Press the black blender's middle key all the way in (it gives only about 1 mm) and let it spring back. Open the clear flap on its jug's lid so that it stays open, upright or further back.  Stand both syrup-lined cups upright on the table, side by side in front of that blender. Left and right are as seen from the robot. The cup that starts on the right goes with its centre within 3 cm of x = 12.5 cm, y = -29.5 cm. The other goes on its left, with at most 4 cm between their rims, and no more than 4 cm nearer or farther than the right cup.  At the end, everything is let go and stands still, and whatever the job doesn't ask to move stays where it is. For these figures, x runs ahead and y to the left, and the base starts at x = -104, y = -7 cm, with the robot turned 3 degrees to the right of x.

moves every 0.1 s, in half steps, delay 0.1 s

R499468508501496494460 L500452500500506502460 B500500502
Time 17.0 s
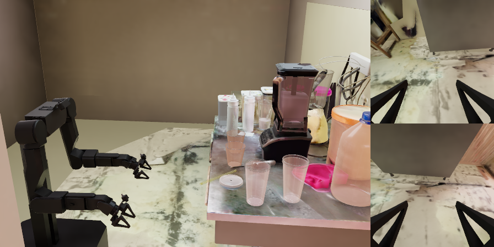C520 R432778637582554484488489401099e314755642 L442780771584554501493514401100e325755787

R499434516503494490460 L498406498499512506460
R500408520503492484460 L508356503500514498460
R498406518502490482460 L517342509501514494460
R493410517503490484460 L516344505499514494460
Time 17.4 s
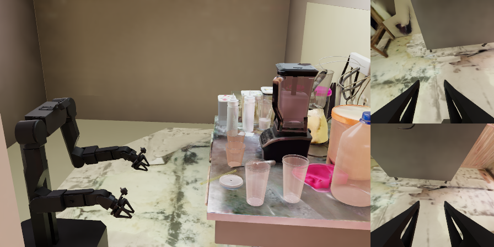C520 R432767641586550488491492401043e314755642 L440766770579561495484512402042e328754791

R493412511501492484464 L511352507501514494466
R493410515501492484483 L509354509502514496485
R495410516501492484500 L509356509500514496500
R497404516502490482500 L511352509502512496500
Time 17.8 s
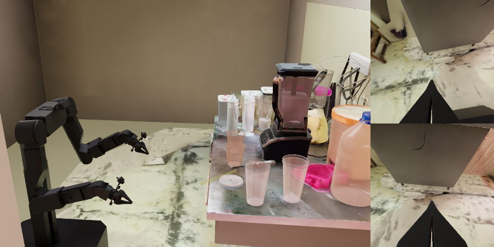C520 R431752644590542494495495400000e314755641 L441741769576563485473510404000e339749797

R497404514502490482500 L507358507502512498500
R501398512500492482500 L506358503500514496500
R503394516500492482500 L507360507502512496500e583416575
R502394518500492482500 L507362509502512498500e574364634
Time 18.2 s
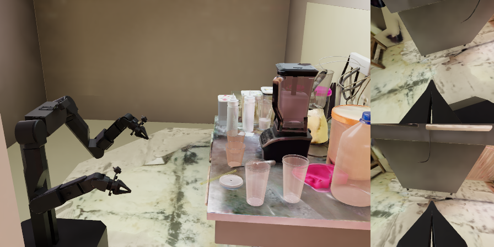C520 R430738648594535500501498400000e315754640 L441715769572565477464507407000e354739805

R500396518500492482500 L501368510512516501500
R500396520501492484500 L501372508512514501500
R500396520499490484500 L502374500506516501500
R502396522499490484500 L502378500506516501500e532340563
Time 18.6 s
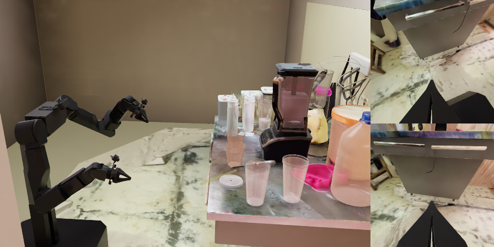C520 R431721651596528505505500400000e322753640 L441689770568566469454506411000e367710827

R500400522499492486500 L507380515504510504500e521344552
R500400526501492486500 L510382517505508506500
R499400532501490486500 L511382513503508506500
R499402534501490488500 L511380509503510506500e503362514
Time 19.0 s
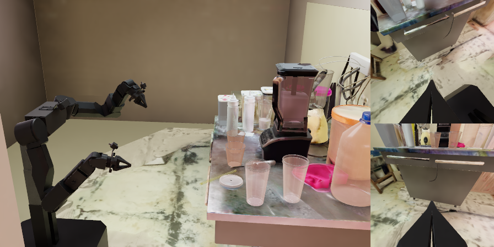C520 R431705655597523510510500400000e332751639 L440664768562569462443506418000e372680835

R497404534501490490500 L512378517503508506500e491358511
R497402538501490490500 L514378521500506504500
R498402540501488490500 L516380519501506506500
R500402542501488490500 L519382512499508506500e482370480
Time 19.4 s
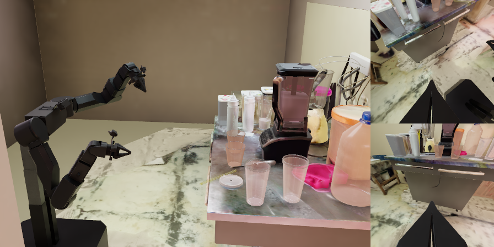C520 R431689659597520514515500401000e344746638 L440640768555571457435505424000e372655836

R500406540501490490500 L526374516498504502500
R498406542501490492500 L537378511494504503500
R496408545501490494500e578440495 L545382504492506503500
R498406544501490494500e577432487 L557384509490500497500
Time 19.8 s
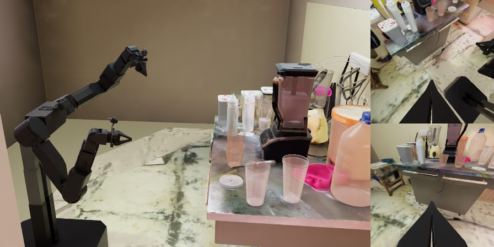C520 R432673665596518519519502402000e359737640 L443616769550571451428503430000e369632830

R498410542495488494500 L563384512488496495500
R499412530496492496500 L571392512485496493500e513406398
R503416530498492498500 L582394517485492491500
R505416538498492498500e557412481 L586428517479492490500
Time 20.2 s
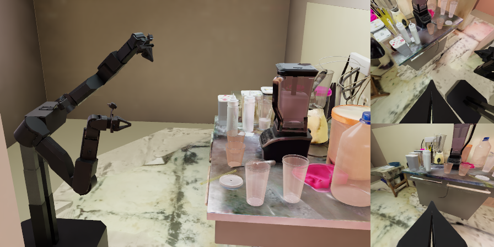C520 R432657671595517524525501403000e372724638 L453595768551566445425502433000e371614814

R505450532500492498500e527434469 L569454526487486491500
R503482508490498497500e499464464 L540470521490490497500e516472456
R504508496 L518482521498490502500e506480495
R502508498e483482469 L500468504e499470486
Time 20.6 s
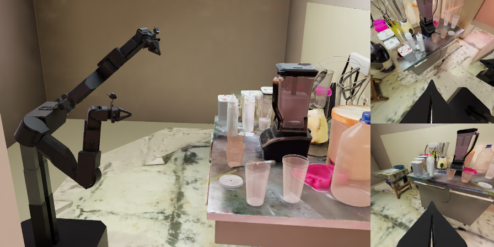C520 R432648675595515528528501404000e379714635 L463588770557560444429501430000e375605797

R499458514498496502500e511436471 L532466499489500493500e524466436
R497452510e511432471 L539478511493494495500e527468441
R497450508495498494500 L528484503494494503500
R500482500 L514494503
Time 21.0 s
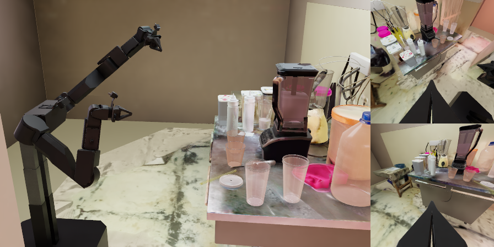C520 R432646677594516530530501405000e378710630 L465583770558555441428501430000e377602792

R500496500e485468465 L510486503
R500496500e484462457 L508482503
R498494496494500501500e484460459 L508482503
R494488503 L508480503
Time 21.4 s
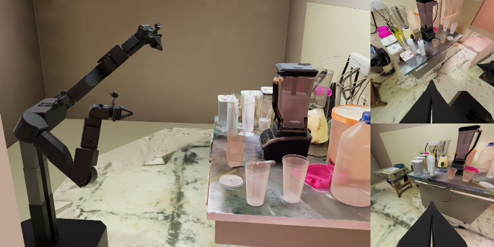C520 R433645676594516529529501404000e376705626 L466581770558556441428501430000e377599791

R496462518496496502500e509442485 L537486505491494493500
R497460514e510438481 L539490505491496493500e524486476
R500456504 L528504503
R503482492 L512500499500502504500
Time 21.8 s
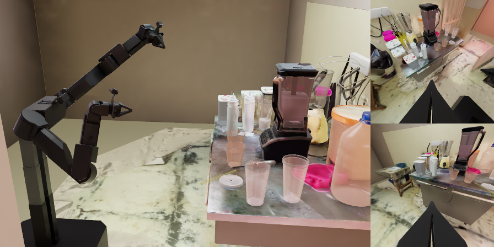C520 R432642679594517531531500405000e377700624 L470579771562551440430501429000e379597789

R504490496e485466469 L506490497
R502498498e481464466 L506488497
R499498494 L506488495
R498492496 L504490500e506480503
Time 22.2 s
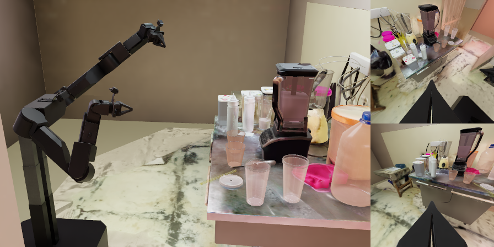C520 R433641678594517530530500405000e375695620 L470577770561551439429500429000e380595789

R498496500e484470475 L507488505
R500494498e483464469 L506486503
R501462506498498500500 L534492503493494495500
R501460510 L534496503495496494500e519490492
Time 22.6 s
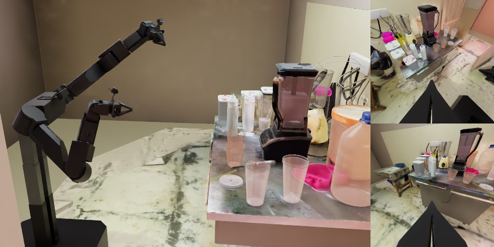C520 R433642678594518530530500405000e373692617 L471574769562549439429501429000e380592790

R501464510e503454492 L523510506
R503480510e497464488 L513500507498500504500
R503486506 L506490497
R502484496 L505490493498504502500
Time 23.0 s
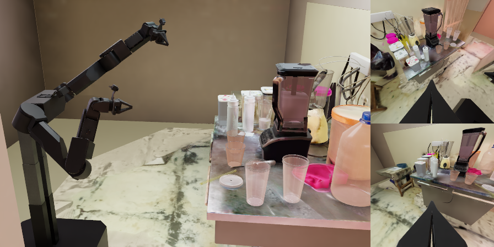C520 R433639680593518532532501405000e374688617 L474575771564549441431501427000e381591790

R500488496 L505490493
R500494498e486474483 L505490493
Re484472479 L506486495
L504486498
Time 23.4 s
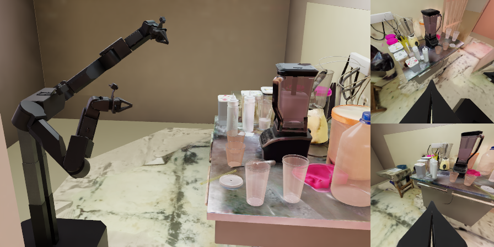C520 R433637680594517531532501405000e373685615 L475572770563549440430501428000e381588790

R500496500 L504486502
R501462514500496500500 L532490501491496493500
R501464512e510454499 L534496501491498493500
R503464508e506460497 L523512506
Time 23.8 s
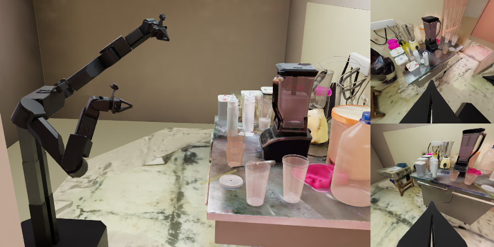C520 R433636680593519532533500405000e371682614 L477569770565544438430502428000e382586791

R502480504 L513502507500500504500
R504486498 L506494501
R502488496 L506496501500502504500
R502496498 L508496501
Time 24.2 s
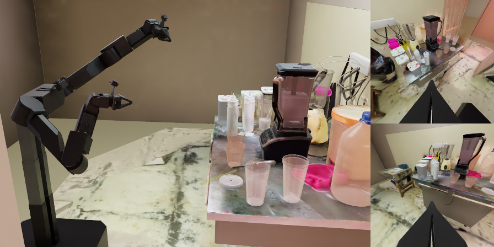C520 R433633681593517533533500406000e372678614 L478569771565545438431501428000e383585791

L508492499
R500494500 L506486497
R500488498 L504482498
R500490498 L504478500e505484512
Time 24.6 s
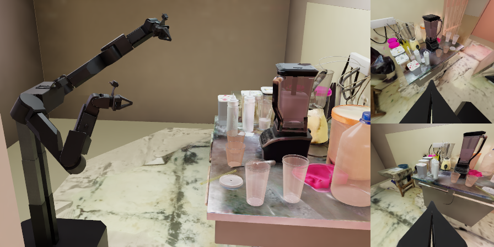C520 R433634682593518533533501406000e370678613 L479568771564546439430501428000e384582791

R501460508 L532484499491494491500e514490501
R501462508e510460505 L529476489481502490500
R503458510501498494500e506468503 L518500500
R503512508e480504502 L508498497
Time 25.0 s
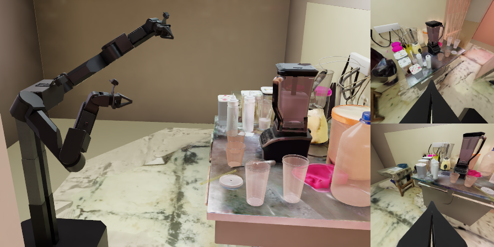C520 R433632682593518532533500406000e370675613 L482566772567541438432501427000e385581792

R503518506 L504488498500502502500
R500524504 L504490496
L505490493498504502500e507482507
R500476498 L506486495
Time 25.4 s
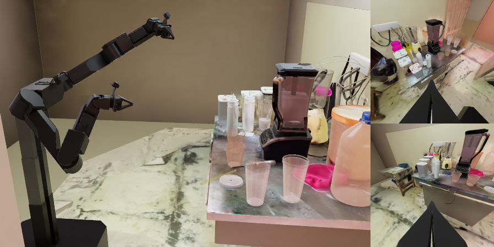C520 R433635683592518534534501406000e367676613 L483566772567542439432501427000e386580791

R500476498 L503482494e505478510
R500472498 L502474498e503474510
R500468498 L500472500e503474510
R500470498 L500474502e503474508
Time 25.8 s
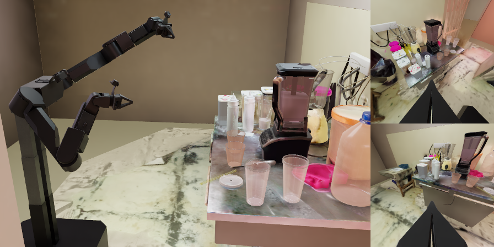C520 R433633683592518534534501406000e367674613 L483564770566542437431501428000e386577792

R500470498 L502476500
R500476498 L502482502
R500482498 L502488504
R500488498e499500506 L502494504
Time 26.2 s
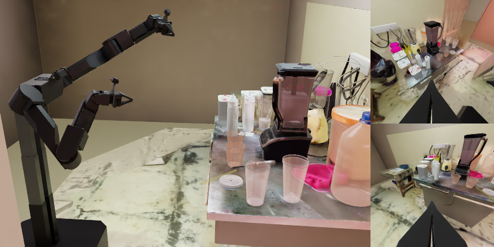C520 R433630683592518534534501406000e367671613 L483561770565542437430501428000e386575792

R502494498e499504506 L505498506
R502496498
L501500492e502502504
L501500490e501502506
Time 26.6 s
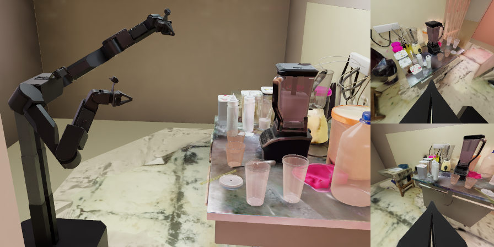C520 R433629682593518533534500406000e366671613 L483561773566543439432501427000e386574792

L499490484492506499500
R500498504 L504502496
R500496504 L504504500
R500496504 L502502504
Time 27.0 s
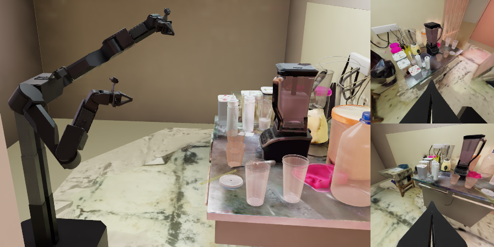C520 R433630682593518533534500406000e366671613 L483560771565541437430500428000e386574792

hold
hold
hold
hold
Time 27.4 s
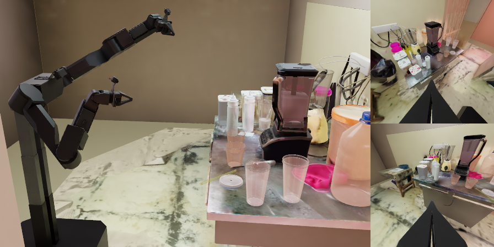C520 R433629683593518533534500406000e367671614 L483561771566542437431500428000e386574792

B505501498
B510502496
B515503495
B518504494
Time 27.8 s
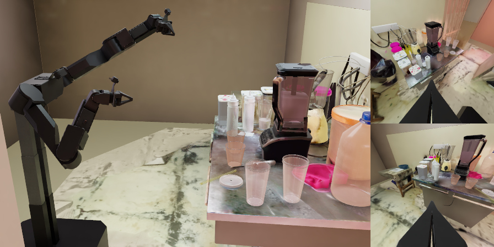C520 R433629683593518533534500406000e367671614 L484561771566542437431500428000e387574792

B520504493
B520505493
B520505493
B520505493
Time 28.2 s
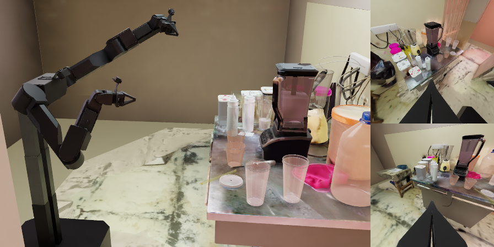C520 R438629681593518532533500405000e370671613 L489561769565542436430500429000e393574791

B520505493
B521505493
B521505493
B521505493
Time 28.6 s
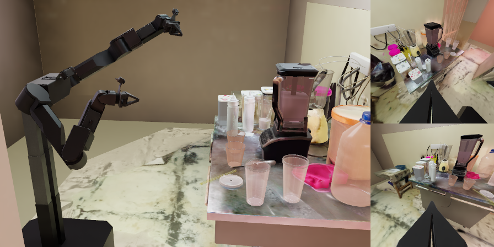C520 R442629679594518531531500405000e374671612 L495561766564542435429500430000e399574790

B520505493
B520505493
B520505493
B520505493
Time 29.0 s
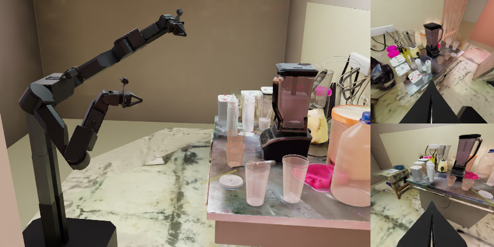C520 R446629677594518529530500405000e377671611 L501561764563542434428500431000e405574788

B520505493
B520505493
B520505493
B520505493
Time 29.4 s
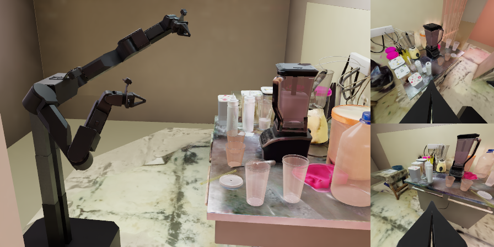C520 R451629676594518528528500404000e381671611 L506561761562542433427500432000e411574787

B521505493
B521505493
B521505493
B520505493
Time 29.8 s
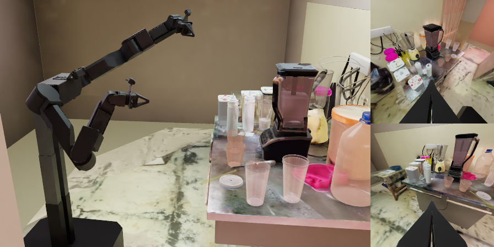C520 R455629674595518527527500404000e384671610 L512561758561542433426500433000e417574786

B520505493
B520505493
B520505493
B520505493
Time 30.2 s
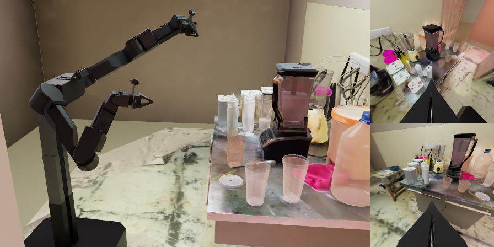C520 R459629672595518525526500403000e387671609 L517561756560542432425500434000e422574784

B520505493
B520505493
B520505493
B520505493
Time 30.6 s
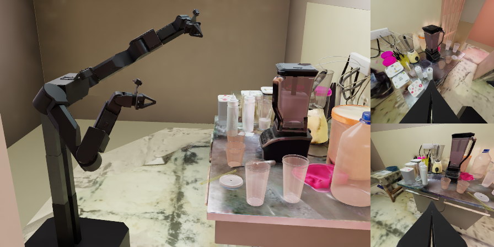C520 R464629670595518524524500403000e391671608 L523561753559542431424500435000e428574783

B520505493
B520505493
B521505493
B521505493
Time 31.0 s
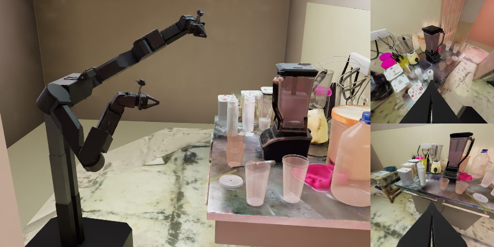C520 R468629668596518523523500403000e394671607 L528561750558542430423500436000e434574781

B521505493
B520505493
B520505493
B520505492
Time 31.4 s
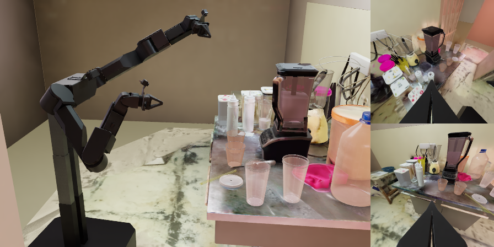C520 R472629666596518521522500402000e397671606 L533561747557542429422500437000e439574780

B520505492
B520505493
B520505493
B520505493
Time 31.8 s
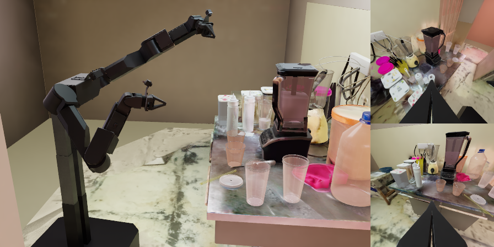C520 R476629663596518520520500402000e401671604 L539561743556542428421500439000e446574778

B520505493
B520505493
B520505493
B520505493
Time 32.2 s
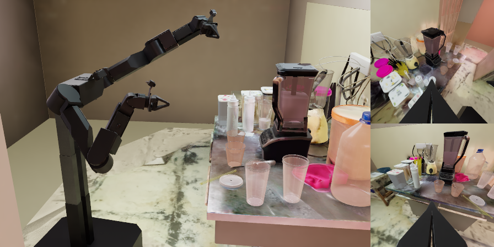C520 R480629661597518518519500402000e404671603 L544561740555542427420500440000e452574776

B520505493
B520505493
B520505493
B520506493
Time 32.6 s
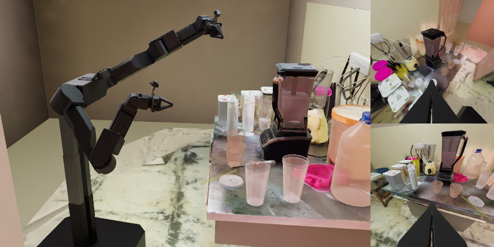C520 R484629658597518517517500401000e407671602 L549561737554542427419500441000e457574774

B520506493
B520506493
B520505493
B520505493
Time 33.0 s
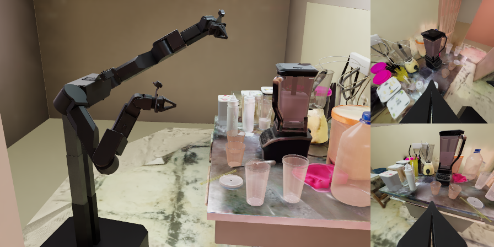C520 R489629656597518516516500401000e410671601 L555561734553542426418500442000e463574772

B520505493
B520505493
B521505493
B521505493
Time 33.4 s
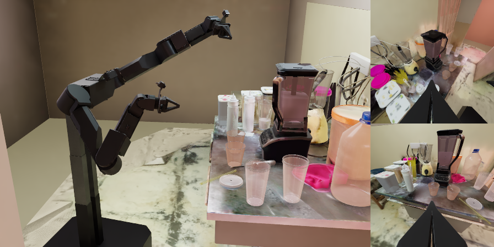C520 R493629654597518514514500401000e414671599 L560561730552542425418500443000e469574770

B521505493
B520505493
B520505493
B520505493
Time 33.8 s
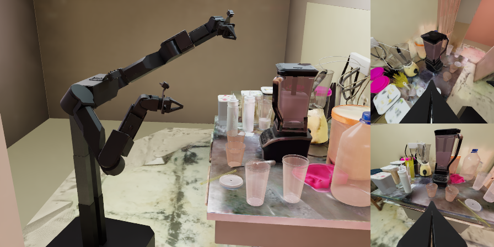C520 R497629651598518513513500401000e417671598 L565561727550542424417500444000e475574768

B520505493
B520505493
B520505493
B520504493
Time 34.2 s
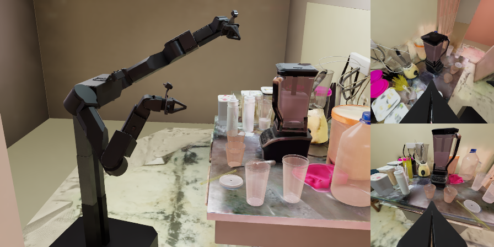C520 R501629649598518511511500401000e420671597 L570561723549542424416500446000e480574766

B520504493
B520504492
B520504493
B520504493
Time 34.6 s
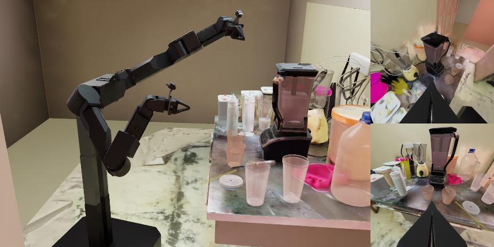C520 R504629646598518510510500401000e423671596 L575561720548542423415500447000e486574763

B521504492
B521503493
B521503493
B521503493
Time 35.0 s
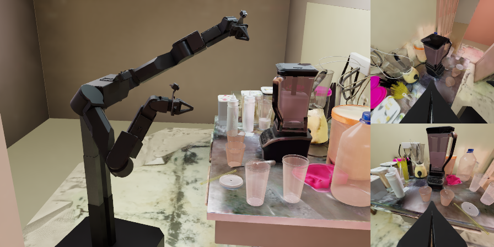C520 R508629644598518508509500400000e426671594 L580561716547542422414500448000e492574761

B521503493
B520503493
B520503493
B520503493
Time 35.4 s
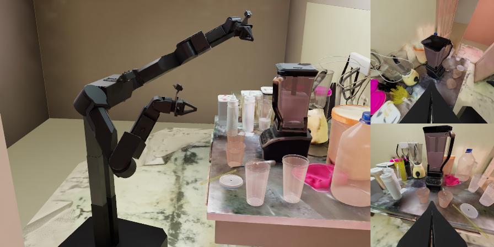C520 R512629641598518507507500400000e430671593 L585561713546542422414500449000e497574759

B520503493
B521503493
B521503493
B521503493
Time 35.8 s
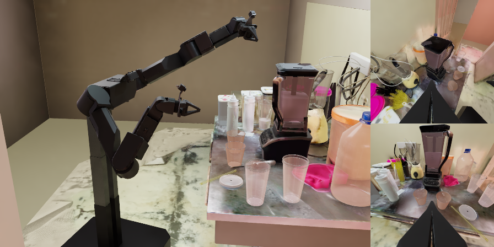C520 R516629638598518506506500400000e433671591 L590561709545542421413500451000e503574756

B521503493
B521503493
B521503493
B520503493
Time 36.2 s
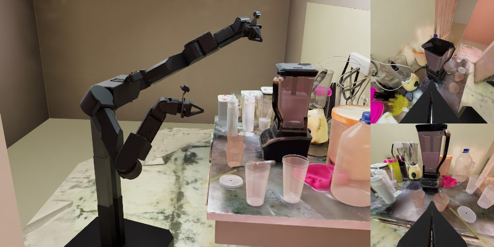C520 R520629636598518504504500400000e436671590 L595561705544542420412500452000e508574754

B520503493
B520503493
B520503493
B521503493
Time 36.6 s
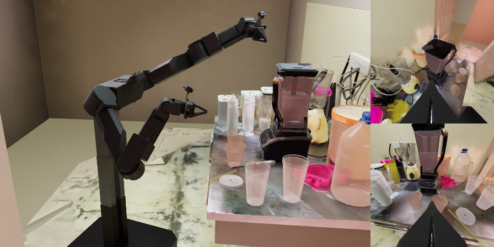C520 R524629633598518503503500400000e439671588 L599561701543542420412500453000e514574751

B521503493
B521503493
B521503493
B521503493
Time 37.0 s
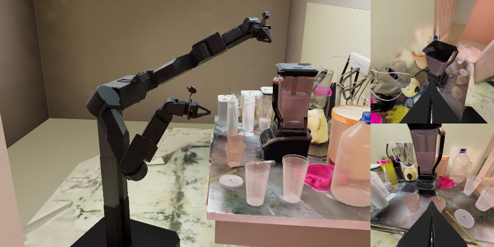C520 R527629630598518501501500400000e442671586 L604561697541542419411500454000e519574748

B521503493
B521503493
B520503493
B520503493
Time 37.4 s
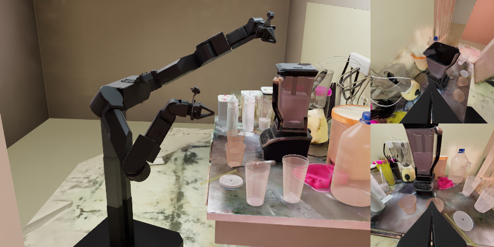C520 R531629627598518500500500400000e445671585 L608561693540542419410500456000e524574746

B520503493
B520503493
B521503492
B521503492
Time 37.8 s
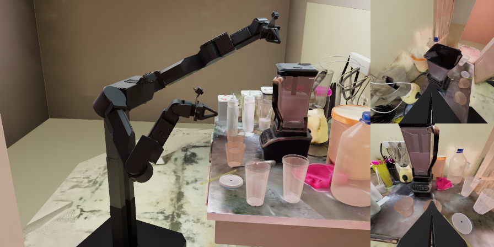C520 R534629624598518498498500400000e448671583 L613561689539542418410500457000e530574742

B521503493
B521503493
B521503493
B521503493
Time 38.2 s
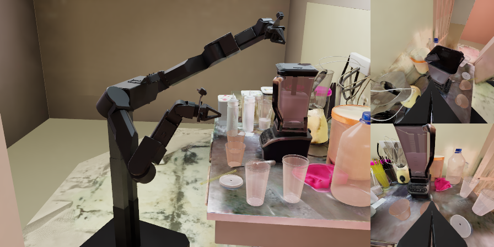C520 R538629621598518497497500400000e451671581 L618561684538542417409500458000e535574739

B521503493
B520503493
B520503493
B520504493
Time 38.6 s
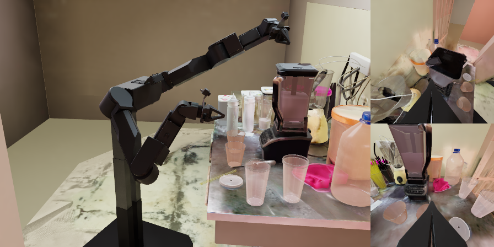C520 R542629617598518496495500400000e454671579 L622561680537542417408500460000e540574736

B521504493
B521504493
B521503493
B516502495
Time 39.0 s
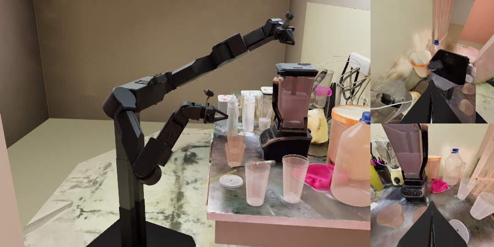C520 R545629614598518494494500400000e457671577 L626561676535542416408500461000e545574733

B511501497
B506500498
hold
hold
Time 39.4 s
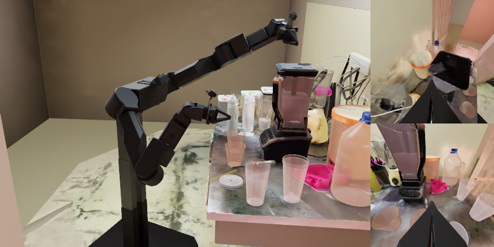C520 R547629613598518493493500400000e459671576 L629561674535542416408500462000e548574731

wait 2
R520514516500496509500 L503502494495500498500
R520514516500496509500 L503510494
R537522525499494514500 L507514492494500497500
R525516516499496510500 L506522494
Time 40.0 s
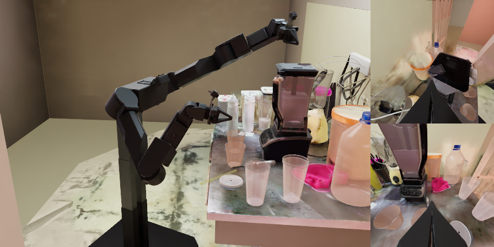C520 R549631615597522495495500400000e461671577 L629560672535538415407500462000e548575731

R516514509499498507500 L505528497
R526520518499496510500 L505522493495498498500
R524524514499496510500 L504524491e503532501
R517518511 L501530493e505528504
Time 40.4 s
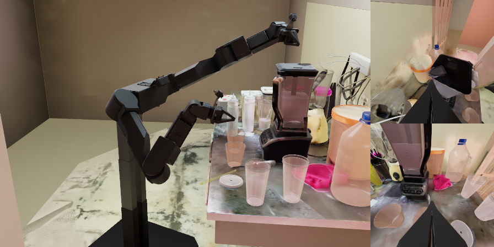C520 R553633618596528497497500400000e466670578 L630561672536534413408500462000e549577731

R504512500e503492485 L499528494
R524526514500496512500e522480490 L500540500508504493500e499524487
R522520511495498512500 L503522494e496522459
R515506494e514488488 L507518492493496504500e498524471
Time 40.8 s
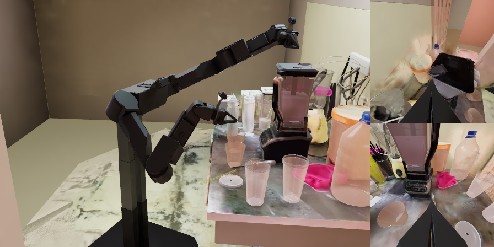C520 R556636621594533500500500400000e469668578 L631564672536533413407502463000e550581736

R524532514499496510500e519498501 L505532493491500500500e520554557
R541548530498492522500 L506562499503500494500e525564571
R538534523501496518500 L491516484479510500500e517550531
R541520528499496514500 L488520482493506492500e508532518
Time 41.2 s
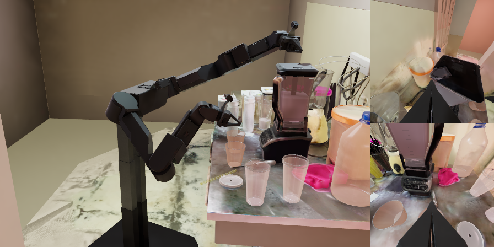C520 R561641624591540502502500400000e473666578 L633569669538527411408499460000e553588741

R544530530496494518500e540468510 L496516484487502493500e508534518
R556540540498492522500e550462516 L501538490490502494500e513544523
R539524522497496515500 L503534494494502497500e509534511
R539524522499496514500 L501526493492502498500e506528506
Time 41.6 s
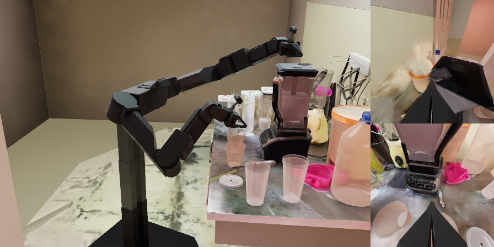C520 R569647631586551506507500400000e481662582 L633573666538519410408500461000e555593746

R546532529498494517500 L501518490485502494500
R553538537497494520500 L504534491488502495500
R539528524497496515500e534468516 L506536494495500498500
R531520515498498513500e527466508 L501522497495500498500
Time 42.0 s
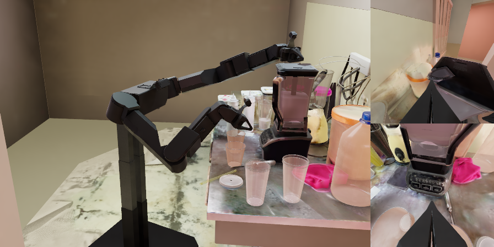C520 R576653638580560510512500401000e487659587 L635577664538510408408500462000e557598748

R529516507497500511500 L499512498493500495500
R529518511499498510500 L502518499494502497500
R525516516499496510500 L504520498495502498500
R519510510499498507500 L504514500
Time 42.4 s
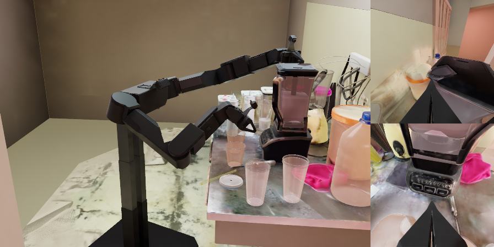C520 R581657641575565511514501401000e491656590 L635580663538505408407501462000e558601749

R518506504 L504510503497498499500
R515508506498500505500e512474500 L501508502497500499500
R513508507e513470499 L499510503497500499500
R514502501495500503500 L502510504495500498500
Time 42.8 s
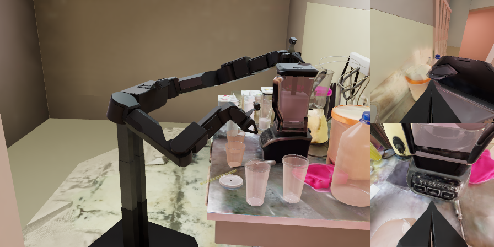C520 R583659644572568512516502401000e493654592 L635581662538503408408500462000e558602749

R513504502499500503500 L501510502
R511506503 L501510502
R506500503 L499504503
L499502503
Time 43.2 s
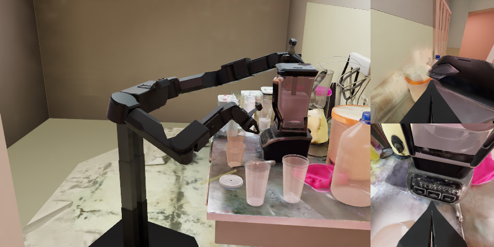C520 R585660644571569512515501401000e495652592 L636582662538501408408500462000e559603749

L499502503
L499502503
L499504503
L499504503
L501504502
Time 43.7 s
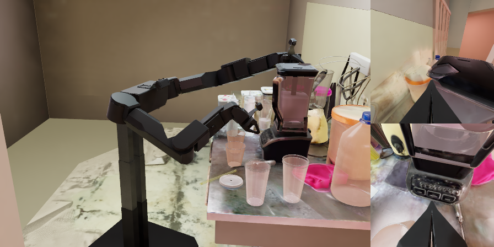C520 R585660644571569512515501401000e495651592 L636582662538501408408500462000e559603750

hold
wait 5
R506516499
R512528498
R511532499
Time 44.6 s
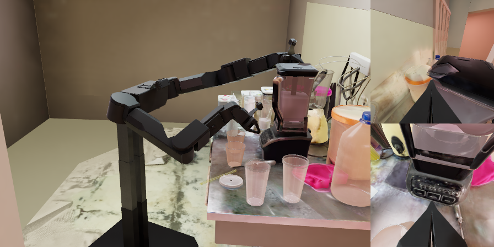C520 R587660644572568512516500401000e495651593 L636582663538501408408500462000e559603750

R509532500
R509532500
R504532500
R504530498
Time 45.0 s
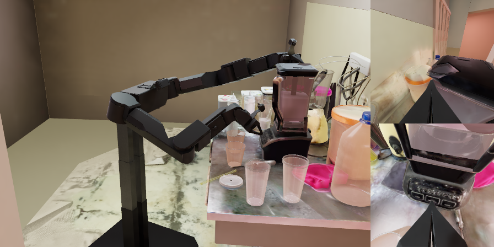C520 R589662644572568511516500401000e496651594 L636582663538501408408500462000e559603750

R506528499
R507530501
R507528501
R504528500
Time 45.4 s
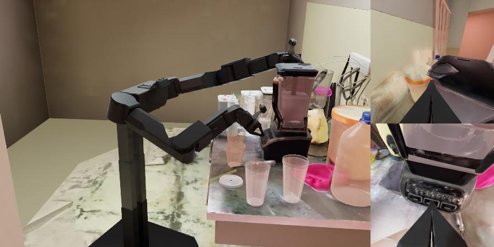C520 R591663644572568511515500401000e496651594 L636582663538501408408500462000e559603750

R506528499
R502526499
R498524501
R496522502
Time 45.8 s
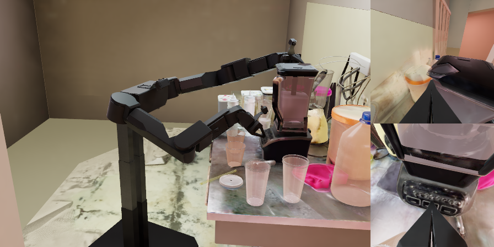C520 R592664643572568511515500401000e497652595 L636582663538501408408500462000e559603750

R496520502
R496522502
R496516502
R498512501
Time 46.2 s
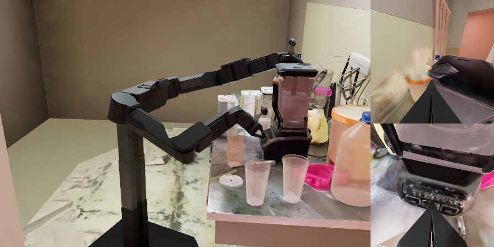C520 R592665643572568511515500401000e496652595 L636582663538501408408500462000e559603750

R498512501
R497512499
R498512501
R497510499
R497510499
R497510499
R497510499
R497510499
R497510499
R497510499
R497512499
R500516500
R500516500
R499516498
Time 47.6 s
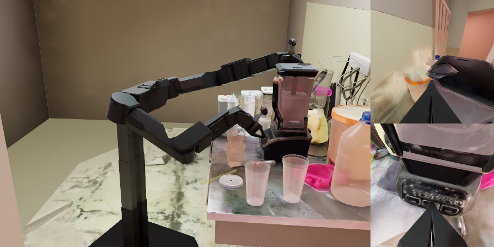C520 R592665643572568512515501401000e496653595 L636582662538501407407500462000e559603750

R498514497
R499514498
R499514498
R498516497
R498516497
R498516497
R499514498
R498516497
R498516497
R499514498
R498514497
R495514498
R492514498
R490516499
R490516499
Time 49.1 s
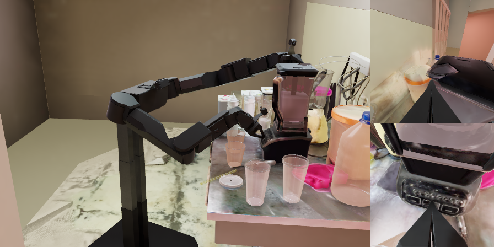C520 R592665644572568512515501401000e496653595 L635582662538501407407500462000e559603749

R494514497
R495514496
R500512496
R500514496
R501514493
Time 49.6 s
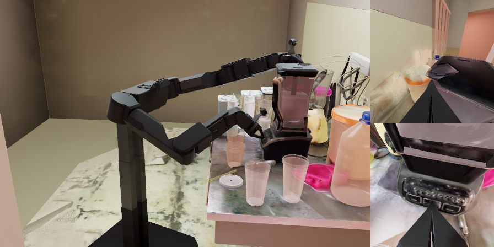C520 R591666644572568512515502401000e496654595 L635582662538501407407500462000e559603749

R500514491
R500514491
R500514491
R500514491
R500514491
R500514491
R500514491
R500514491
R500514491
R500514491
R500514491
R500514491
R493496492 L507502492500496500500
R489480492 L514502481500494500500
R481470495 L516502475
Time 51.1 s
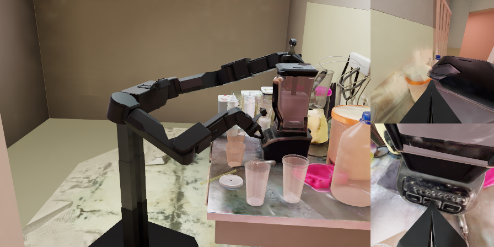C520 R590667644571570512515502401000e496654595 L637582662540500408408500460000e559603748

R477460497 L510502465
R479454496497498495500 L506500469
R482456487497500495500 L507498480
R490460485498502492500 L504494491
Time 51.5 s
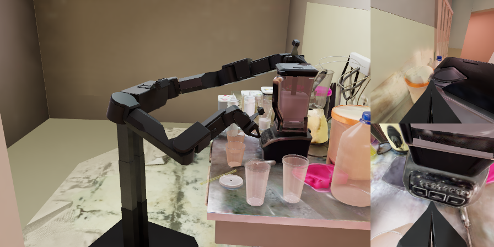C520 R586666646568572513516503401000e496654594 L639583658540500408408500460000e559602743

R497460486497500490500 L502490495
R501464486496500493500 L497482495
R502468483496502493500 L494474494
R502466483496502493500 L490462490
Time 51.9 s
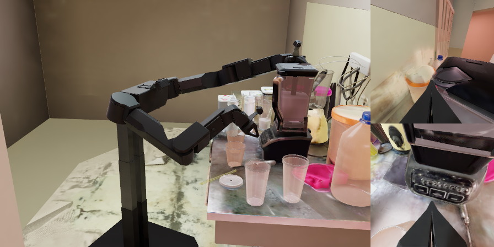C520 R585665646569572513516503401000e495653594 L640583657541501409409499459000e559602741

R502466483498502492500e497468483 L488456491
R502474487497500495500e497472486 L483454486502502499500
R500490491 L479452482504502500500
L471448477504502500500
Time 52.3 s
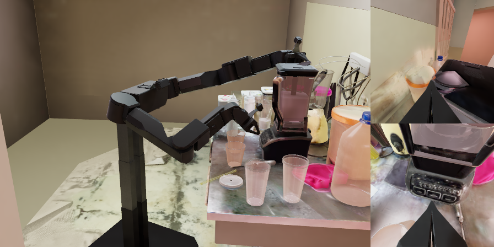C520 R586661644570570512516501401000e495649592 L640579657541504409409499458000e558599739

L469448476507502501500
R501504502 L465456474509502500500
L464456468507502501500
L458464466507504501500
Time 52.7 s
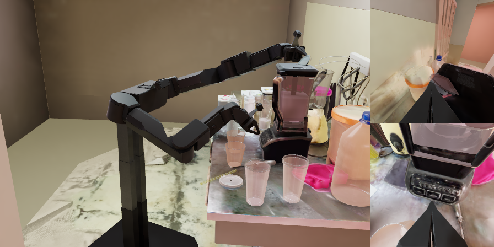C520 R586660644570570512516501401000e495649592 L637573654542511410410499457000e557594736

L454468462509506500500
L459476468505506497500
Re500490496 L465478469505506497500
Re500488496 L464486472508504498500
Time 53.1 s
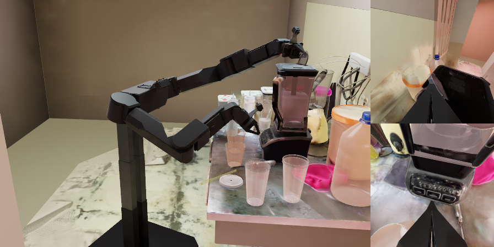C520 R586661644570570512516501401000e495649592 L633570651542516410409498458000e556592735

R500498496 L469482476506502499500e498496497
R501500493 L465484474505506497500
L469482476500506500500
L470492475
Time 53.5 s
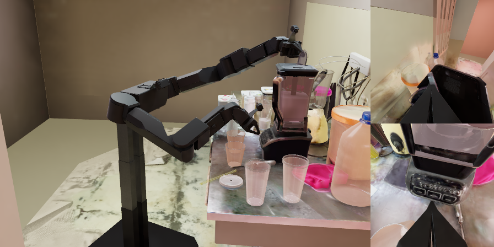C520 R586661644570570512516500401000e495648591 L630570649542520411410499457000e555591735

L473492476503506498500
L472494479503506498500
L475494480
L477492483
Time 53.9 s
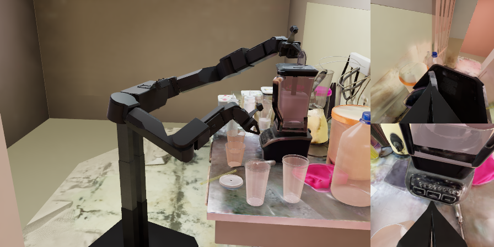C520 R586660644571570512516501401000e495648591 L628570647541522412410499457000e555591735

L479492487
L487494493
L491494496
L488494495
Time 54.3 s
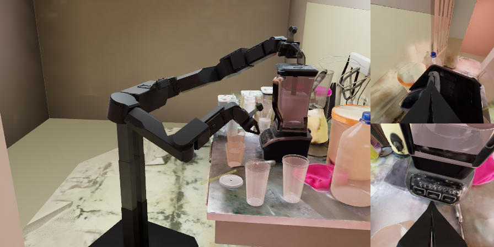C520 R586661644570570512516501401000e495647591 L627570645541522411409500458000e555591735

L490494494
L491494496
L495494498
L495494498
L495496498
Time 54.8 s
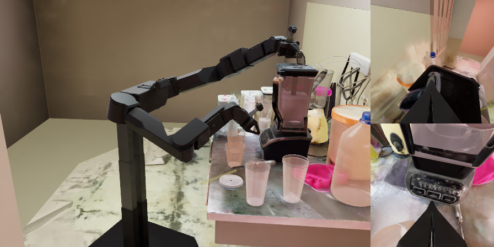C520 R586661644570570512516501401000e495647591 L626569645540522411409500459000e555591735

hold
hold
hold
hold
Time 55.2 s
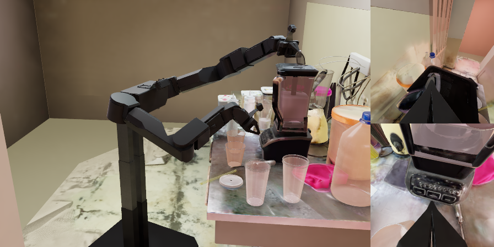C520 R586661644570570512516501401000e494648591 L625569644540522411409500459000e555591736

R480498497504496486540 L499494523
R463496495506492474540 L496490543
R439506502509490470540 L493486558
R432518513510490472540 L497488568497496499500
R426512536509488475540 L487492555497494499500
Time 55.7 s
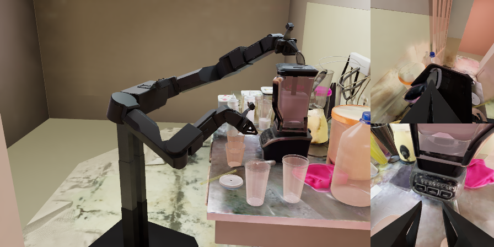C520 R579658643581556517520501402047e487654585 L624567651540522411409500459000e555591741

R426506543508490477540 L476496539
R436506542505490481529 L469496526501500497500
R435508540505490484516 L472496527502496499500
R433506535505494484506e466560505 L470498533500494500500
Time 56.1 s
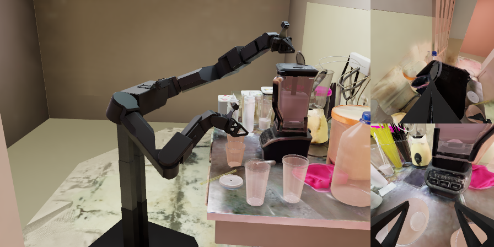C520 R567657649588541524526501403096e480664583 L621566658543522412410500456000e554593751

R433508535505492484500e467560507 L471498530499496498500
R434526537508492486500 L467500532501496497500
R442532523506496485500 L467498532501494497500
R448544522505494493500 L470496528e497522536
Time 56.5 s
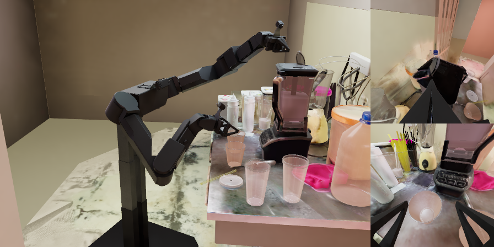C520 R556658655592529528529500404098e474673583 L616566664547522415413499451000e553594759

R471546514 L476500522499496498500e500520525
R490542503 L485504515
R499544498 L493522513
R501544497 L501522513502496503500
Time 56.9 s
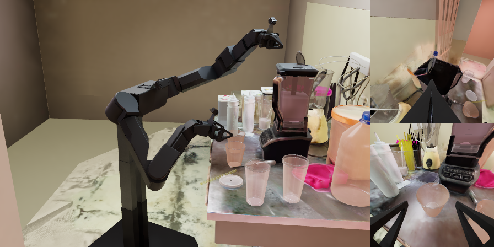C520 R550663658592525532532501405098e469678583 L610562668550520415414501450000e552595764

R504540495 L501520511
R504538495 L500518509
R503538494 L501516511
R505536493 L503516514501496502500
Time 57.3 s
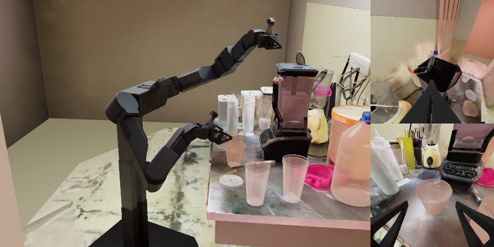C520 R550667658591525532533501406098e467681583 L609563669550520416414501449000e551596766

R505536493 L502514512
R505534493 L503512510
R503528494 L504512507
R503524494 L507514508
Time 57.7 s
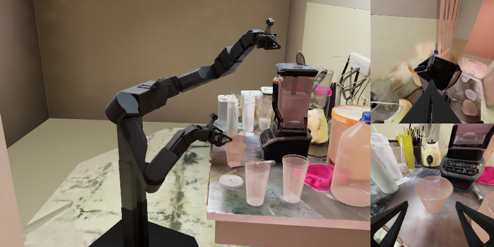C520 R550669658591525532533501405098e466682584 L608564670551520416414501448000e551596767

R504520495 L508514507
R503520496 L508512507
R503520496 L508512507
R502516499 L507510505
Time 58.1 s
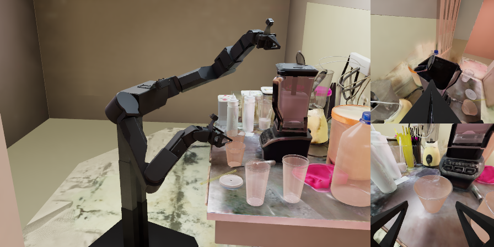C520 R550671657592525531532501405098e465682584 L608564670551520416415501448000e551596767

R502508499 L506510503
R502504499 L504510500
L504508500
L503506501
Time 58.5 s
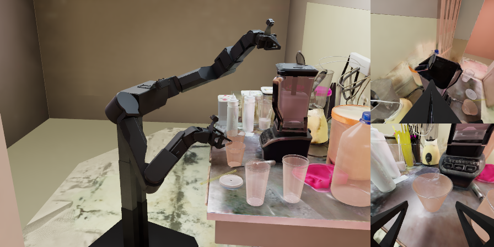C520 R551672657592526531531501405098e465683584 L609564671551521417415501448000e551597768

hold
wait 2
R519508505
R534514511
R540514514
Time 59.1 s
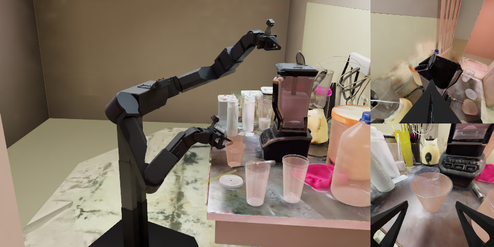C520 R552673657592526530531501405098e465683584 L609565671551521417415500448000e551597768

R526502518
R520500516
R519500514
R521500518
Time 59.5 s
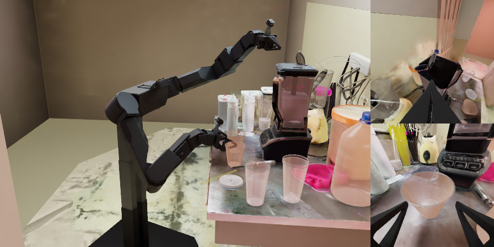C520 R557676657592527529530501405098e468684586 L609565671551521417415500448000e551597768

R519496517
R519494514
R519492514
R519492514
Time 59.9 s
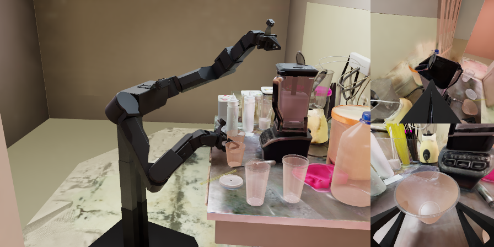C520 R560677658592527529530501405098e469684588 L609565671551521417415500448000e551597768

R515492515
R509490513
R505488513
R503486514
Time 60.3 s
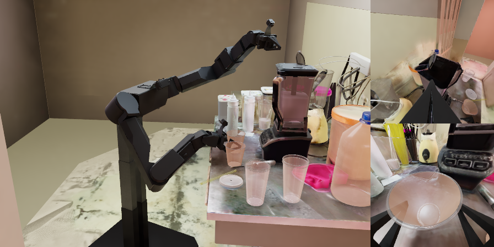C520 R562678659592527529530501404098e470684589 L609565671551521417415500448000e551597768

R503486514
R503490510
R500498504
hold
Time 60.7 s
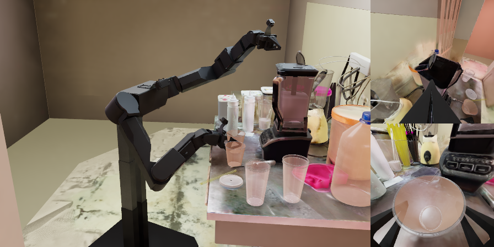C520 R562676660592526530531501405098e472683589 L609565671551521417415500448000e551597768

hold
R501500502499500498495
R501500502499500498495
R501500502500500500492
R500500500500500500492
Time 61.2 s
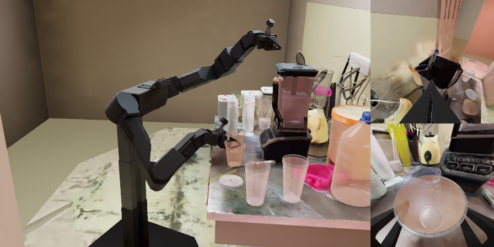C520 R562676661592526530531501405093e472683589 L609565671551521417415500448000e551597768

R500502500499500498492
R501502497500500500492
R499504498500500500492
R501502497500502500492
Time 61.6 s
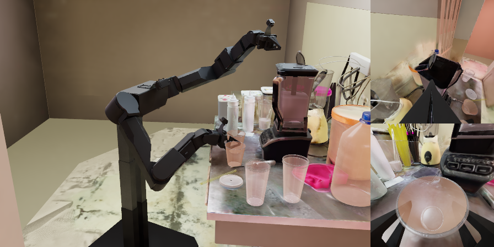C520 R562676661592526531531501405083e472683589 L609565671551521417415500448000e551597768

R499504498500500500495
R500502500500500500495
R501488502500500500506
R502474503
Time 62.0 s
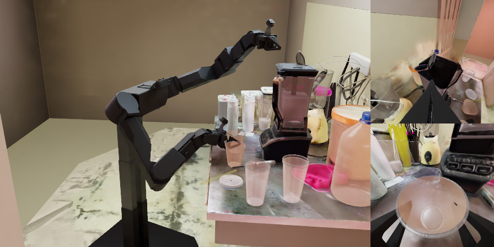C520 R562676661592526531531501405082e473683589 L609565671551521417415500448000e551597768

R511460519499496498500
R517450534501492497500
R528466555503486498500
R537488562502484499500
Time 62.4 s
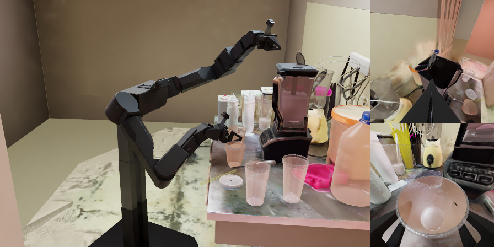C520 R564669665590526534535500406082e477680591 L609565671551521417415500448000e551597768

R539508549501488502500
R535512542498490501500
R530518538498492501500
R526518538499492503500e520508532
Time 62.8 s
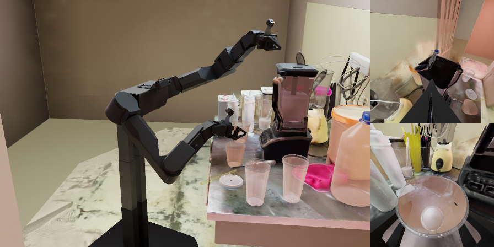C520 R570668674587525542543500410082e484678596 L609565671551521417415500448000e551597768

R518514529501494502500e515510526
R512518514
R509528504
R506534503
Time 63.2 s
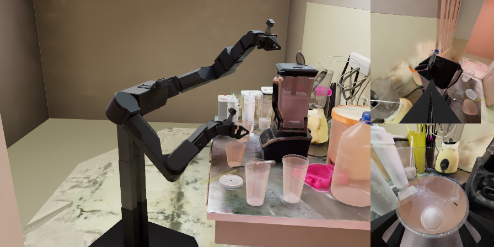C520 R574670680586525546547500412082e487678600 L609565671551521417415500448000e551597768

R502534508
R499528510
R498526508
R498528505
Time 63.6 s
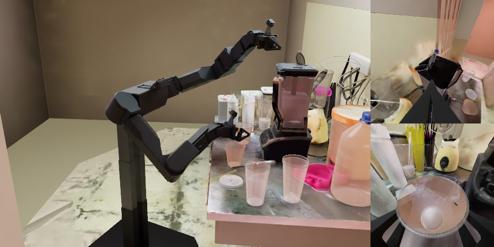C520 R575672680586525545547500412082e487679601 L609565671551521417415500448000e551597768

R498532505
R498528505
R497520504
R497514504
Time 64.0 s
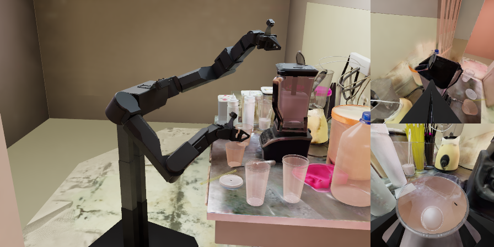C520 R575675681586525545547500412082e486680601 L609565671551521417415500448000e551597768

R497514504
R497514504
R497514504
R497512504
R499508503
R499506503
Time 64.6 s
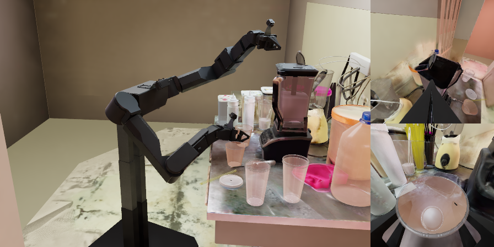C520 R574676681586525545547501412082e486681601 L609565671551521417415500448000e551597768

R500506500
R500504500
R500504500
R500504500
R500504500
R500504500
R500504500
R500504500
R500504500
hold
R500504500501500502518
R500504500500500500518
R500502500500500500513
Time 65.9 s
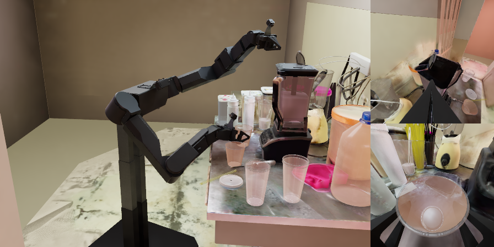C520 R575676681585526545547501412092e486681602 L609565671551521417415500448000e551597768

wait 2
R500496500
hold
R474484487
R451474474
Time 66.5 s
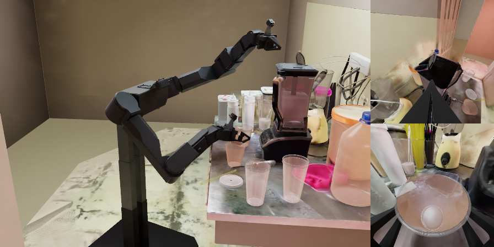C520 R574677681585526545546501411098e485681601 L609565671551521417415500448000e551597768

R435466465501502497500
R436470451
R434472454501504497500
R437470457
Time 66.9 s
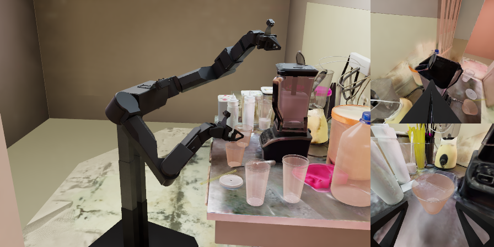C520 R564671676586527544545501411098e480681595 L609565671551521417415500448000e551597768

R444470449499506498500
R450470439500510500500
R455468436501512497500e454508466
R461470433500512496500e453508469
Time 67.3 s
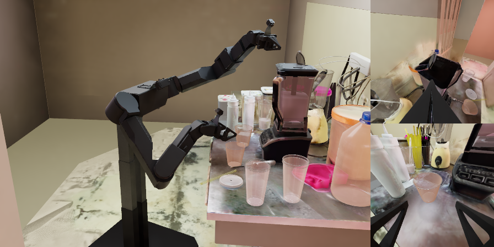C520 R555666667588527540541501409098e474680589 L609565671551521417415500448000e551597768

R464474431502514499500
R468476426500516500500
R468476426498514496500
R467480424498514496500
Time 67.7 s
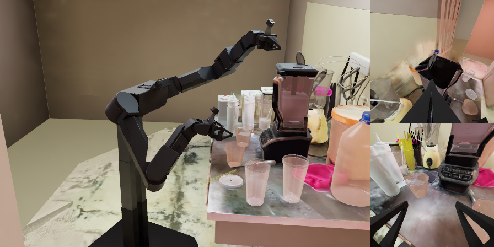C520 R549661655591527532533502405098e466680583 L609565671551521417415500448000e551597768

R468486422499516498500
R469494423500514500500
R467500424500512500500
R468502422498512501500e429502471
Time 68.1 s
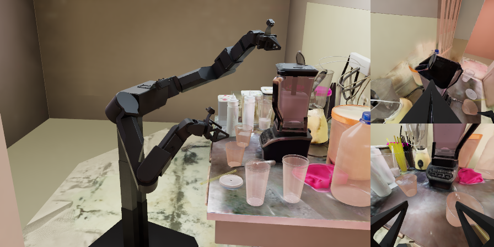C520 R545658641594525523523501403098e457678577 L609565671551521417415500448000e551597768

R475518425498512501500e428508478
R485530431501512502500
R488540436500510504500
R494526453499508503500
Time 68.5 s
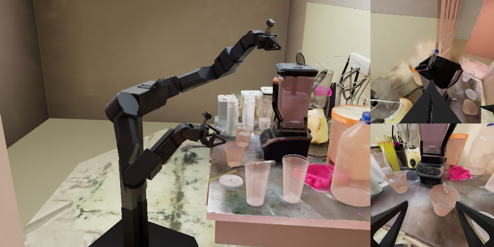C520 R541660629595525517518501402098e446679573 L609565671551521417415500448000e551597768

R503534469500506504500
R509538479
R511546478
R508542477500504504500
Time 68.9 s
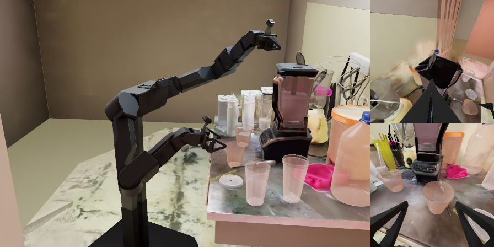C520 R542664625596524515516501401098e442680572 L609565671551521417415500448000e551597768

R506536478
R504534482
R501532481498502505500
R500530484
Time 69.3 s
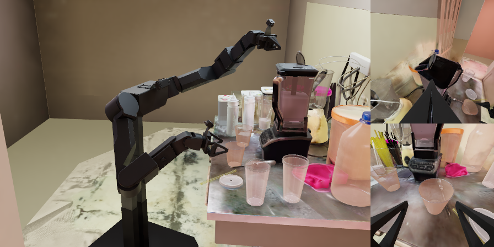C520 R544667624596523515515501401098e440681573 L609565671551521417415500448000e551597768

R501532481498504505500
R502530483
R499524487
R498516488
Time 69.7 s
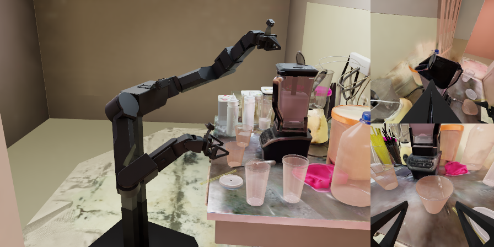C520 R545670623596524514515501401098e440681573 L609565671551521417415500448000e551597768

R497514490
R497514490
R497514490
R498508492
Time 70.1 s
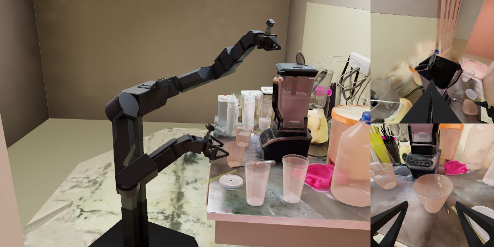C520 R545671622596525514514501401098e439681573 L609565671551521417415500448000e551597768

R498504497
hold
hold
R520508503
R535512506
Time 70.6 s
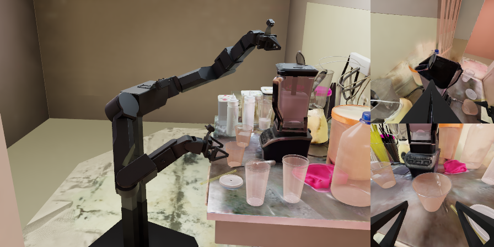C520 R545672621596526513514500401098e439681573 L609565671551521417415500448000e551597768

R545514507
R533496514
R528490510
R527490508
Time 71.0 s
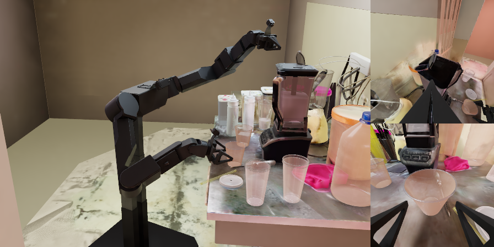C520 R549676621595528513513501401098e442682574 L609565671551521417415500448000e551597768

R531492510
R527490512
R525490512
R525490512
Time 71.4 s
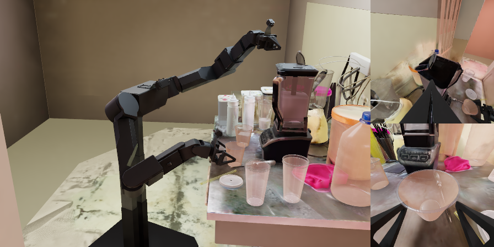C520 R553678621595528513513501401098e445683575 L609565671551521417415500448000e551597768

R526488513
R521486513
R515486510
R510484510
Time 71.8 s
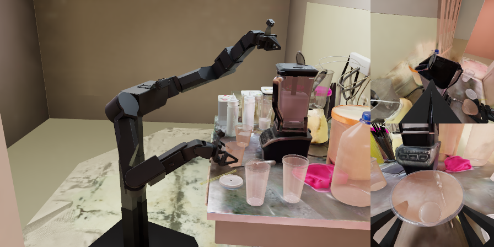C520 R555678622595528513513501401098e447683576 L609565671551521417415500448000e551597768

R510484510
R510484510
R510484510
R507488508
R502496504
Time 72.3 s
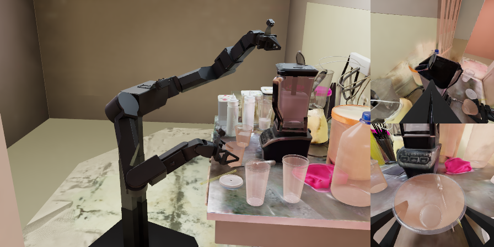C520 R556677623595527513513501401098e448683576 L609565671551521417415500448000e551597768

hold
hold
R501498502500498500495
R501500502500498500495
R500502500502500499492
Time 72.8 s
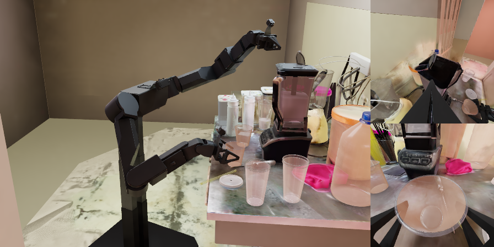C520 R556676623595526514514500401096e448683576 L609565671551521417415500448000e551597768

R500504500502500499492
R500506500501500502492
R500508500501500502492
R500506500500500500492
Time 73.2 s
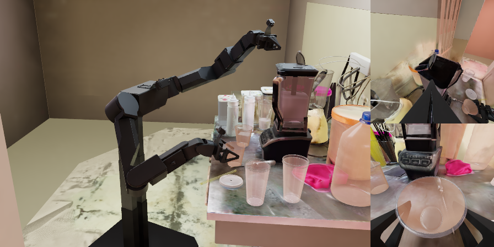C520 R557676623596526514514500401084e448682576 L609565671551521417415500448000e551597768

R500506500500500500492
R500504500501500502495
R500504500500500500495
R499488503500500500506
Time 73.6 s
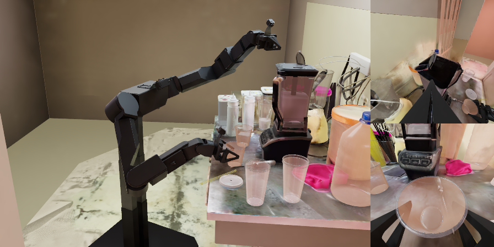C520 R557676623596526514514500401083e449682576 L609565671551521417415500448000e551597768

R503476505
R509460520500496500500
R517450534501492497500
R528460555502486495500
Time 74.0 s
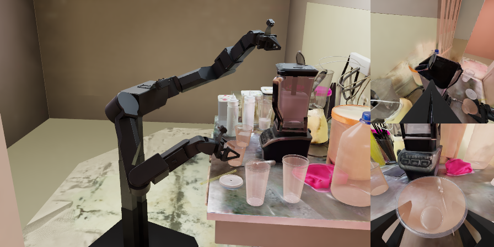C520 R558673624595528514515501401083e452682576 L609565671551521417415500448000e551597768

R535478567500482496500
R532498558500486500500
R534502552500492500500
R536502558499492498500
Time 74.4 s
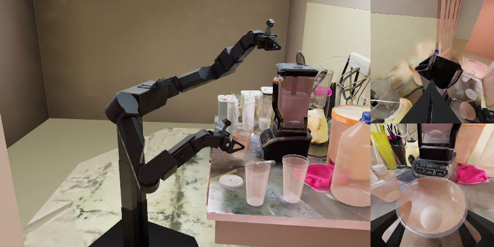C520 R564669636594527523524501403083e461681580 L609565671551521417415500448000e551597768

R532500558499492498500
R528500546499494498500e538512532
R526504534497496499500e529512527
R524508530500496500500
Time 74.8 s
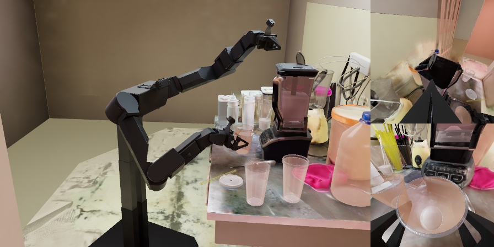C520 R569670647592526529529501404083e469682586 L609565671551521417415500448000e551597768

R516508521
R509514509
R506518506
R503520505
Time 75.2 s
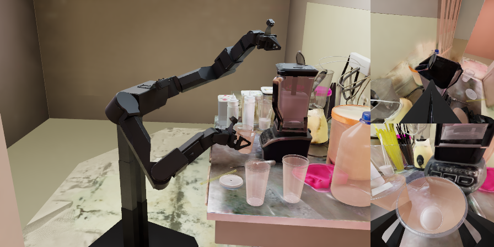C520 R573671650592526530531502405083e472683589 L609565671551521417415500448000e551597768

R501522506
R499520507
R498522505
R498520505
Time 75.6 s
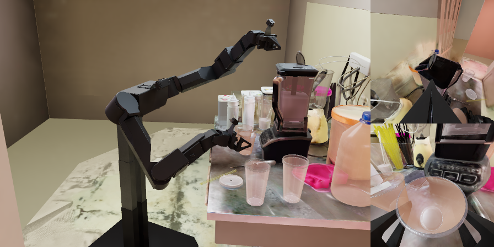C520 R573673651592526530531501405083e472684590 L609565671551521417415500448000e551597768

R500524504
R498520505
R497514504
R496508502
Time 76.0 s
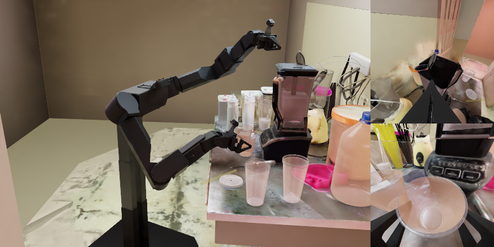C520 R574676651592526530530501405083e472684590 L609565671551521417415500448000e551597768

R496508502
R496508502
R496508502
R497508504
R497508504
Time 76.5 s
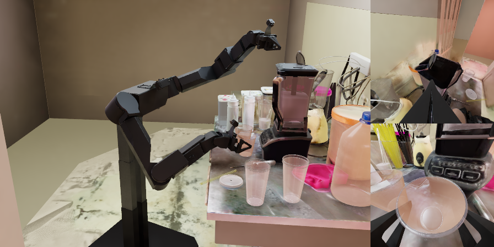C520 R574676651592526530530501405083e472685591 L609565671551521417415500448000e551597768

R496506502
R496506502
R496506502
R498508501
R498508501
R498508501
R498506501
R500506500
R500506500
R500506500
R500506500
R500506500
R500506500
R500504500
R500506500
R500504500
R500504500500498500517
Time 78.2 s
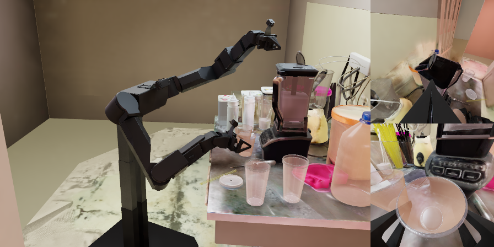C520 R573676652592525530531501405083e472685591 L609565671551521417415500448000e551597768

R500504500500498500517
R503498494499502498512
R507482487
R506482490
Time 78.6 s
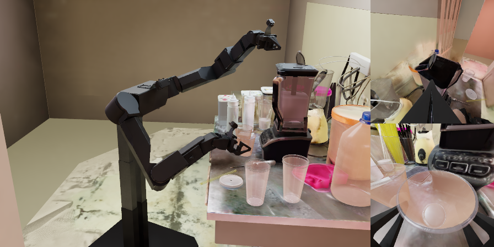C520 R572679653591527531532501405098e471686591 L609565671551521417415500448000e551597768

R505486493
R503488494
R476484486
R446482477
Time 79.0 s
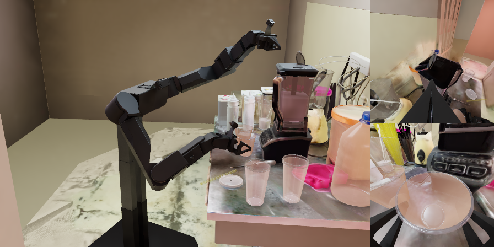C520 R573678652591527530531501405098e470685590 L609565671551521417415500448000e551597768

R425480471
R442492486
R448492485
R445484471
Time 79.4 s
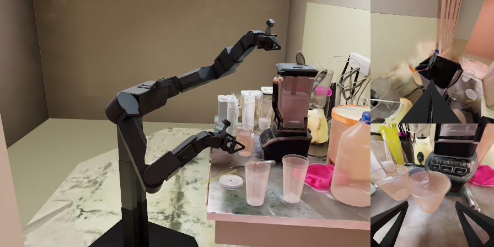C520 R563674647592526529531500405098e463685585 L609565671551521417415500448000e551597768

R439480456
R454490470
R464492484
R467492486
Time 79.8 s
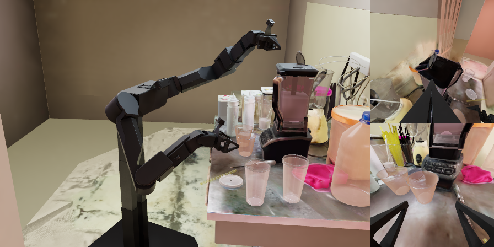C520 R556669640592526529530499405098e456683579 L609565671551521417415500448000e551597768

R469494473e463504486
R474498478e467506491
R478500489
R480502493
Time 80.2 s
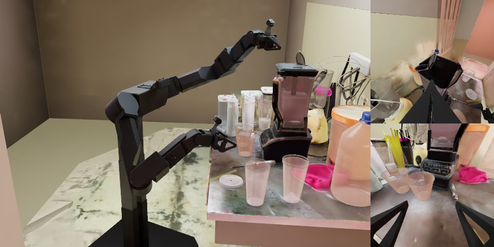C520 R552666635592525529530500405098e451682577 L609565671551521417415500448000e551597768

R482502492
R482504492
R482502492
R483502494
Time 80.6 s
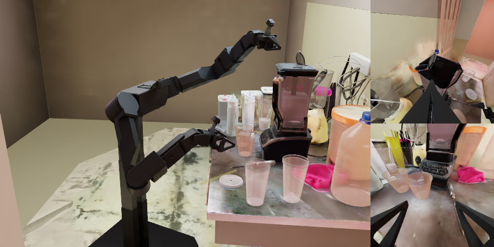C520 R550665633592525529530500405098e449681575 L609565671551521417415500448000e551597768

R485504497
R488508502
R489510506
R489510506
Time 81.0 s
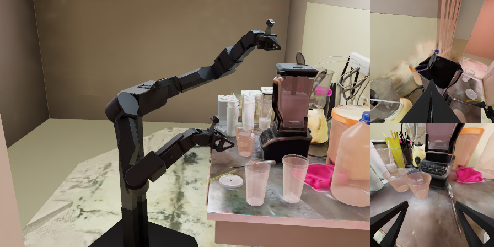C520 R549664632592525529530500405098e448680574 L609565671551521417415500448000e551597768

R489510506
R491510505
R493508504
R496506502
R498504501
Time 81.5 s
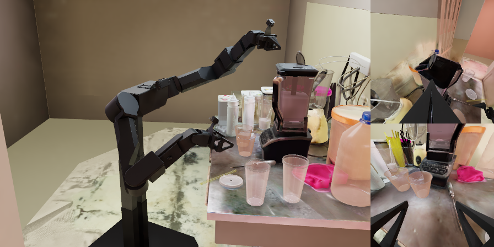C520 R549665632592526530531500405098e447681574 L609565671551521417415500448000e551597768

R500504500
R500504500
hold
hold
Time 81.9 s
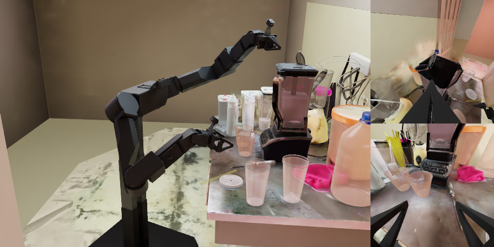C520 R548665632592526530531500405098e447681574 L609565671551521417415500448000e551597768

hold
hold
hold
hold
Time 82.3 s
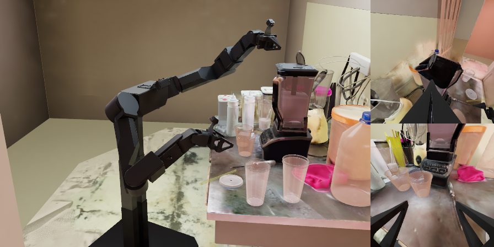C520 R548665632592526530531500405098e447681574 L609565671551521417415500448000e551597768

hold
hold
hold
hold
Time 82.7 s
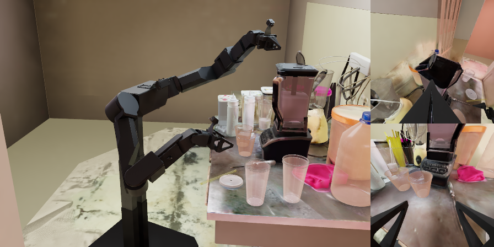C520 R548665632592526530531500405098e447681574 L609565671551521417415500448000e551597768

done
